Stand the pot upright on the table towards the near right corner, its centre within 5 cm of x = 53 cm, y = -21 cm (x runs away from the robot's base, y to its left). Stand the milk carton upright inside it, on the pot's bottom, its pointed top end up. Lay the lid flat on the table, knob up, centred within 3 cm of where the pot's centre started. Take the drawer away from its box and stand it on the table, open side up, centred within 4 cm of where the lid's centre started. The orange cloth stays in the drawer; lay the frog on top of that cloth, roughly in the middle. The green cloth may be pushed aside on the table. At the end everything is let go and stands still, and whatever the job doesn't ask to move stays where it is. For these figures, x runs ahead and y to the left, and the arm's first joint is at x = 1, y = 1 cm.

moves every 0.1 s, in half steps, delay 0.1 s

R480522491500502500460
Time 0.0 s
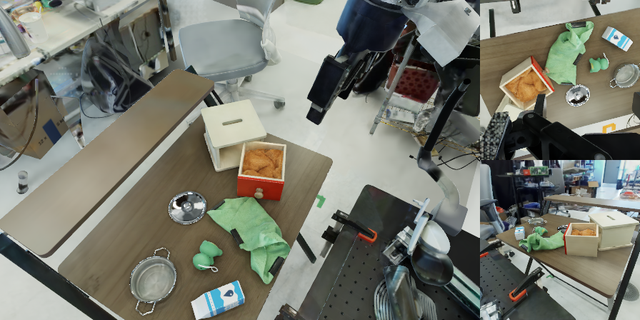C551 R532586339481598495439484423089e631506259

R457544481500504500460
R424578468500514498460
R397604459501522496462
R382620453500534492472
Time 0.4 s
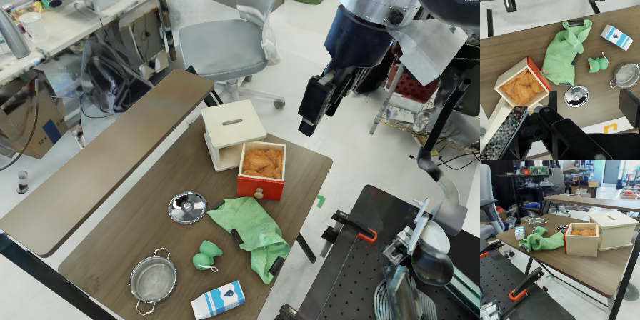C551 R527592336482598496437485424062e628506260

R376628452501542490481
R373628455499548489490
R375628458499550489500
R376626462499552487500
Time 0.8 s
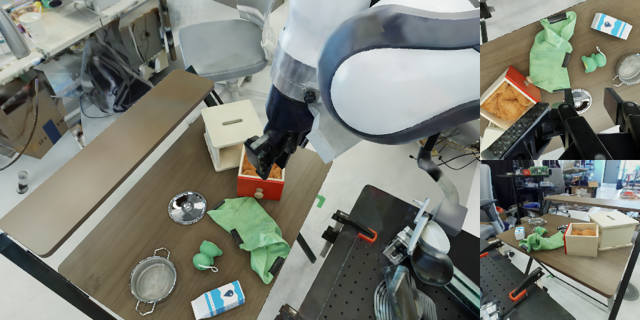C551 R511610327486599499423488438038e615505266

R373624465499552487500
R368624466499552489500
R366628468499552489500
R364630467497552489500
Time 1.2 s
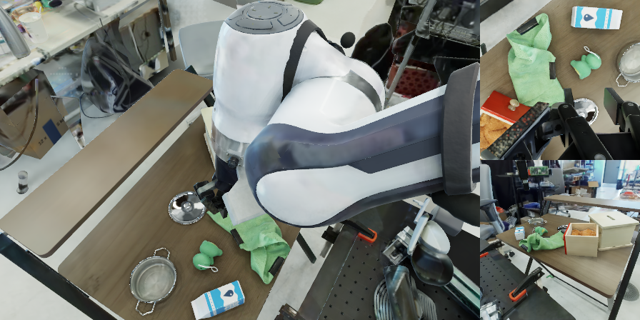C551 R496628320492600501409493459038e597507275

R364632465497552489500
R364634467496548491500
R364636467498542491500
R380626476500530494500
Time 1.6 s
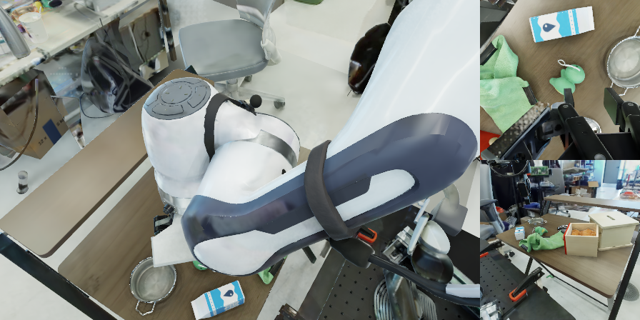C551 R479646312498600500402498483038e578516284

R395616483501522496500
R424598497502514499500
R449580507502508500500
R467552514504504501500
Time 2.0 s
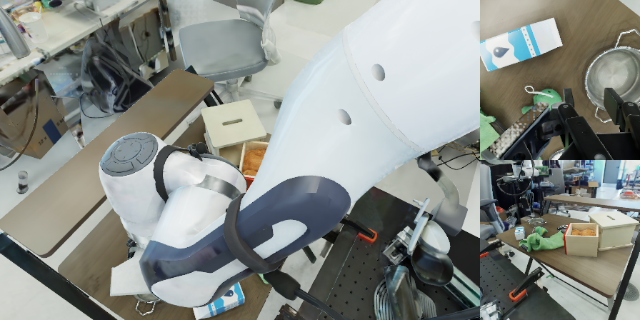C551 R468661307500600499400500492038e563527288

R477526517
R482508514
R485500511
R485500509
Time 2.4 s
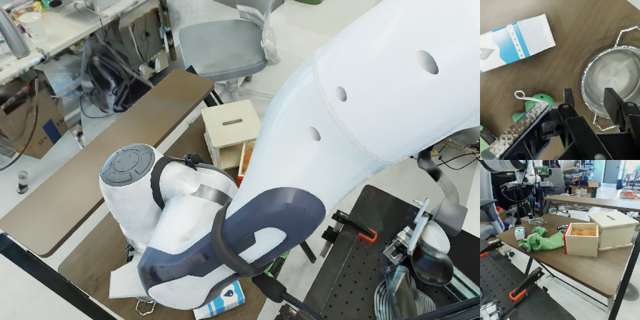C551 R466667308500600498400500493038e559531289

R488502507
R490502506
R493504504
R497504503
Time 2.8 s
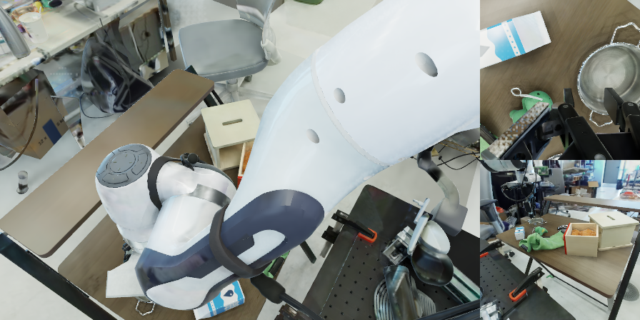C551 R464666309500600500400500494038e558531289

R500504502
hold
hold
hold
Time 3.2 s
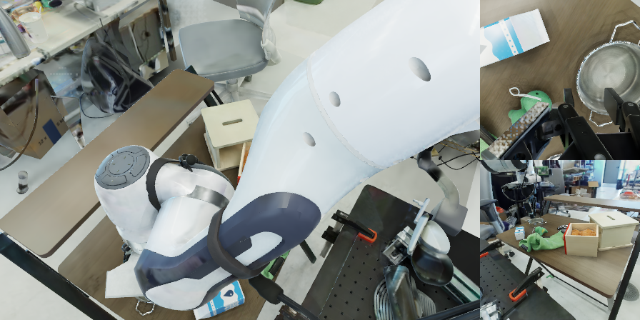C551 R464667309500600500400500494038e558532289

hold
R502524499
R505550497
R505568497
R505578497
R502568499
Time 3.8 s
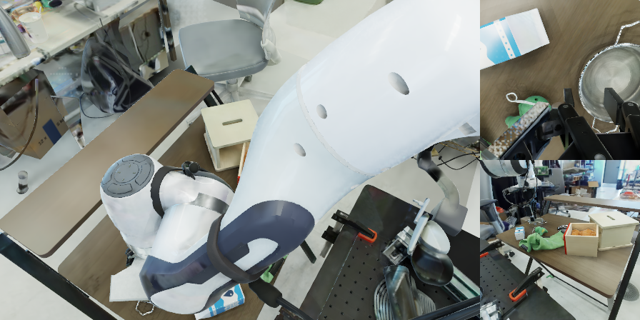C551 R465673309500600500400500494038e556535289

R500554500
R496530501500502500462
R495514503500502500462
R495504503500500500465
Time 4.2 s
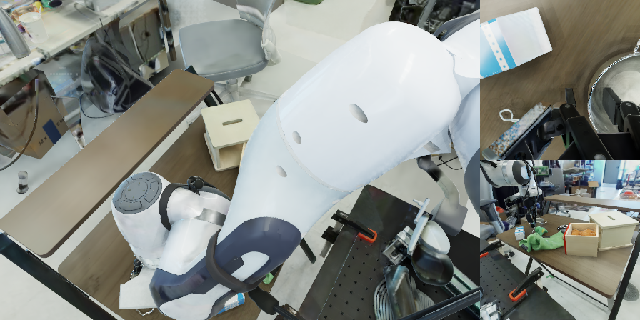C551 R465681309500600500400500494031e553539290

R496500501500500500475
R498500500500500500484
R500500500500500500493
R504484499500500498494
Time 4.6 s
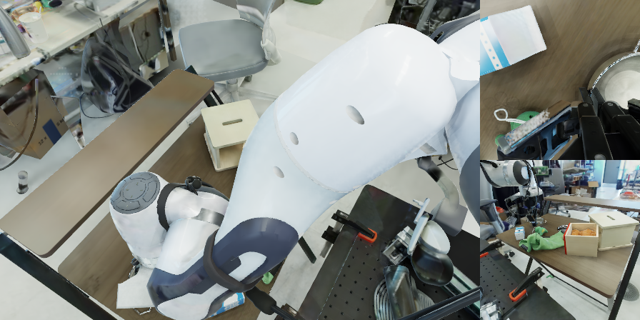C551 R464681309499600500400499494007e552540290

R506466500500500498494
R506440500
R506414500
R511420499
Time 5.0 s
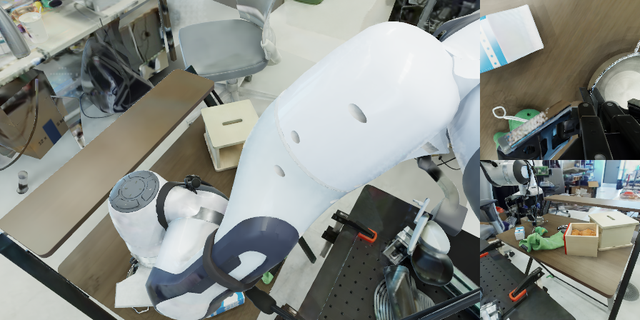C551 R463679309499600501400499494007e553539290

R516438496
R519460490
R523478489
R524484488495500495494
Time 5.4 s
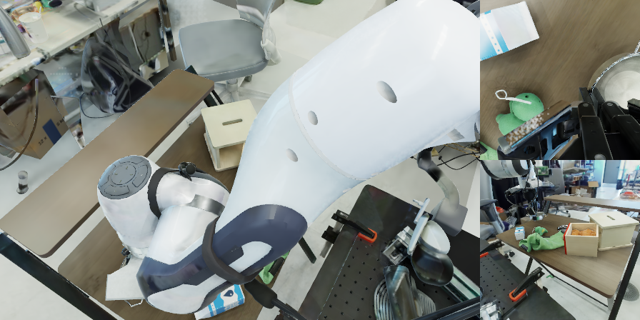C551 R462672310498600502400498494007e555535289

R523484489497500495494
R519482490
R513484491
R508488492
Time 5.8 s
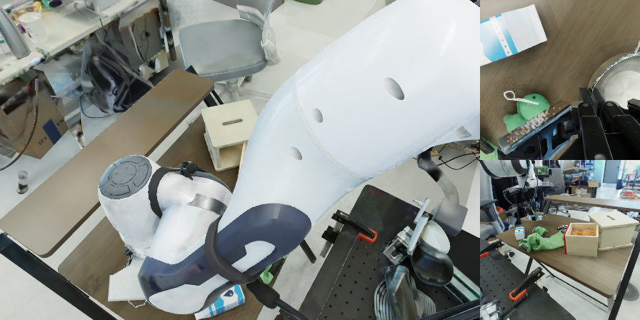C551 R464671310500600501400500494007e556534289

R503494495
hold
R498504500
R496506501
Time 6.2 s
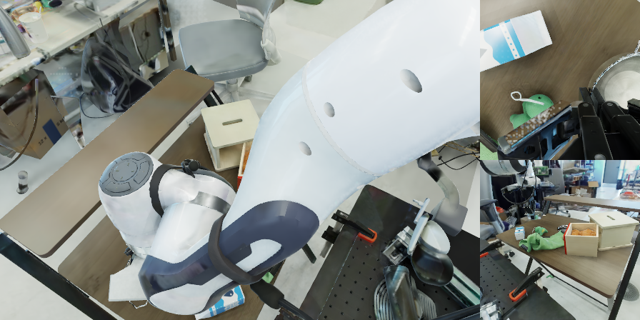C551 R465669309500600501400500495007e557533288

R496504501
R496504501
R495504503
R495504503
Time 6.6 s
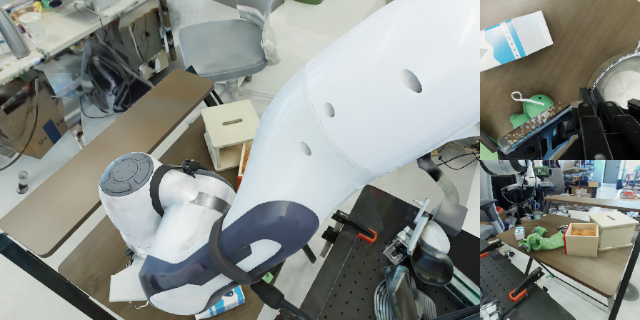C551 R465670309500600501400500494007e557533288

R495504503
R495504503
R514488510
R535472517
R579454537
R620438554500498502494
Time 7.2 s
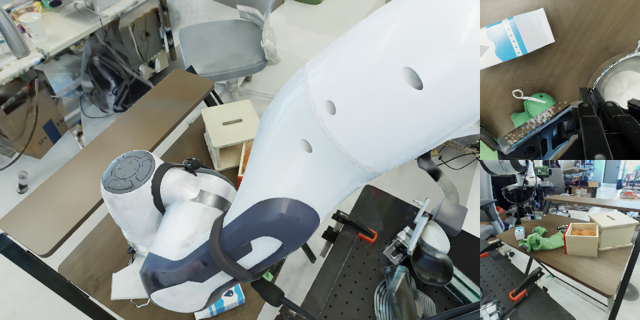C551 R467669310501600500400501494007e559531288

R654430568500494502494
R672426577501490502494
R678430581501488504494
R678436581503488505494
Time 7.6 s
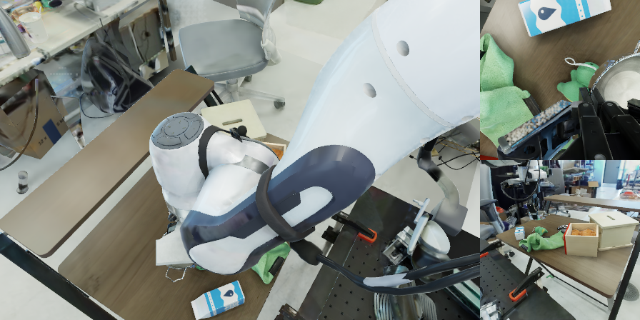C551 R485662321502600499400502491007e570522290

R673444583503488505494
R669448589505488505494
R661454595504488507494
R656456600504488507494
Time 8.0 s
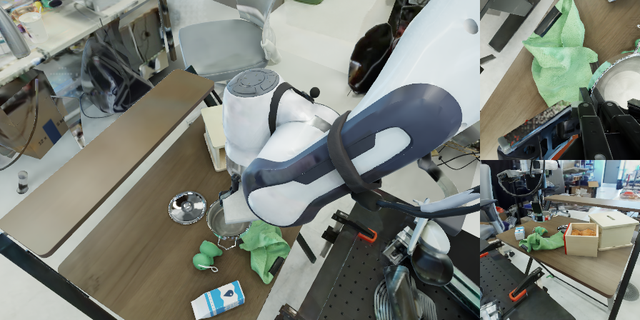C551 R510655336503600498401502485007e585514289

R653462605505488505494
R647466610505486505494
R640474614503486505494
R635480617503486505494
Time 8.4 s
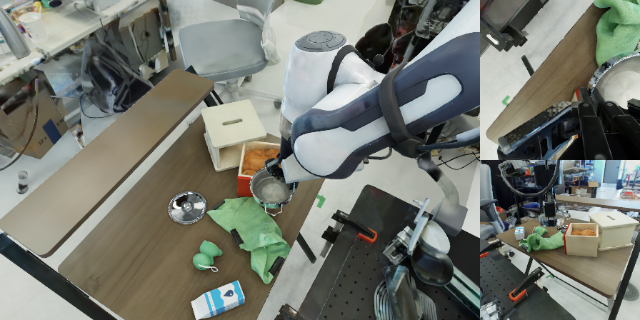C551 R532650353501600499402501478007e595510289

R629494624503488503494
R622504630502488500494
R602530635502490500494
R584554639502490500494
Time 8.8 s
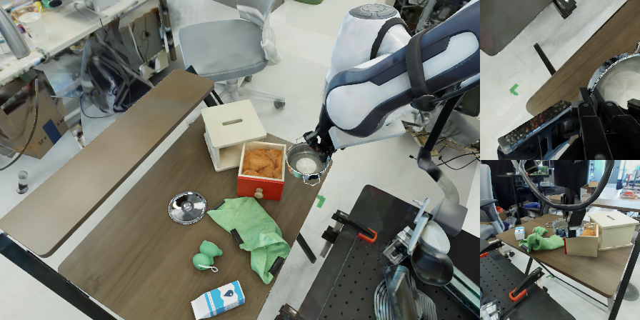C551 R550649369500600499404500473007e599510291

R552592619500492500494
R528620602
R502632575
R488634557
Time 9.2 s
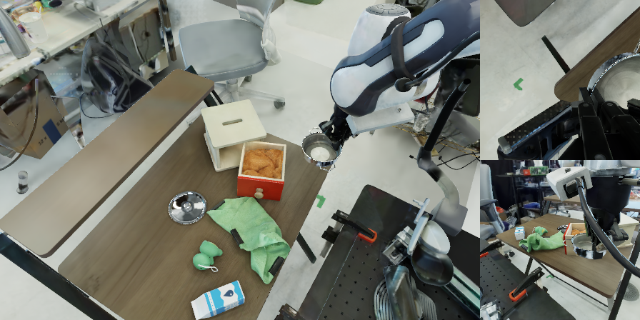C551 R562659385499600498405499469007e596516303

R481612543
R480590538
R485564535
R488548532506500501494
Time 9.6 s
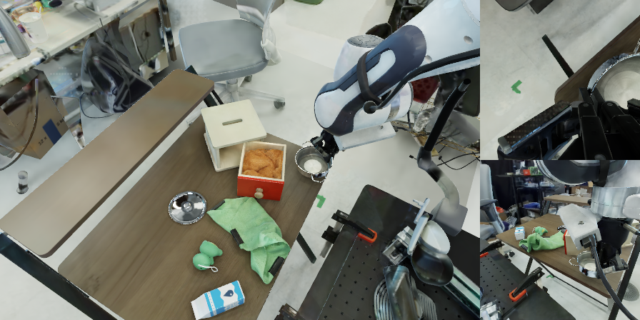C551 R561675388501600497405500468007e589525314

R493528527506500501494
R494516523506500501494
R497508520506502501494
R497504520506502501494
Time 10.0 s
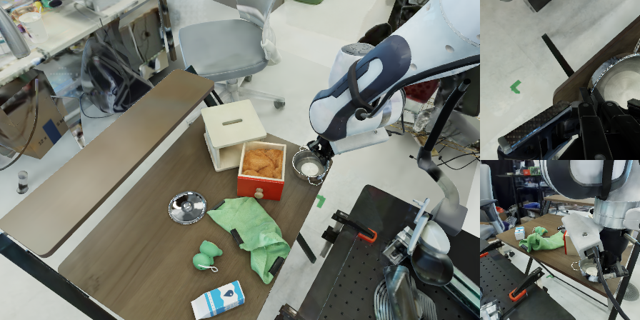C551 R560680390501600497405500468007e587529317

R497504518506502501494
R498504516506502501494
R498504514
R500504508
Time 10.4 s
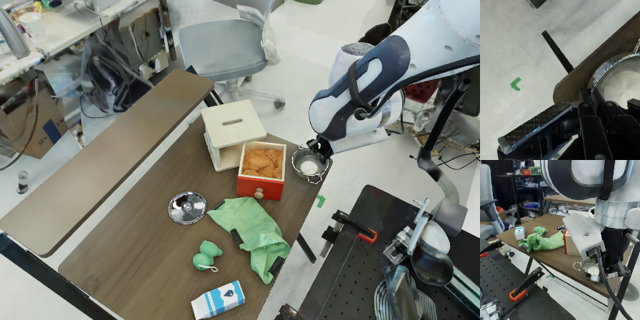C551 R560680391500600499405500468007e587529318

R499504504
hold
hold
hold
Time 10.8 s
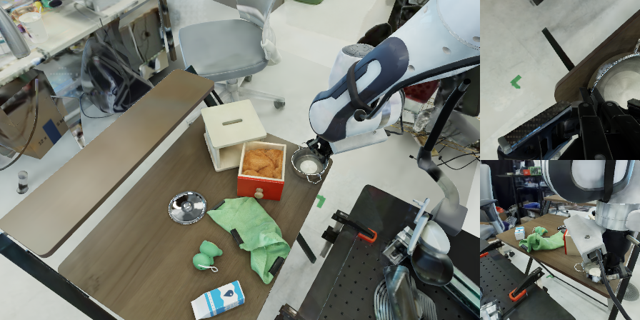C551 R560680392500600500405500469007e587530318

hold
hold
R500496500500500500530
R500496500500500500530
R500496500500500500528
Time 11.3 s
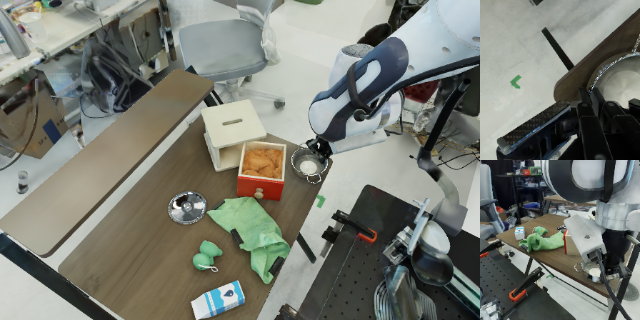C551 R559680392500600500405500469013e587530318

R500496498500500500519
R501464496500500500510
R501430496
R488394491498498500506
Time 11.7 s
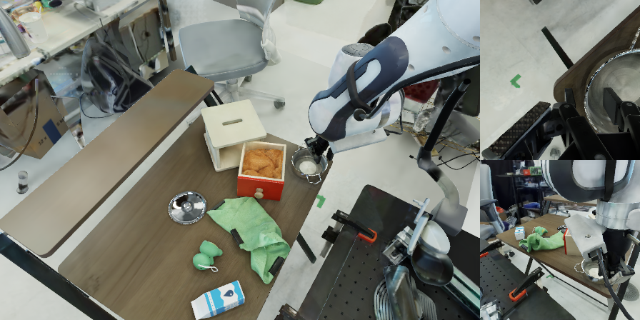C551 R559679393500600501405500469036e587529317

R480370480496496499506
R444366459497490497505
R414372441497486495500
R383398425497478495500
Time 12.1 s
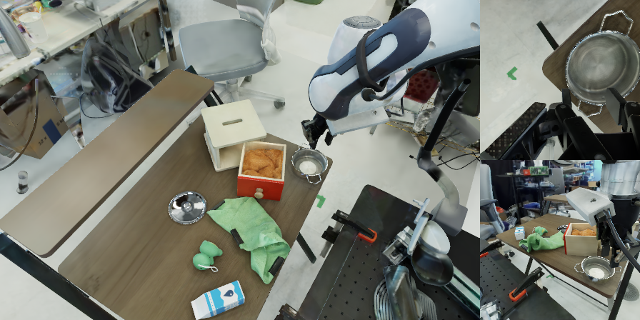C551 R553663394498600502406498467043e590522311

R365422416495474495500
R356448416495470495500
R354466424496470493500
R355482430498470493500
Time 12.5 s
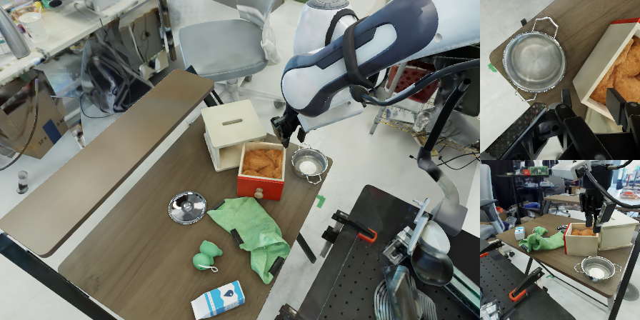C551 R530652383497600501411498455043e588518303

R351492435498470491500
R349508439498470491500
R345522444498470491500
R345536446498470491500
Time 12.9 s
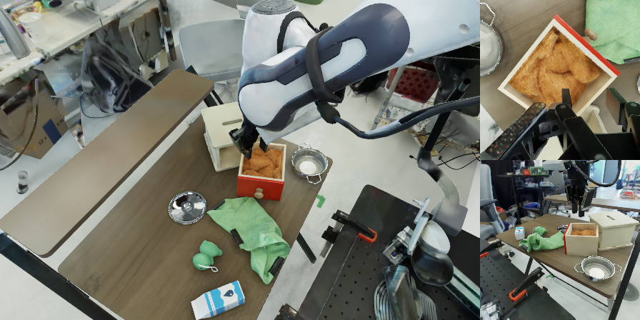C551 R506649371496600501418498442043e581520300

R344544450498468491500
R345558452500470492500
R346568455500474492500
R369582462500480492500
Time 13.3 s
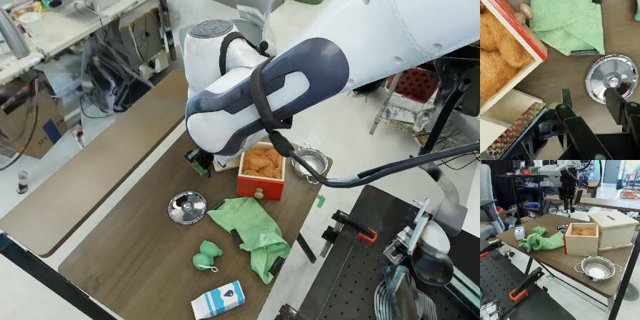C551 R482653362496600500428497431043e570528302

R390590472500486492500
R431590488500492492500
R462584503502494492500
R485558511502496492500
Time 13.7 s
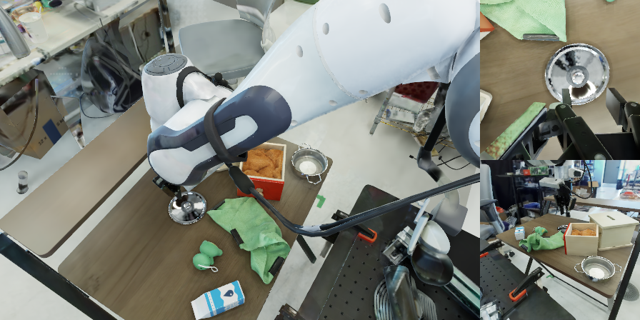C551 R467665355497600499433497426043e559540304

R493532511504498493500
R495512511503498495500
R498502510503498495500
R500500506503498495500
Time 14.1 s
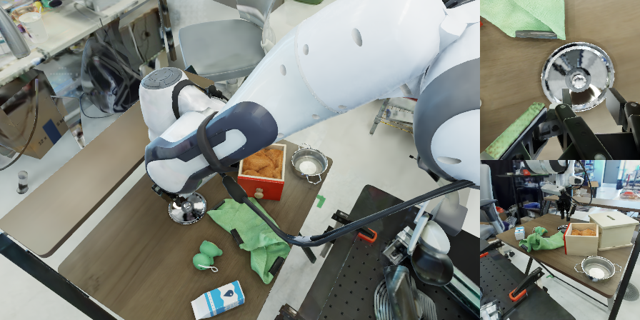C551 R465671356498600499433497426043e556545305

R503502505503498495500
R505504503501498494500
R504504501501498494500
hold
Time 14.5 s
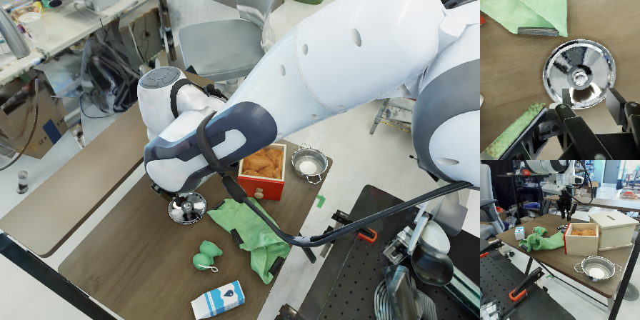C551 R466671357499600499433499426043e556545305

hold
hold
hold
hold
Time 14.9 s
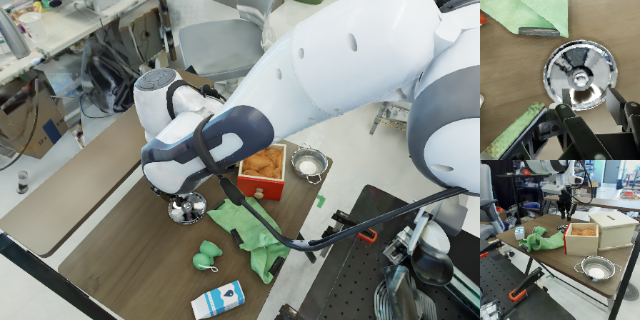C551 R465671357500600500434500425043e555546305

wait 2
R500524498
R500546498
R499562498
R496568501
R488560505
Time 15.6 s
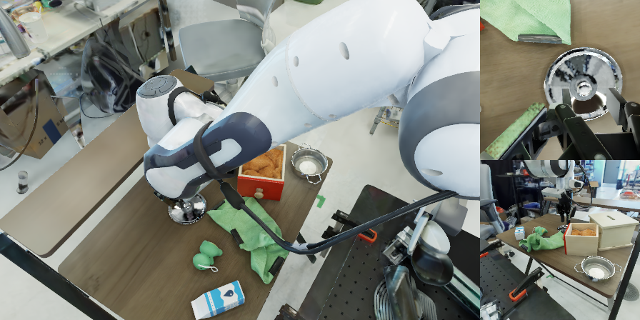C551 R467676356502600499433501425043e554548306

R485550509503500505500
R485532509502500507500
R485516509504500507500
R486508507504500507460
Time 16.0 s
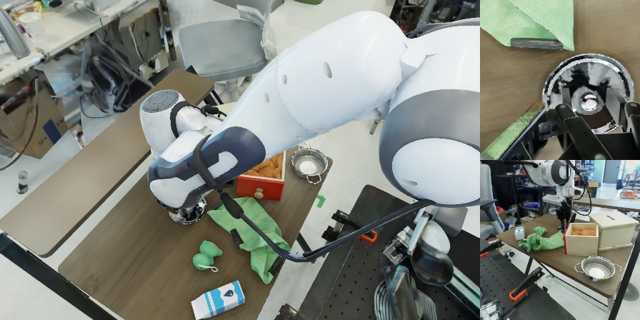C551 R467683356503600498433501425043e552553307

R488508505503500505460
R491510504503500505461
R493510504503500505470
R495512503503500505479
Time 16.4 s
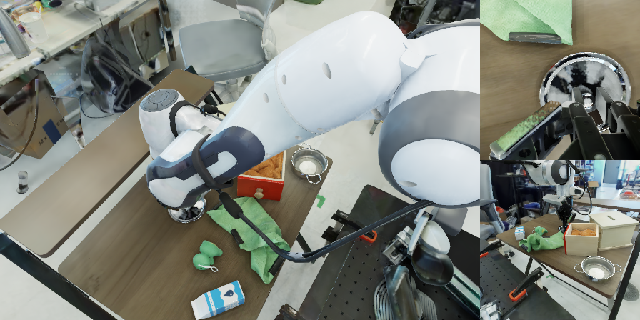C551 R466682356502600499433500425019e552553307

R496512501501500504484
R496494501501500504484
R498474500501500502484
R498448500
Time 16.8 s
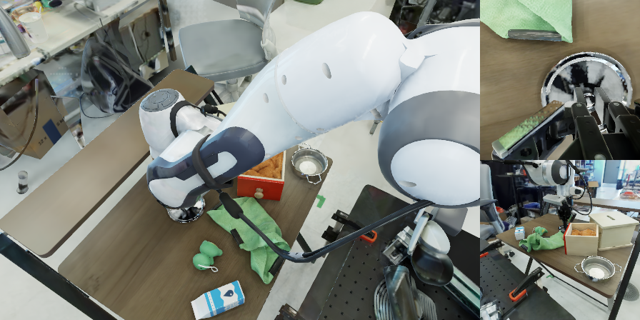C551 R466682357501600499433500425017e552553307

R498422500
R500426498
R508440494
R515462489
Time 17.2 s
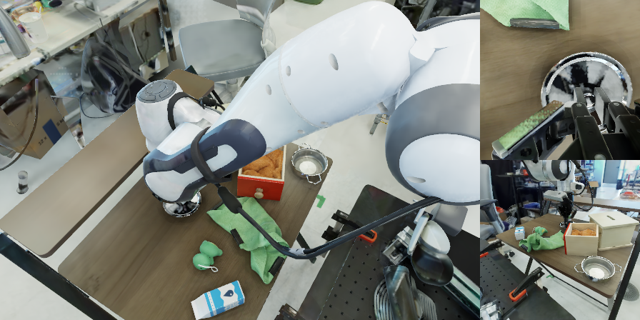C551 R463677358499600501433500425017e553551306

R520476487
R520482487
R520482487
R518480488
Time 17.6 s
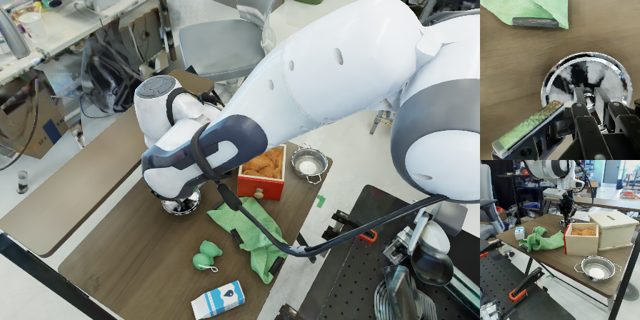C551 R464675358499600501433500425017e554549306

R513482491
R508488494
R503496497
hold
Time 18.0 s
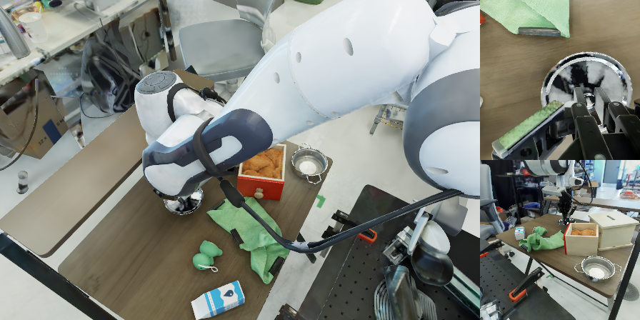C551 R466672357500600500434500425017e555547305

R498506500
R496506501
R495504503
R493504502
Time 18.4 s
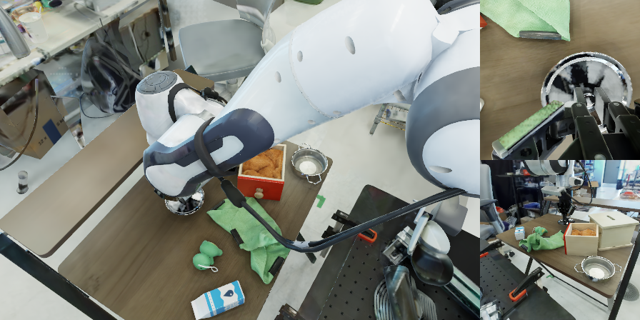C551 R466672356501600500434500425017e555546305

R493504502
R493502502
R493502502
R493502502
R486496474500496502490
R481488444500490502490
R471482397500468502490
R467478362500450502490
R469482337500432502490
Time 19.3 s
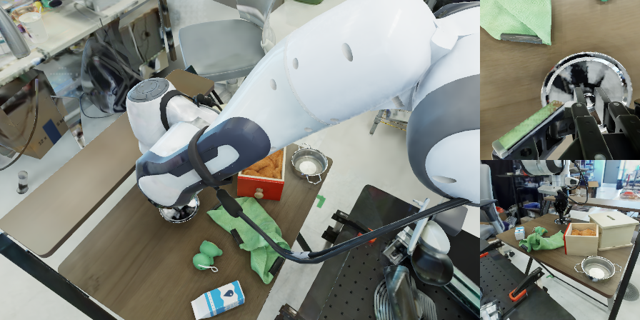C551 R462672348501600499438500421017e554545302

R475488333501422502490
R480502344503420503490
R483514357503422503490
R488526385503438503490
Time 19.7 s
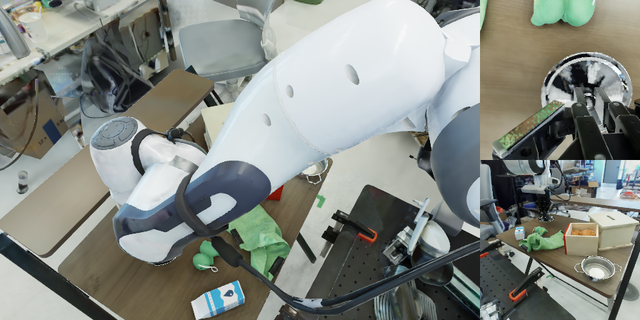C551 R456672323501600498468499405017e552543295

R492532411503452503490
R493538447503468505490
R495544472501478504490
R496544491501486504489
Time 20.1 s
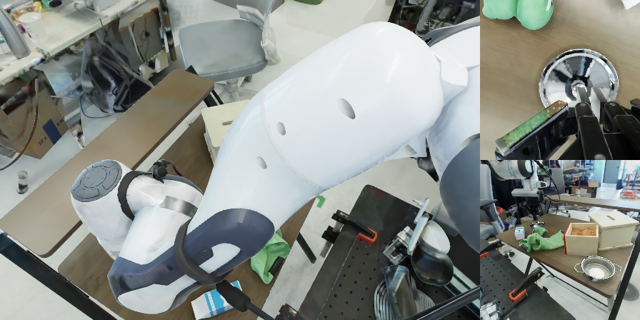C551 R455676308502600500488500401008e550543291

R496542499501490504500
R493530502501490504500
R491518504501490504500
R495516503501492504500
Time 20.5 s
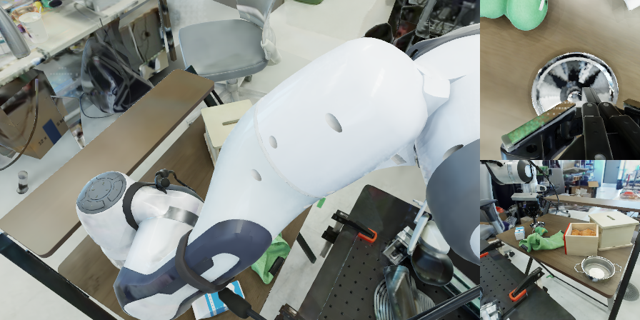C551 R455680307502600499489500401000e549545291

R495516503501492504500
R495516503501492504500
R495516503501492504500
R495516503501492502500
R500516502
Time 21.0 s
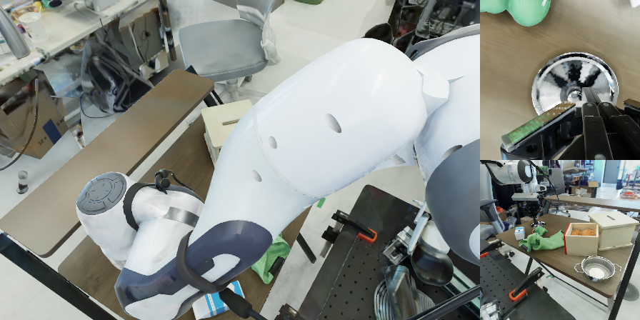C551 R454680307501600500492500400000e549545291

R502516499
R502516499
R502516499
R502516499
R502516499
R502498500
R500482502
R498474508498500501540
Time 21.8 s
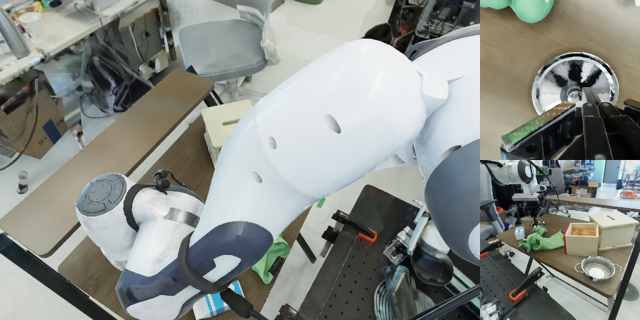C551 R454680308500600501493501400000e549545291

R495468513498500501540
R492470516498500500539
R489474518498500500530
R491484510498500500521
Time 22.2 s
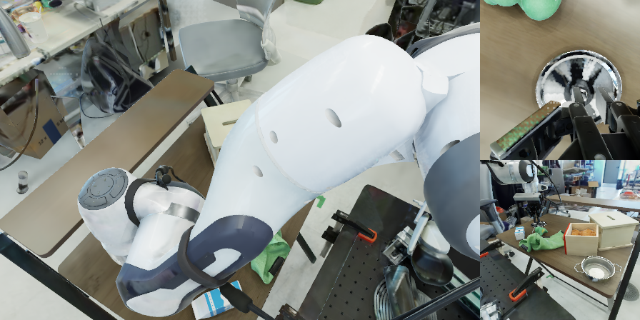C551 R453679310499600501493501400025e549545292

R493496504497500497513
R494510500
R494518499
R494520499
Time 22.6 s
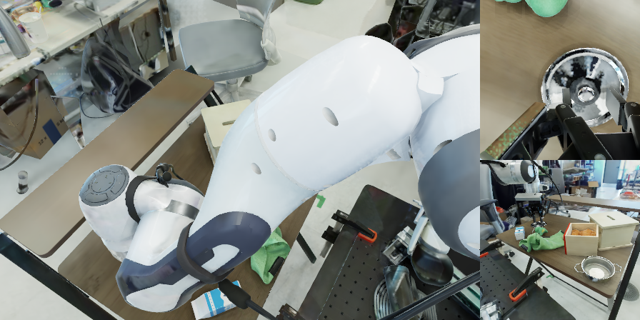C551 R453680311499600501493501400042e549546292

R492518498
R490506499
R492504500
R494506499498500500460
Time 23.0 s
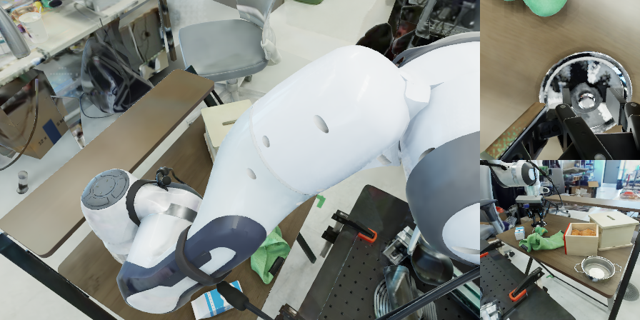C551 R453683311500600500493500400043e548548293

R494506499498500500460
R496508499498500500461
R500510498498500500471
R503512497499500498480
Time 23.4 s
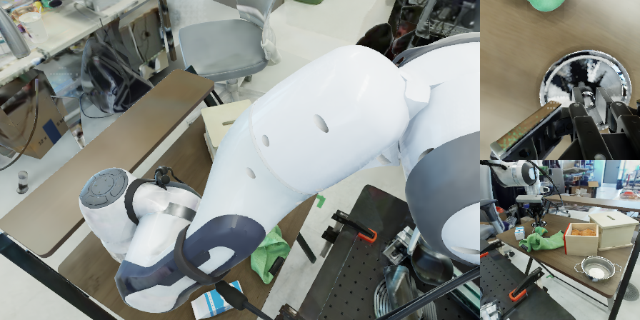C551 R452682311499600500493500400019e548548293

R503512497499500498483
R503486497499500498484
R503460497499500498484
R503460497
R503460497
R505460495
R505462495
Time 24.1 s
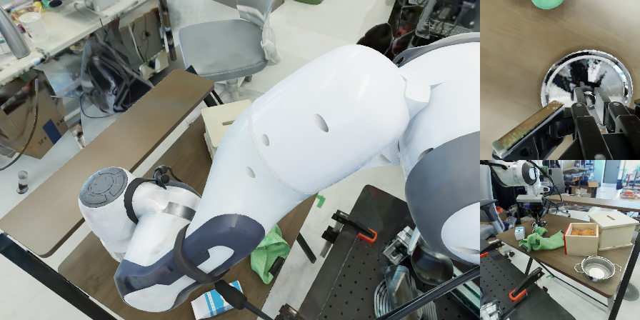C551 R451682312499600501493500400017e548548293

R507466496
R507476496
R507488496
R507500496
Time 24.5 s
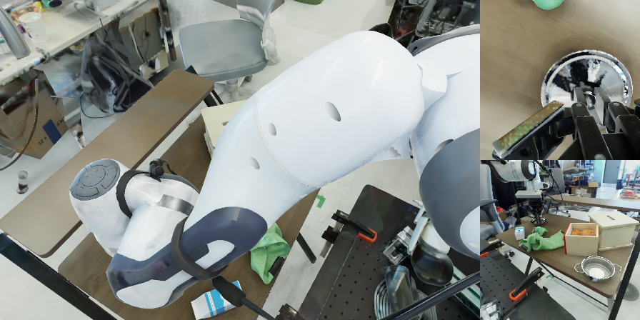C551 R451677311500600501493501400017e549546292

R507508496
R505508497
R500504498
hold
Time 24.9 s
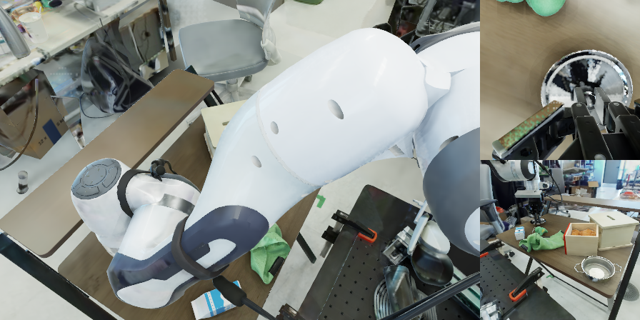C551 R453677311501600500493500400017e549545292

R496500501
R496500501
R495500503
R496500501
R496500501
R496500501
R496500501
hold
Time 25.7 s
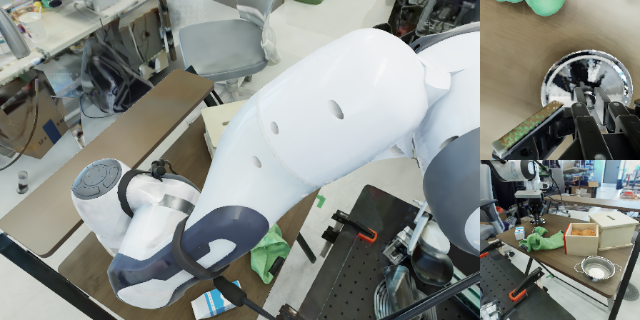C551 R453677311501600500493500400017e549545292

hold
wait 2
R504504491500474500490
R509508480500450500490
R512516478500450500490
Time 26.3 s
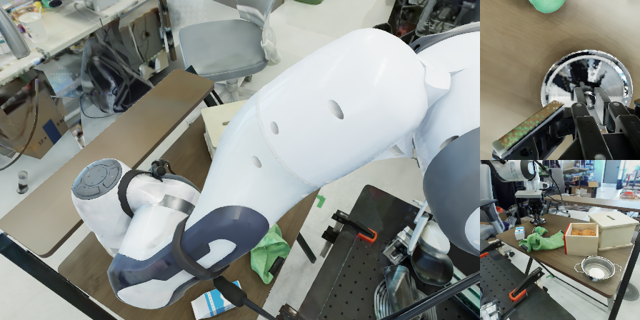C551 R452677310500600499499499400017e549545292

R512524485502460500490
R510526494504476501490
R506528500504486501490
R501524502502492500490
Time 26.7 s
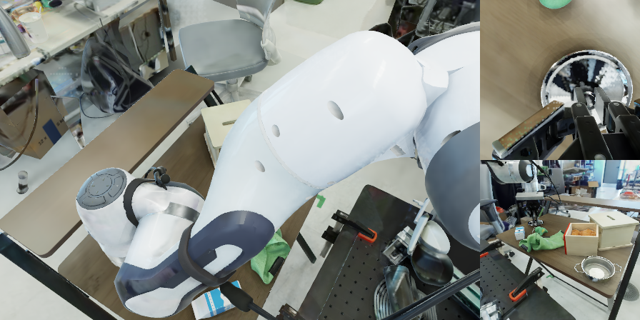C551 R454679307500600499517499402017e550545293

R499518504
R497516505
R497512505
R495512505
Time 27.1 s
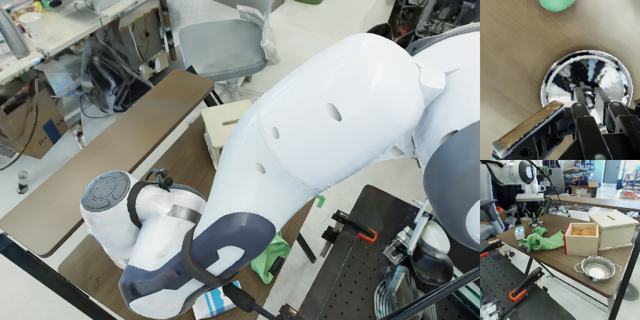C551 R454680307500600498519498402017e549545293

R495512505
R495512503
R495510503
R493506502
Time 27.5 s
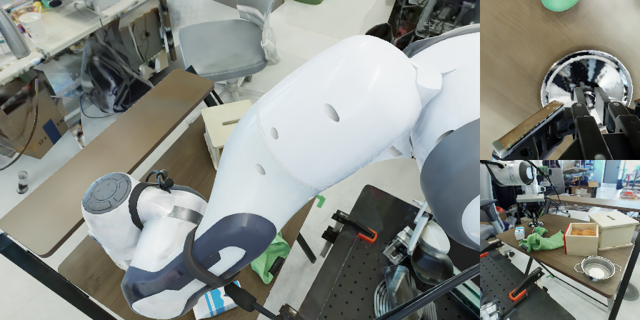C551 R455682307500600499521499402017e549546294

R493500502
R493500502
R498500501
hold
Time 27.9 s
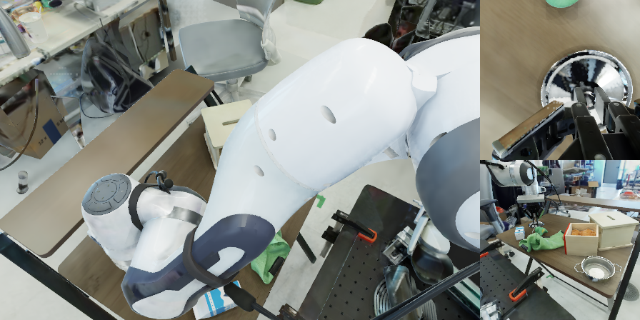C551 R454682307499600499521499402017e549547294

hold
hold
hold
R502498499500502498520
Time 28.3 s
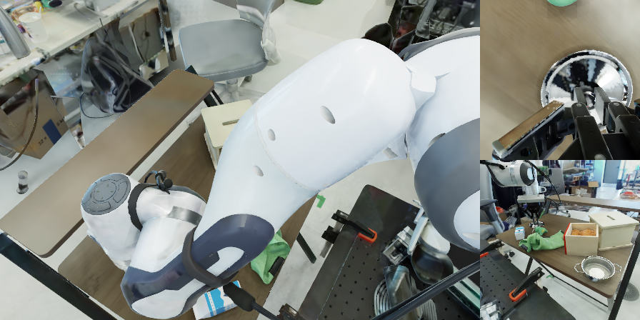C551 R453682308499600499520499402017e549547294

R502496499500502498520
R502496499500500498520
R502496499500500498511
R504468499
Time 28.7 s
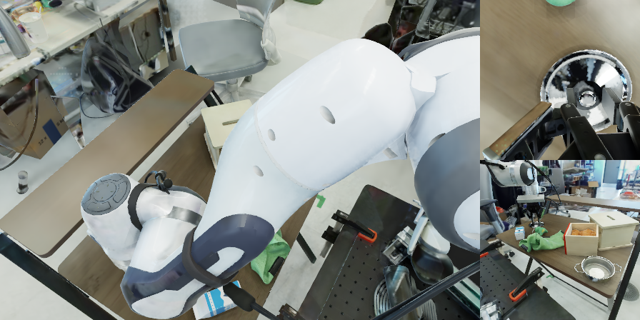C551 R453682308499600499520499402036e549547294

R504440499501500496500
R517416490505496481537
R532400481509492465538
R547404469513488450535
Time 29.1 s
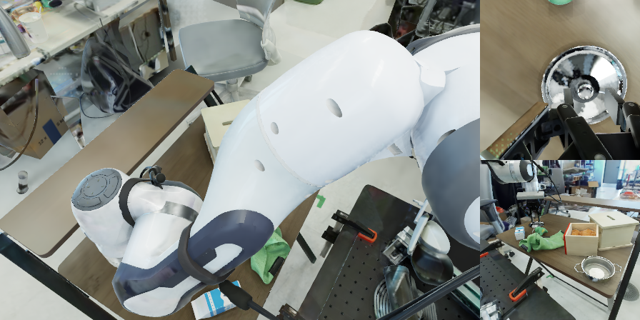C551 R454677307503600500520499402044e549546293

R554418458516484444526
R560442449517484440517
R564462450519484441508
R563482454522484439500
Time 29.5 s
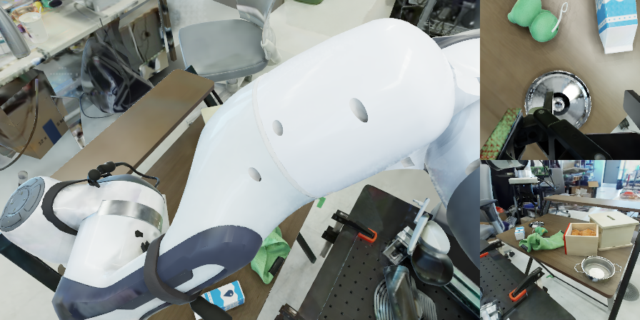C551 R462665301530595508527499404075e548545286

R563496456522484439500
R558510465519486451500
R555520471516490461500
R546528489510494476500
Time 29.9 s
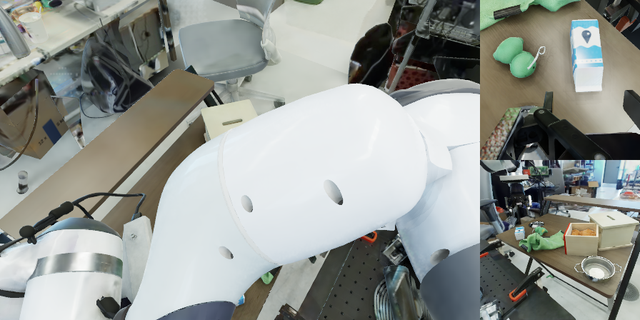C551 R473664294554582520535500406075e542551279

R540530504506496485500
R526516511502498492500
R520504509
R514496503
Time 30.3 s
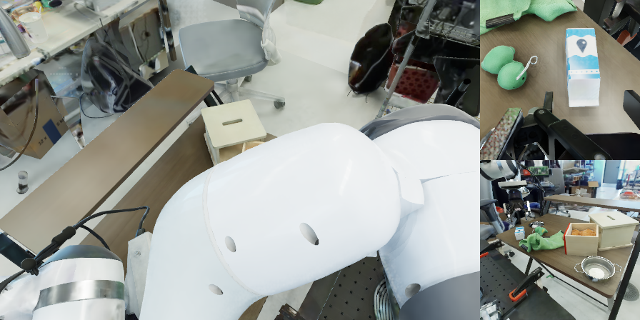C551 R477669293559577523536501407075e540555277

R511492499
R509492498
R509492498
R509492498
R509492498
R507492498
R505490497
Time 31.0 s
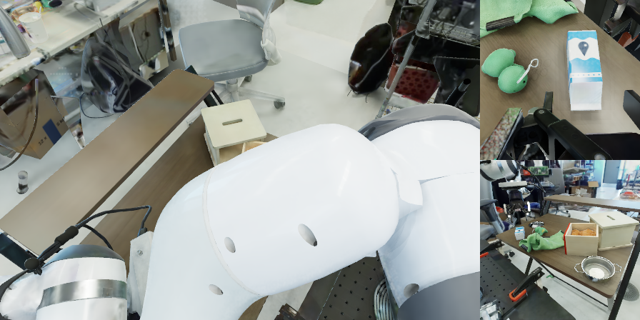C551 R478670294560576524536501407075e540555277

R503492497
R501496496
R501500496
hold
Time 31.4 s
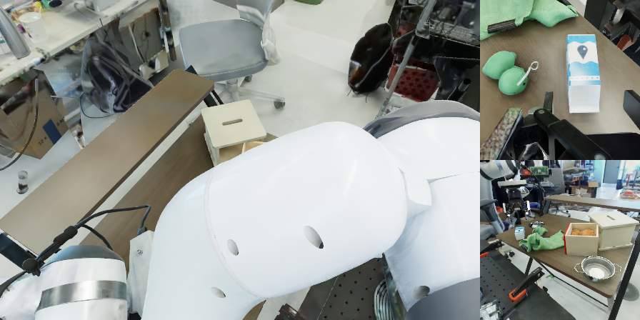C551 R479668294560576524537501407075e540554276

hold
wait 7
R511518505
R524534510500502502500
R536550513
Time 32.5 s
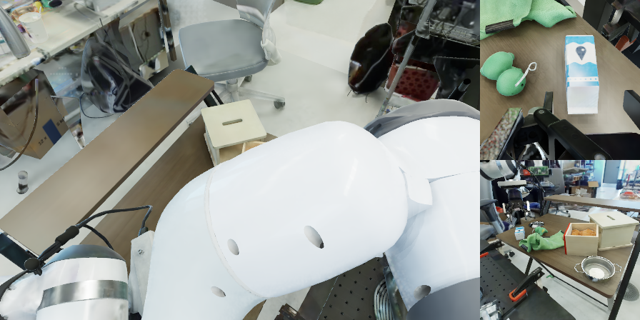C551 R479669293560576524537500407075e541554276

R543558517
R543552517
R538542514
R530532512
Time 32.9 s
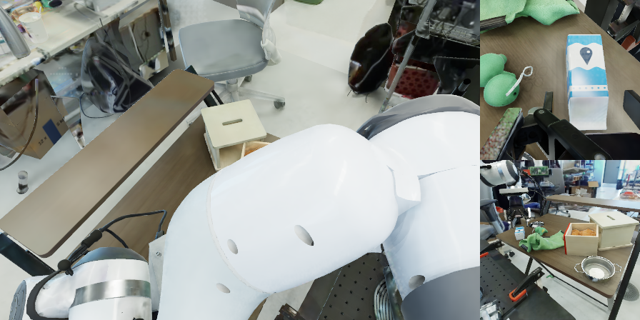C551 R485677296560576523537499407075e541554278

R523524508
R515514506503504503460
R509506504503504503460
R505500503505504503460
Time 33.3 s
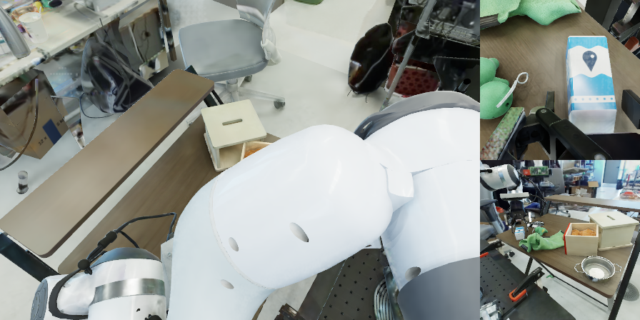C551 R488681297561576522537498407067e541554279

R503500503505502503460
R501498502505502503460
R501498502503502503460
R506478501503502503463
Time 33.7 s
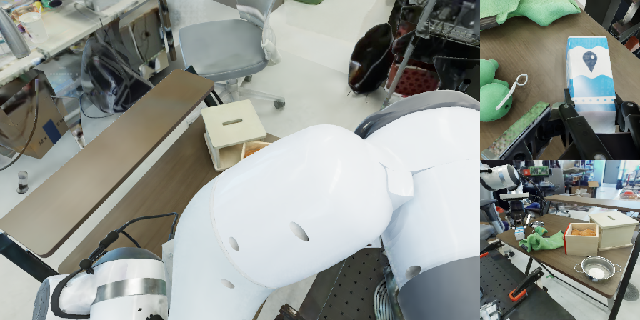C551 R489682297561576522536498407037e541554279

R510456502503500503463
R515428500502500500464
R517408498
R517426496
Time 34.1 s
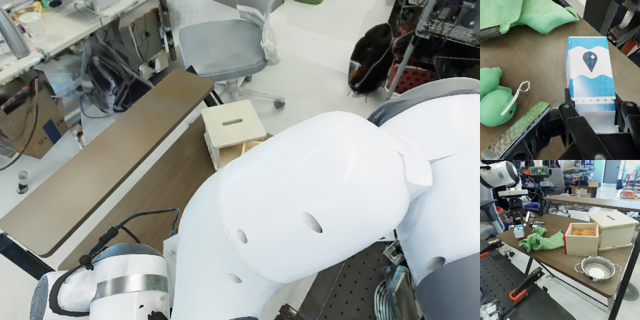C551 R489677297560577523535500406037e543550278

R520448495
R520472495
R518488494
R514494495
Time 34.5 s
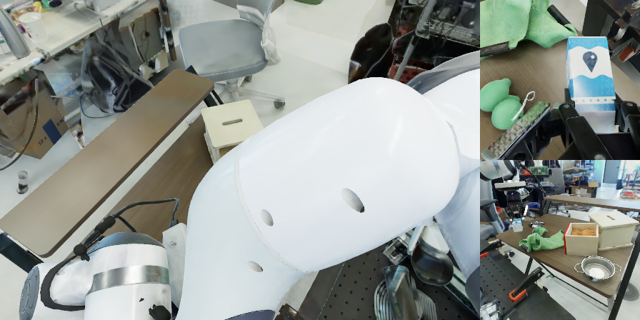C551 R490669297558578523536501407037e546544278

R509494496
R505494497
R500494498
R498496500
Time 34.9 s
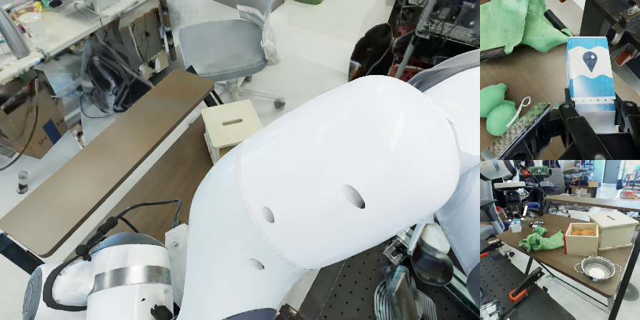C551 R492669296560577523535500406037e546544278

R496496501
R494498500
R493498502
R496500501
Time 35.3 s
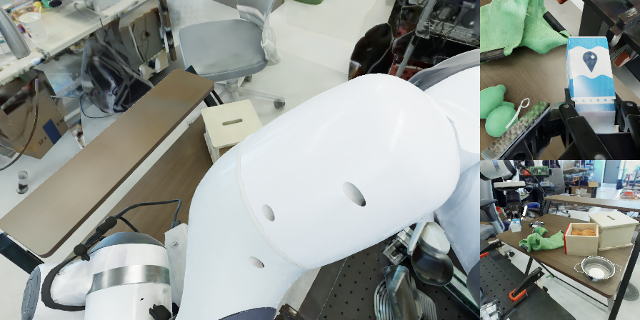C551 R492669296560576522535500406037e546544279

hold
R500504502
R500504500
R500504500
R513484522499498504490
R526464544499498506490
R547438576493498519490
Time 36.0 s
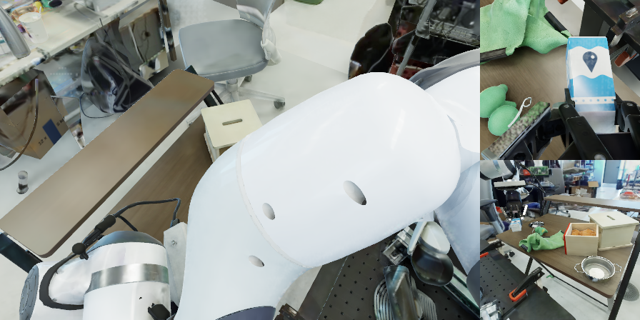C551 R491668297560576523535500406037e547542279

R565418599485496533490
R576412608479494548490
R588412607476492560490
R597420597475492566490
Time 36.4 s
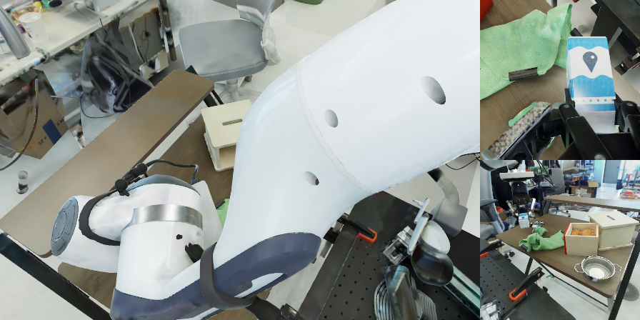C551 R495659312549585519536500407037e558531284

R600430585472492567490
R599440581472492567490
R595446582472492567490
R588454582475492566490
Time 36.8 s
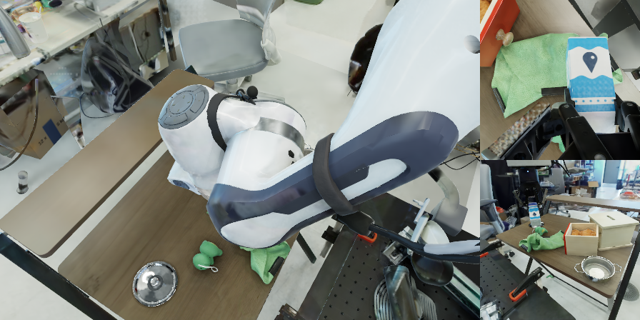C551 R506649329520598506538498408037e581515286

R583458585477494564490
R575466585480494563490
R570472588483494560490
R569478594483494560490
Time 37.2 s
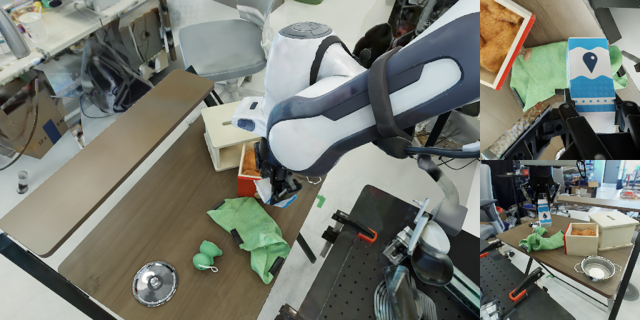C551 R517644342490599490542495409037e595509285

R571484603483496560490
R574494608480496561490
R574500614478496562490
R571514626476496562490
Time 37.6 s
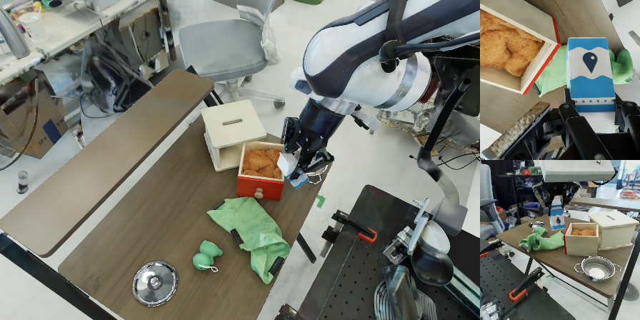C551 R527641355462590478544497410037e599510290

R568530637476496560490
R567554641481496549490
R563572640486498540490
R549588622492498525490
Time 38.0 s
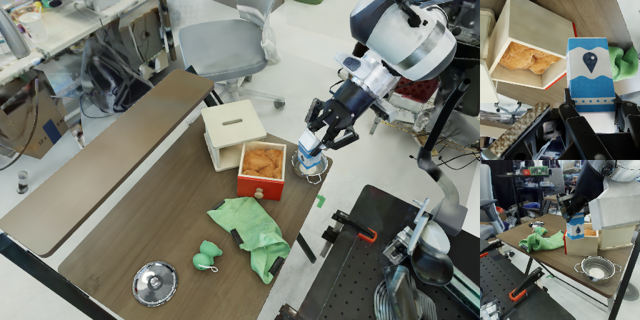C551 R540642371440572466547498412037e600516305

R536592602497498514490
R519590573500498508490
R508584550
R502574533
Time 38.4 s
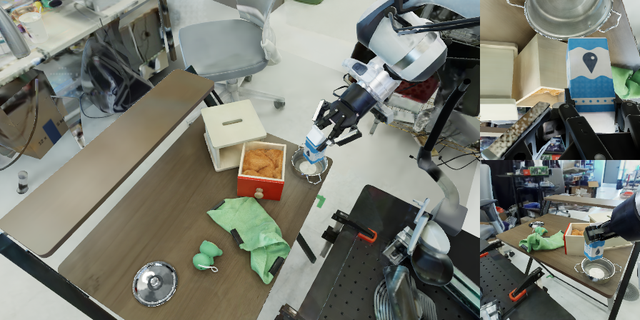C551 R546654383435566463548498412037e599528321

R502564523
R503554521
R503548519503504503490
R505540520504506501490
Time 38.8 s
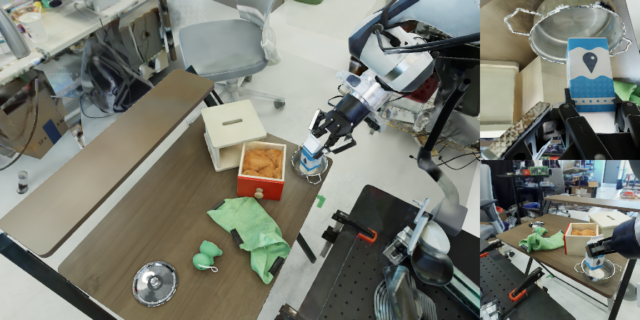C551 R545663384435566461549497413037e597534326

R505538520506506501490
R507528522506506501490
R507522522506506501490
R507516522506506500490
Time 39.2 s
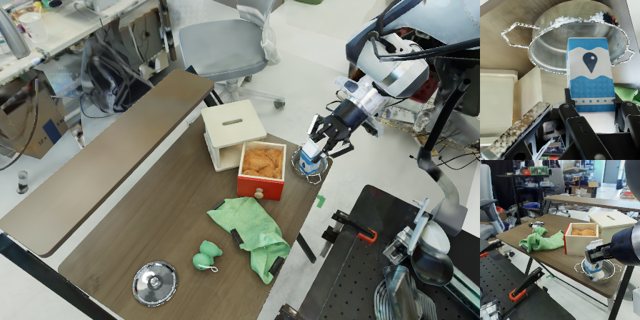C551 R545667384435565460550497413037e596536328

R507512522506506500490
R507512520506506500490
R508512518506506500490
R508512517506504500490
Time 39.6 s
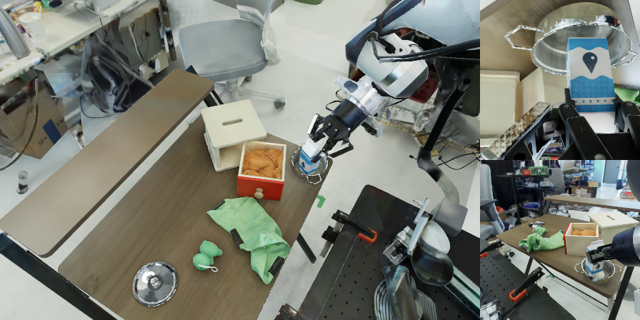C551 R545667385435565461549497413037e596537329

R505510512
R503506505
hold
hold
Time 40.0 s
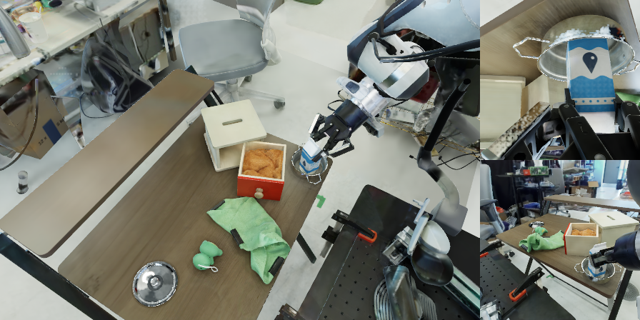C551 R546669387434566464548499412037e596537329

hold
hold
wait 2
R500498500500500500540
R502496500500500500540
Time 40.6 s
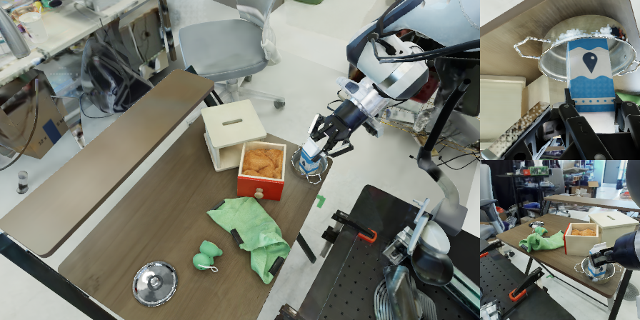C551 R546669387434566464548499412037e596537329

R502496500500500500540
R502496500500500500535
R511466505500500500526
R520436509500500500517
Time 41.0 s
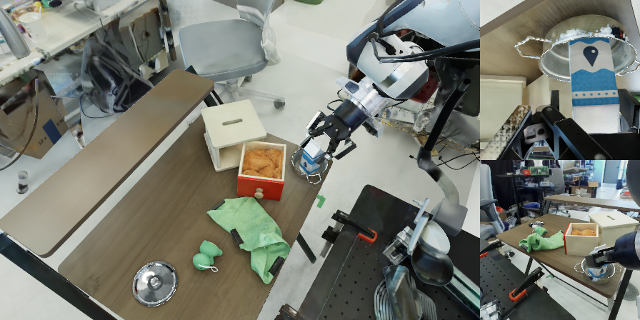C551 R546668387434566464548500412068e597537329

R528404511500500500509
R533380506
R516368486501510488460
R497364464504518478460
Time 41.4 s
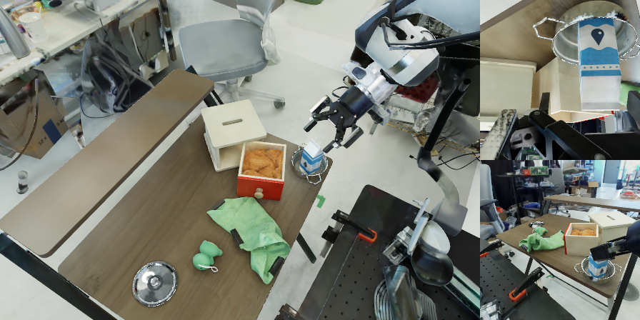C551 R548658392433567467547503412081e598532325

R463372435510532461460
R439384414515542448464
R422406395517546440474
R416424384515548440483
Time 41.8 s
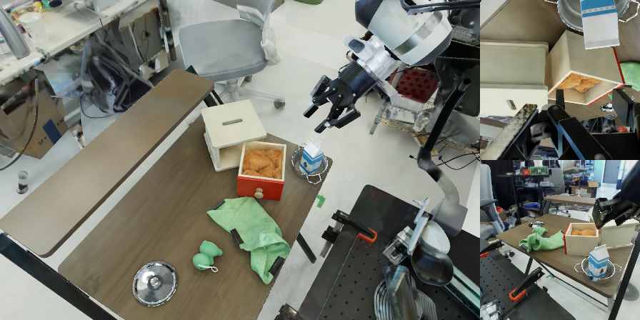C551 R542642390441579481533502406050e599519309

R425452390514546446493
R436474403510544451500
R447498418508542454500
R451514432507540456500
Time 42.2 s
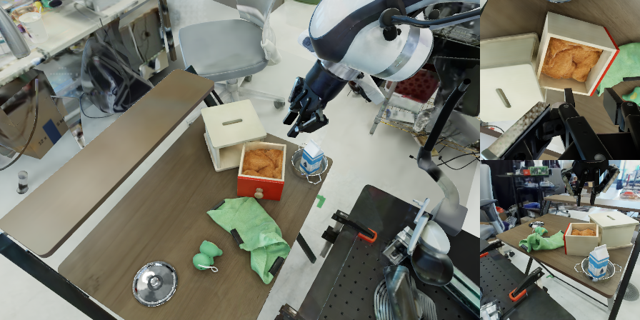C551 R526633376463593498514503401037e598510291

R449536440505540456500
R444550444505540456500
R445576455504536462500
R446598468501532465500
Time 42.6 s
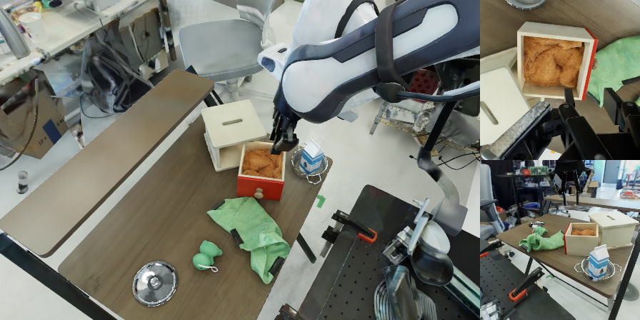C551 R518637366485599505498505400037e595510288

R466602489500522475500
R482598506500516484500
R496568516501510490500
R502538517501506494500
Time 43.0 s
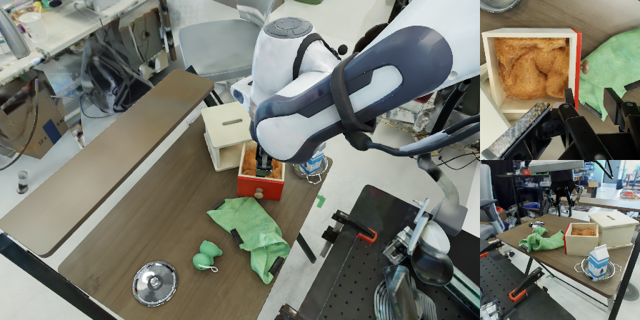C551 R512650361495600505489505401037e585515293

R502516515503504495500
R503504513503504497500
R505502512503504497500
R508504510503504497500
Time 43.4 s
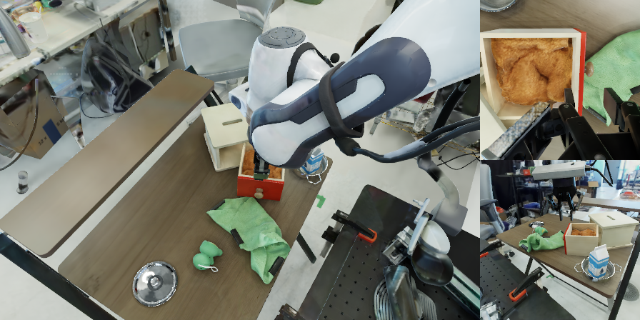C551 R511653362496600505488505401037e583517295

R506504508
R503504503
hold
hold
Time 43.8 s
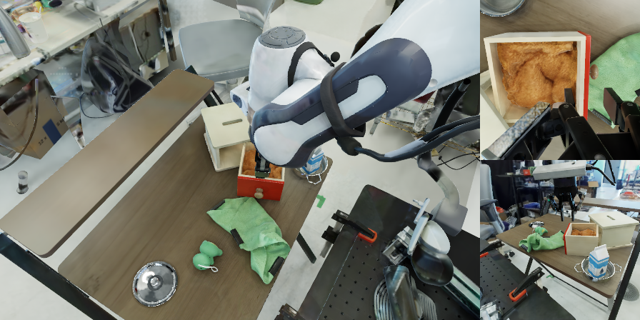C551 R513653363497600506487506401037e583517295

hold
hold
hold
hold
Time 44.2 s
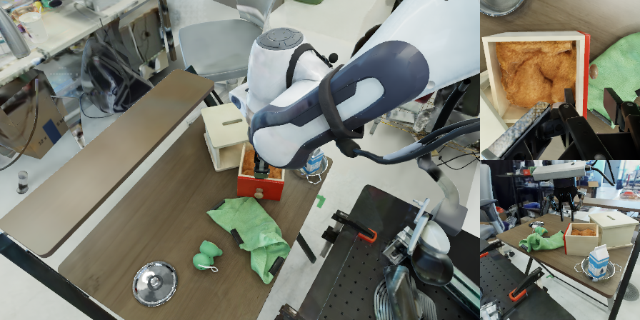C551 R512653363498600507487506401037e582517295

hold
R501524502
R499546504498500500500
R499562506
R496568509
R494560509
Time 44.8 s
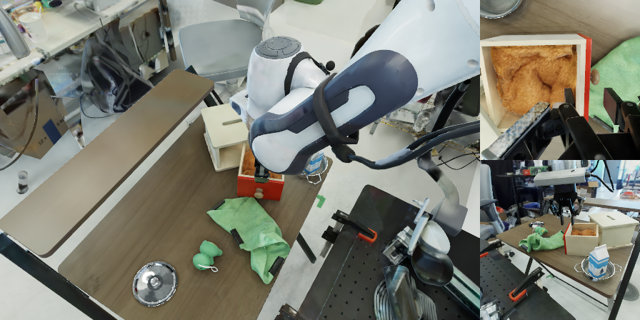C551 R513658363499600506487506401037e580519296

R494550509
R494530507499500504463
R494516507499502504463
R495506505499502504466
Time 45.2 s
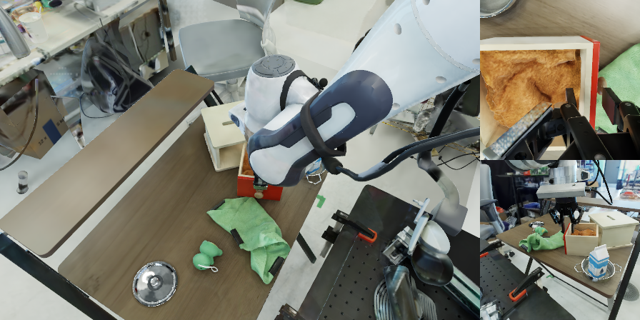C551 R513666363500600506487506401030e576522299

R495500505499502504475
R497500503497502503485
R497500503497502503487
R496492491489500503487
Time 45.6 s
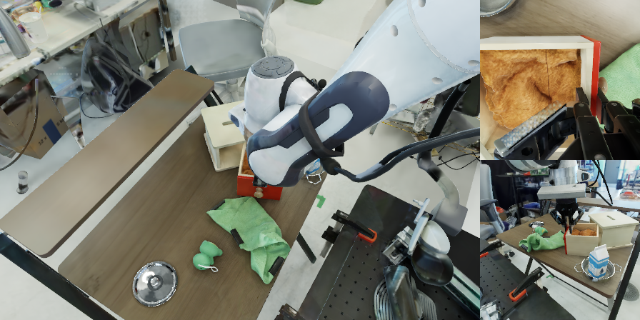C551 R512666364500600506487506401014e576523300

R494482476481500503487
R494472459477498500490
R494464443476496498490
R497446439484494496490
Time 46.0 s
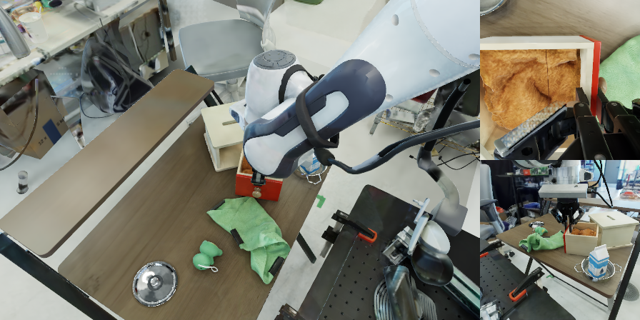C551 R511665363498600500484500401014e577523301

R498430442493494496490
R503436455499494498490
R509448465
R515462473
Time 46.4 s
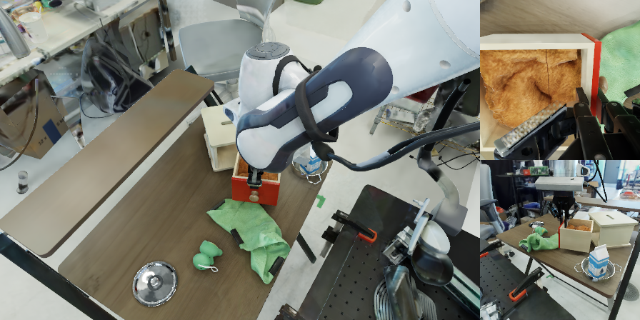C551 R509660358498600497486497401014e578521299

R519470476
R518474480
R515476483
R512482486
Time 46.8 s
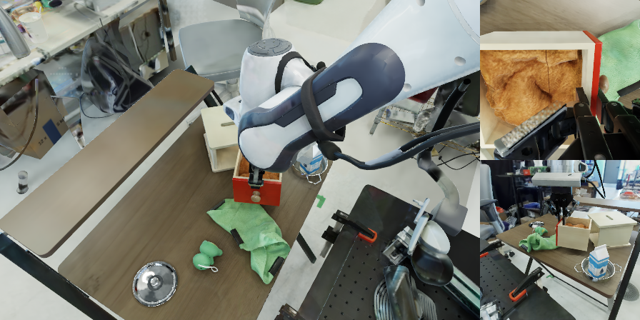C551 R510658356498600497487497401014e580519297

R508492492
R503502497
R500506500
R497508503
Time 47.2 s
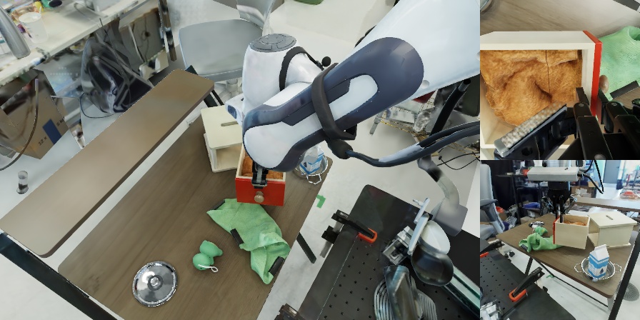C551 R511655354499600497487497401014e582517295

R497506505
R495506505
R495506505
R495506505
R495506505
R495506505
R494504507
R494502507
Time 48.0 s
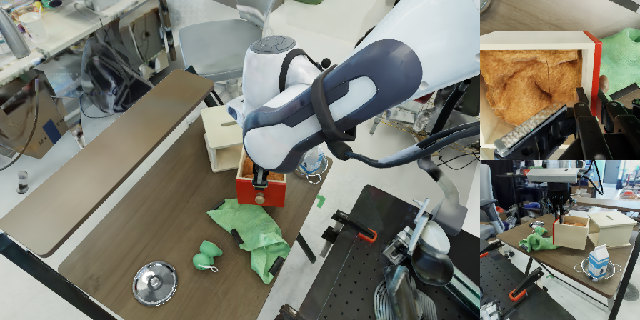C551 R511656354500600496487496401014e582517295

R495500505
R497500503
hold
hold
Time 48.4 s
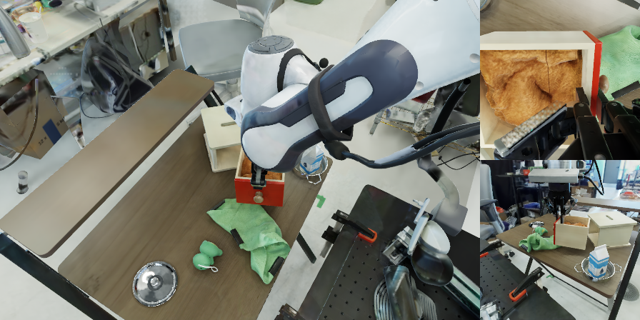C551 R511656355500600497487497401014e581518296

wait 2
R499470498
R495440495
R480412482
R471394468502502500490
R447408449
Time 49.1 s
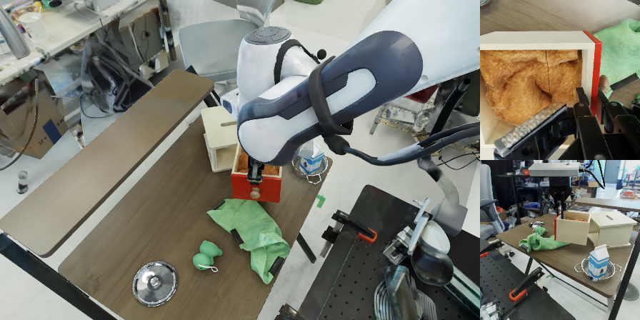C551 R508651355499600497487497401014e582517294

R427430438502502500490
R401476435502502500490
R379514440504502501490
R364550457
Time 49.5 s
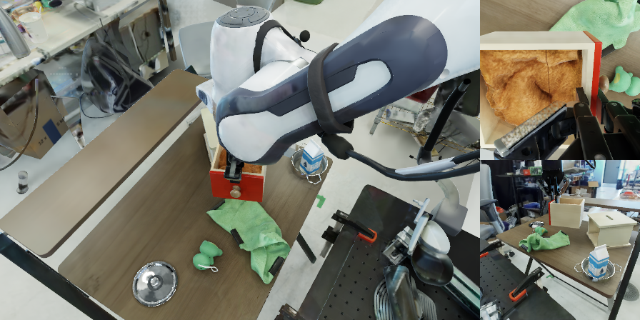C551 R496641347497600500486499401014e582515290

R353576477504502501490
R354590500503504503490
R357596517505504503490
R378588526
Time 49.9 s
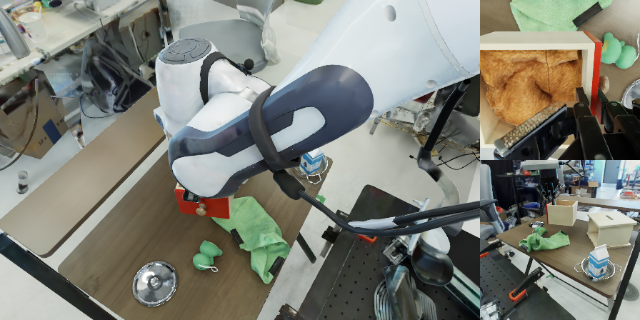C551 R477649341497600502485501401014e570523292

R397578531
R425564528
R448554524
R467542516
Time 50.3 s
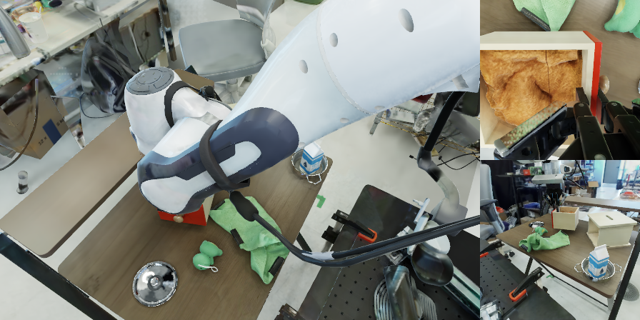C551 R464661344497600503484502401014e559535296

R479534511
R485522509
R488512507
R490502506
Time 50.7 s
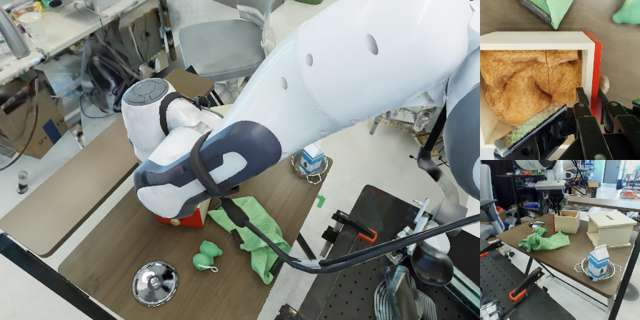C551 R462666345497600503484502401014e556539298

R491502504
R493502504
R493502504
R493502502
R495500503
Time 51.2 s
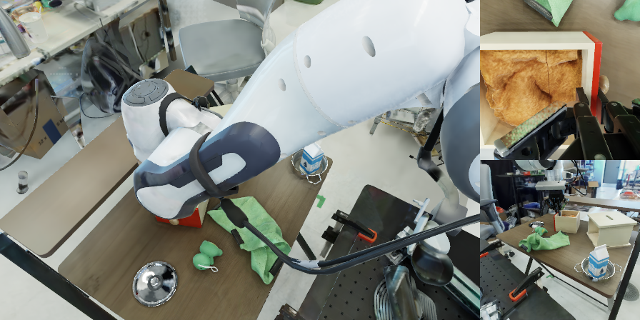C551 R461666345496600503484503401014e556540298

hold
hold
hold
hold
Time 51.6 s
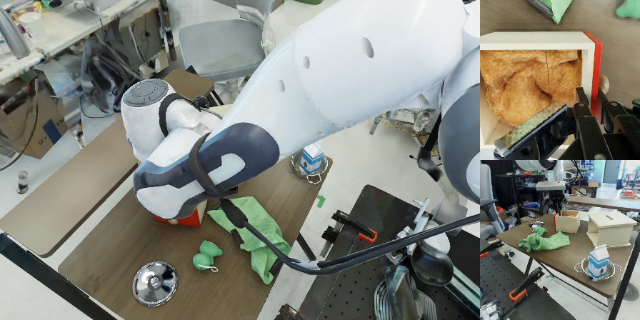C551 R461666346496600504484503401014e555540298

hold
R500498500500500502529
R500498498500500502529
R500498498500500500528
R505500497498500500519
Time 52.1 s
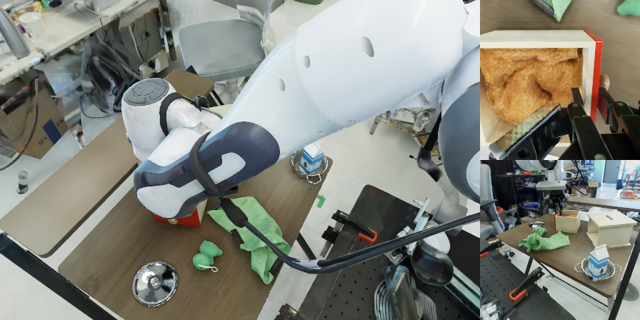C551 R460666346495600504484503401028e555540298

R505470495498500500510
R505440497
R513422489499492498500
R526412478499484496500
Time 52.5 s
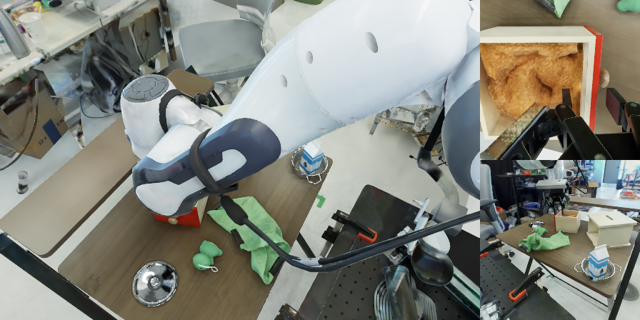C551 R460665346494600504483503401043e556540298

R551426455498450493528
R574446436496418491528
R594474425497394489525
R605492422497382487516
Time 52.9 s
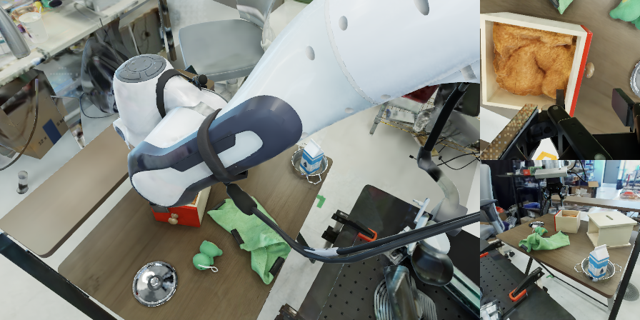C551 R461654342493600503507504400059e561532296

R604512423499378487508
R600524424499376489500
R588542432500386492500
R577556439501396494500
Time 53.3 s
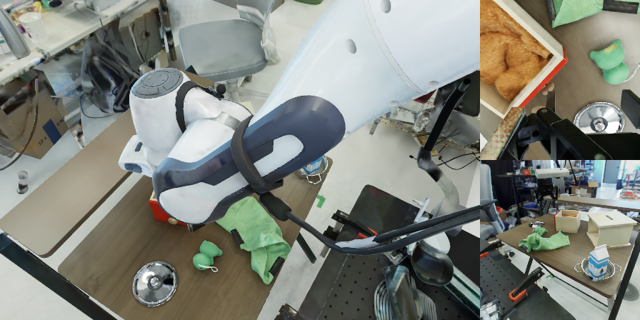C551 R472656332498600500561501421071e567527296

R558562459500428498500
R542564474500456500500
R528544489500478500500
R516528496498486500500
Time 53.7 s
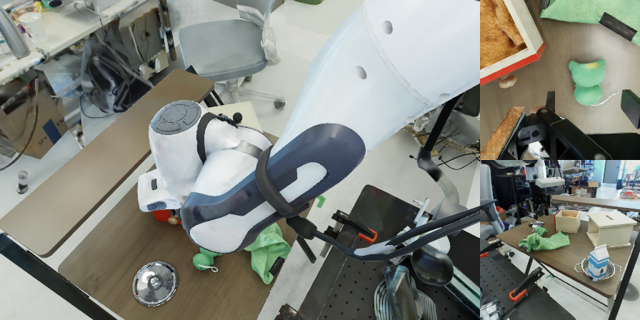C551 R479664326500600500584500446071e568526297

R511514499498492500500
R508506500500492500500
R506506500500494502500
R506506500
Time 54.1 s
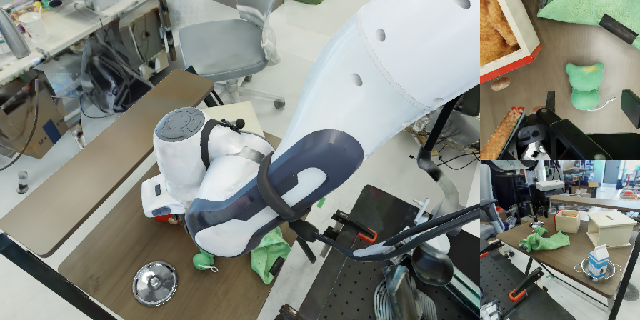C551 R480666326500600500585500448071e568527297

R509506498
R509504498
R506502500
hold
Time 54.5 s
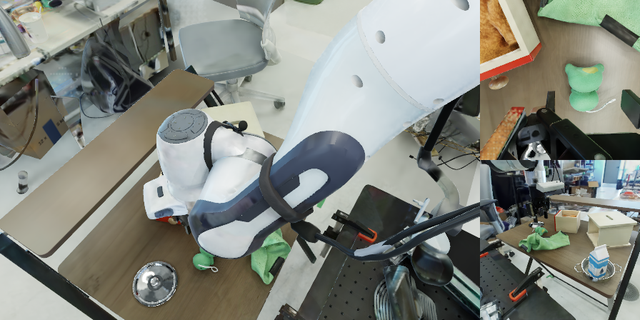C551 R481667326500600500587500450071e568527298

hold
hold
hold
R500496498
R500496498
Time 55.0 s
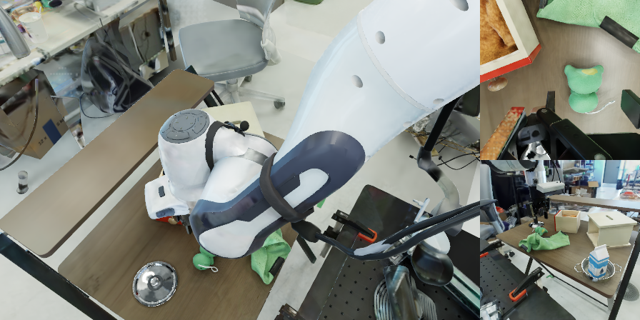C551 R481667326500600500587500450071e568527298

hold
hold
hold
hold
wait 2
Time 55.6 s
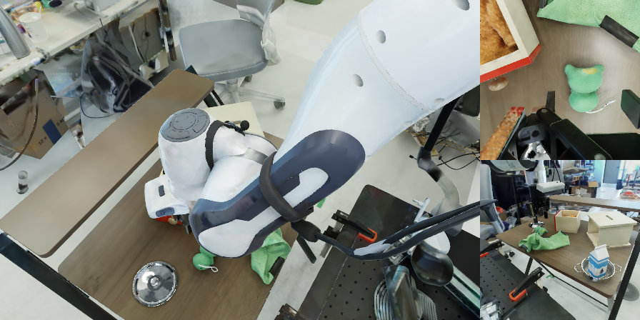C551 R481667326499600500586500450071e568527298

hold
hold
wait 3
R500522500500494498500
R498544500500488498500
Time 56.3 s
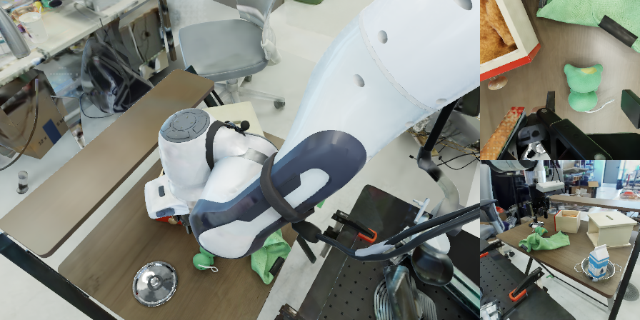C551 R481667326500600500587500450071e568527297

R496564499500486498500
R493582502500486500500
R490584506500490500500
R488578507500494500500
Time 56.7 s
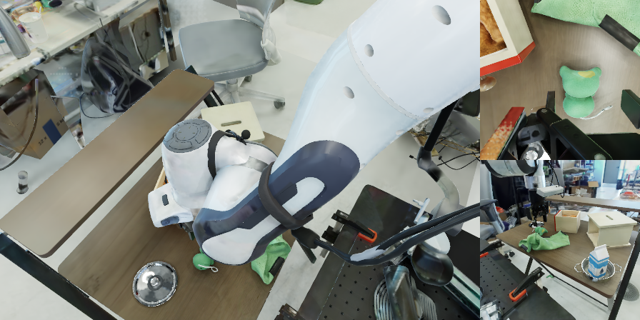C551 R483673324501600499589499455071e566529298

R483564510
R479552511
R479538511
R479528511
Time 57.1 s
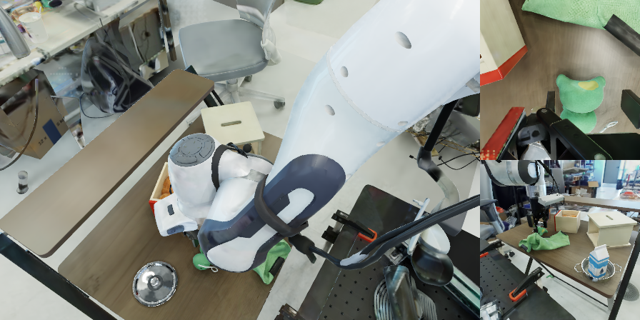C551 R483680324501600498590498455071e563533300

R481522510503496503460
R481520510503496503460
R483520510504496501460
R483520508502498500460
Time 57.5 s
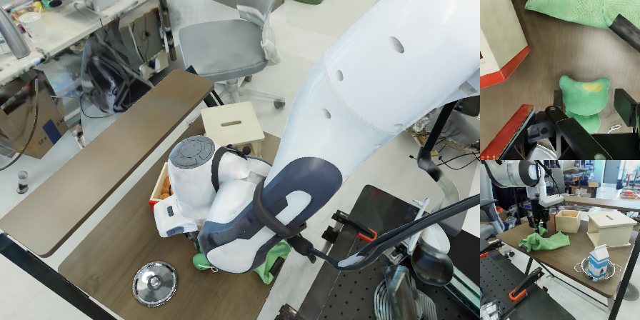C551 R483681325500600499590499456054e562534301

R486518507502500500460
R488514505502500500460
R491490502500502500460
R496472501500502500460
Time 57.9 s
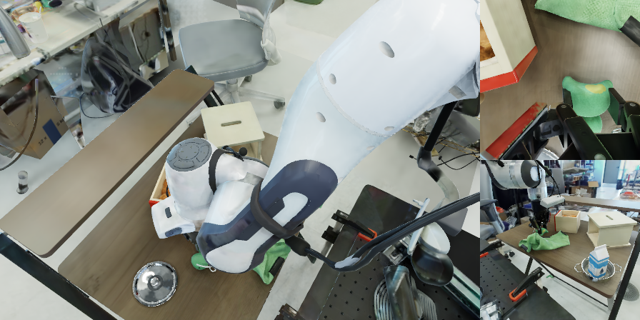C551 R481682326500600500591500458041e561535301

R500446498
R503422495
R510426492
R517438490
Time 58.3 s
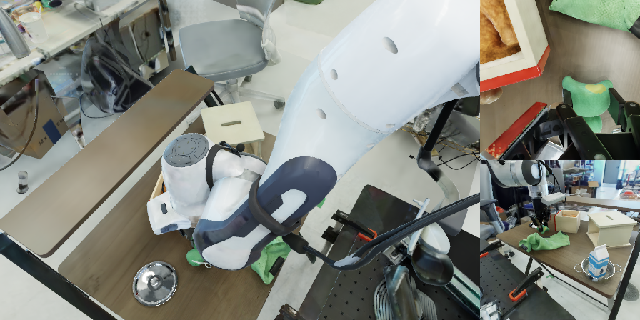C551 R478679327498600501591502458041e562535301

R522456487495504495490
R526470486495504495490
R527476484495504495490
R527476484495504495490
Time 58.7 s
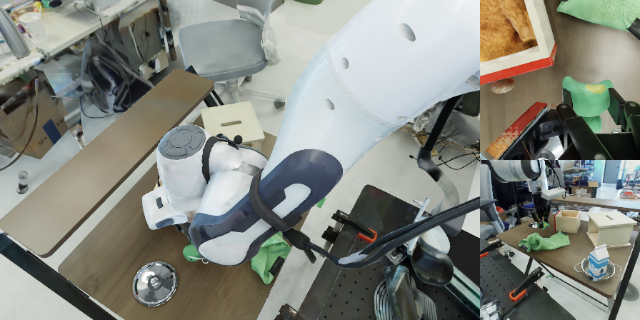C551 R478675327498600502591503458041e563532300

R524478486495504497490
R519480490
R512486495
R507494498
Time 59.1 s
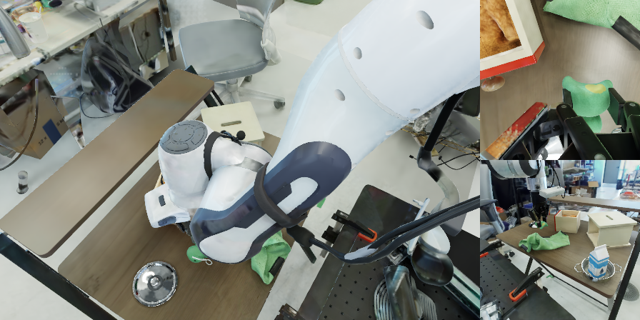C551 R480672326500600500590500457041e565530300

hold
R498506500
R496506501
R493506502
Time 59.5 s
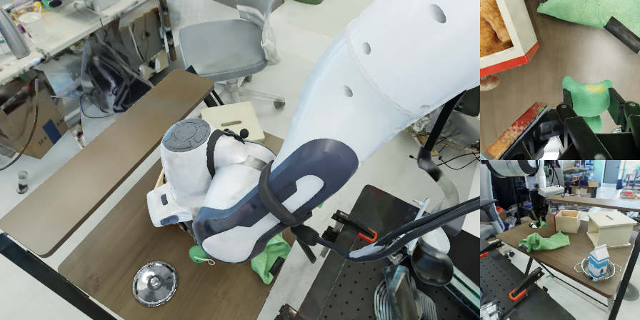C551 R482672325500600500590500456041e566529299

R493504502
R493504502
R493504502
R493504502
R493504502
R493472504
R492440508500504500490
R488402524500510500490
R488372538500516498490
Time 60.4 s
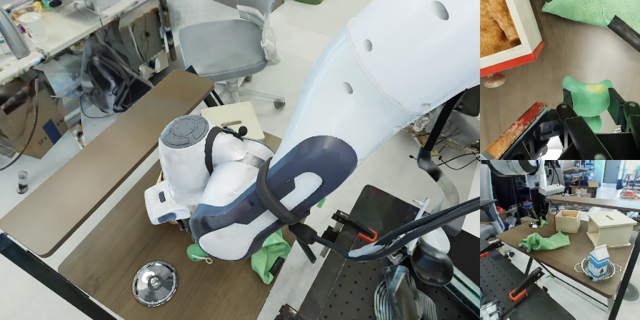C551 R480669326499600499590500456041e567528299

R483374568500520498490
R477390589500522498490
R465434619500526498490
R456474641500528498490
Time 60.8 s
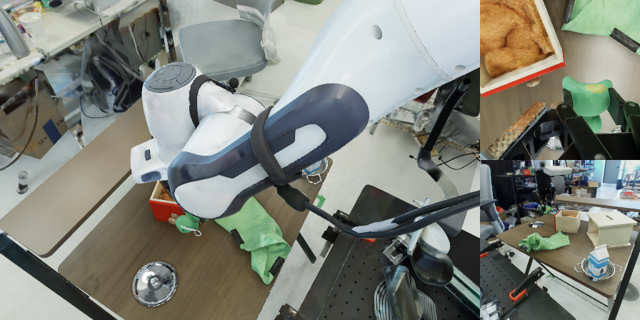C551 R476652336499600500585501448041e571525298

R450514648499528496490
R442546644499526496490
R449566609499520496490
R455574577499514498490
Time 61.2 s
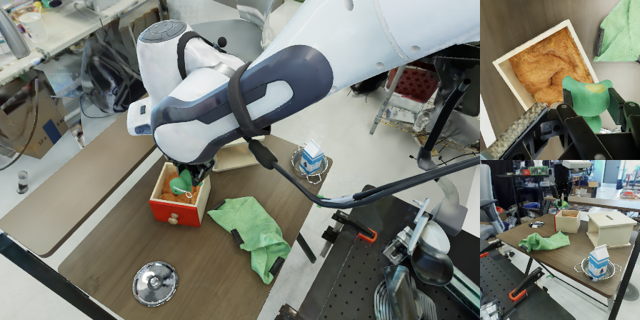C551 R471650356499600500579501439041e567532304

R468572543499510496490
R479562524501508496490
R486548515501506496490
R491536512503506497490
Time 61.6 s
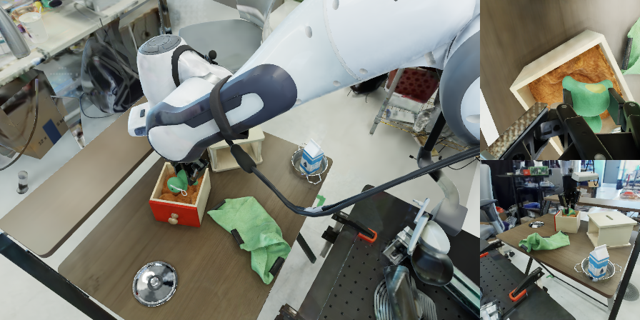C551 R468661362499600498577500437041e562542310

R491522512504506499490
R493512513504504499490
R493506511504504499490
R493506511504504499490
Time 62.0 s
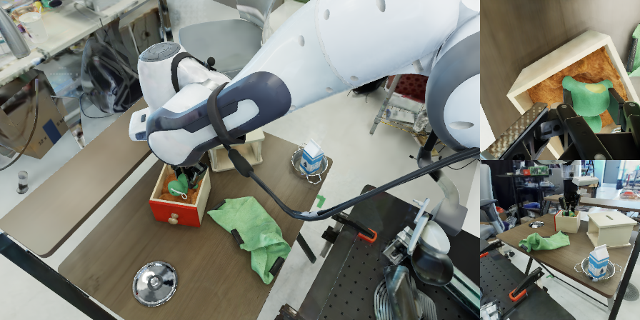C551 R467664362500600497577499436041e561544311

R493506511504504499490
R493506511504504499490
R496506509504504499490
R496506507504504499490
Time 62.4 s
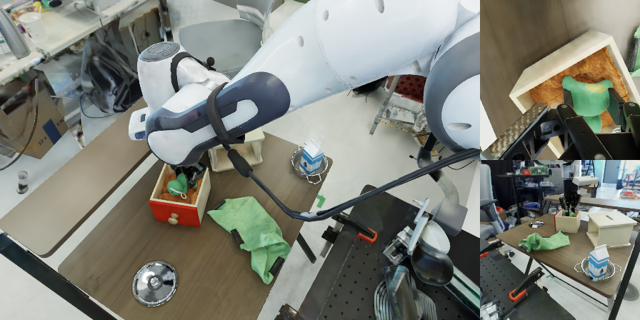C551 R467664362499600498577499436040e560545311

R499504506
R501504504
R501502504
R501502504
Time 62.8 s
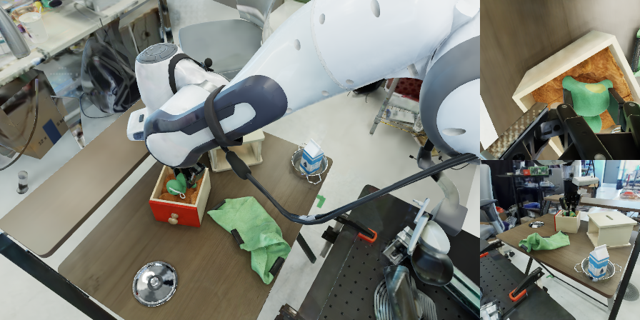C551 R466664363500600499576499435040e560545310

hold
hold
hold
hold
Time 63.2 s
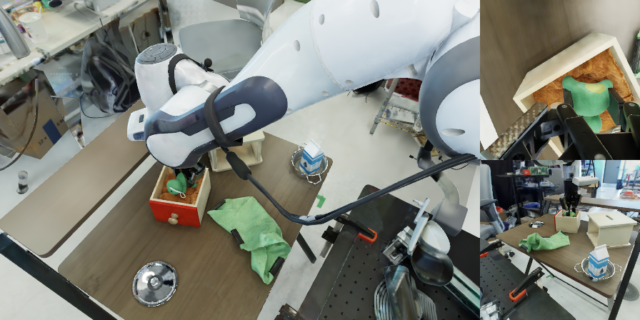C551 R466664363500600500576500435040e560545310

hold
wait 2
R502500499500500500520
R502498499500500500520
R502498499500500500520
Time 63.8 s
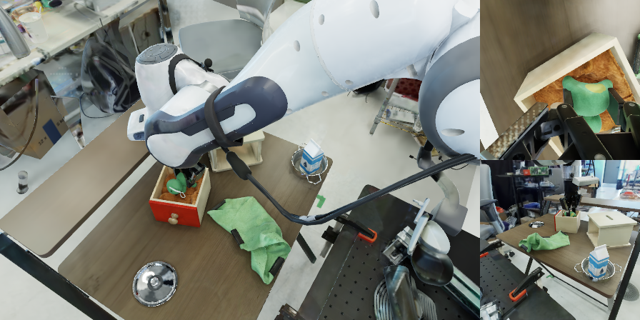C551 R466664364500600500576500435044e560545310

R502498499500500500512
R500468498
R500440498
R503400495500500500530
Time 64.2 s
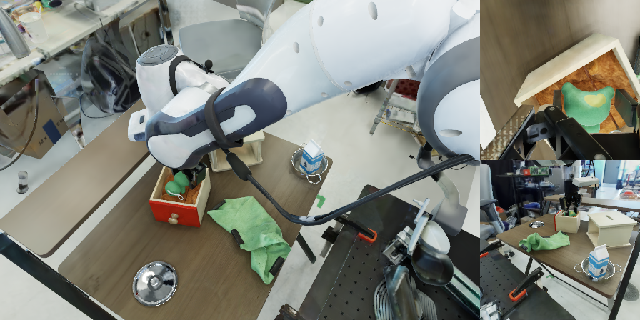C551 R466664364500600500576500435059e560545310

R509366490499500498530
R526360478497500495527
R539368467495500495518
R550402457495500497509
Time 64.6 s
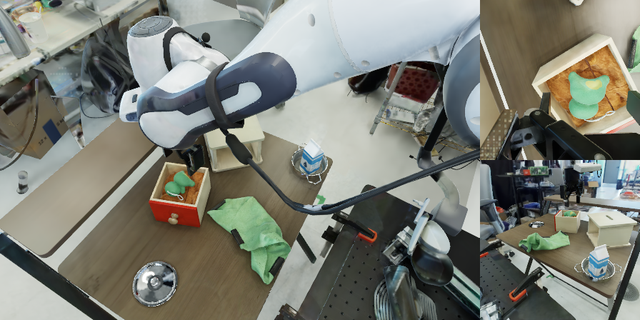C551 R465650366498600503576503435084e562540308

R561434447493500496500
R554462450491500496500
R542476457490500498500
R529482466492500498500
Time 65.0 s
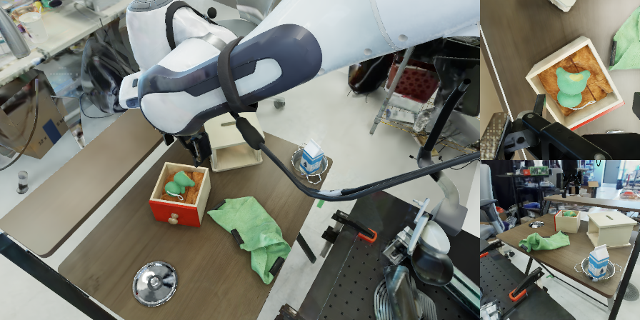C551 R469641363500600503576503435089e567533305

R522484471492500500500
R517484473492500500500
R515484475492500500500
R514484479494500500500
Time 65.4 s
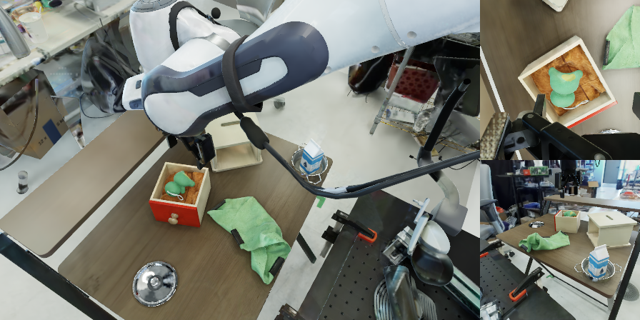C551 R471641361500600502576501435089e568531304

R512486485
R511492490
R505496495
hold
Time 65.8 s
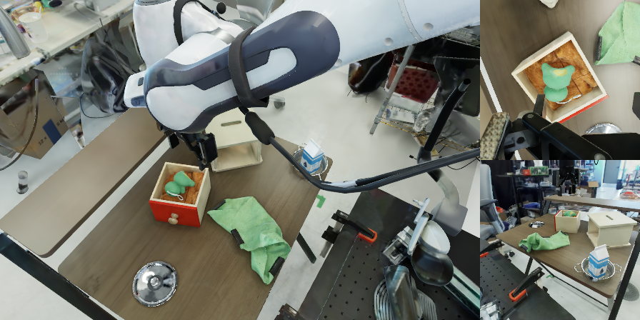C551 R473639359499600500575500434089e570529303

R498504501
R497504503
R497504503
R497504503
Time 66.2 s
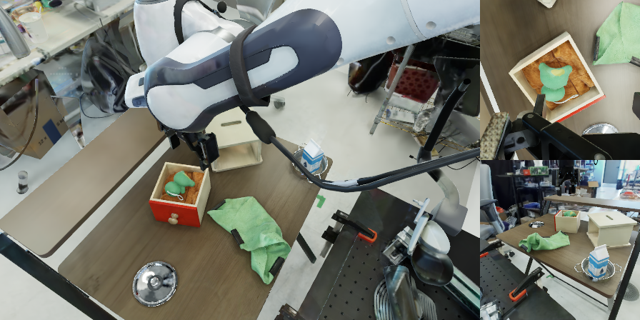C551 R473639359500600500576500435089e570529303

R495504503
R495504503
R495504503
R495504503
R495504503
R495502503
R495502503
R495500503
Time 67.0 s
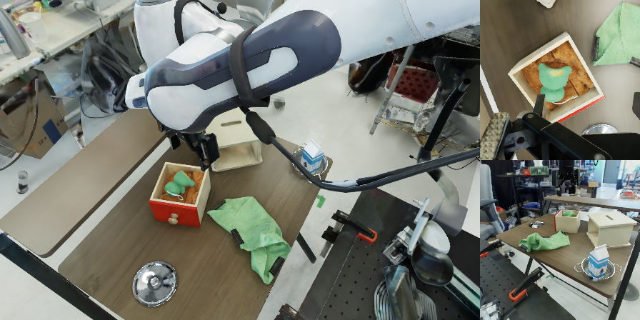C551 R473639359500600499576500435089e570529303

R495500503
R495500503
hold
hold
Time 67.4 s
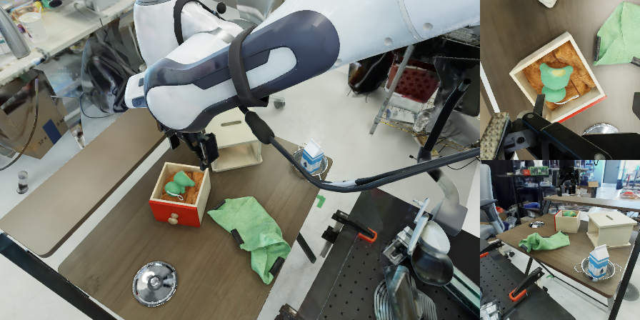C551 R473639359500600499576500435089e570529304

hold
hold
hold
hold
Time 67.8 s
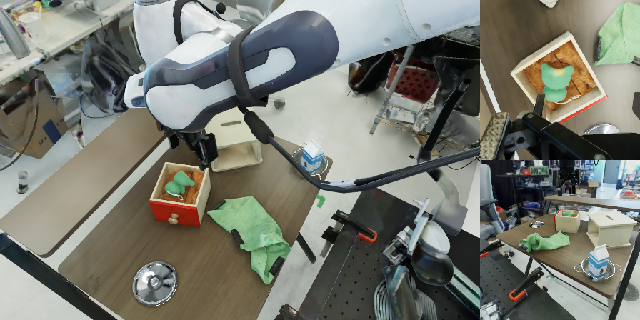C551 R473639359500600499576500435089e570529304

done
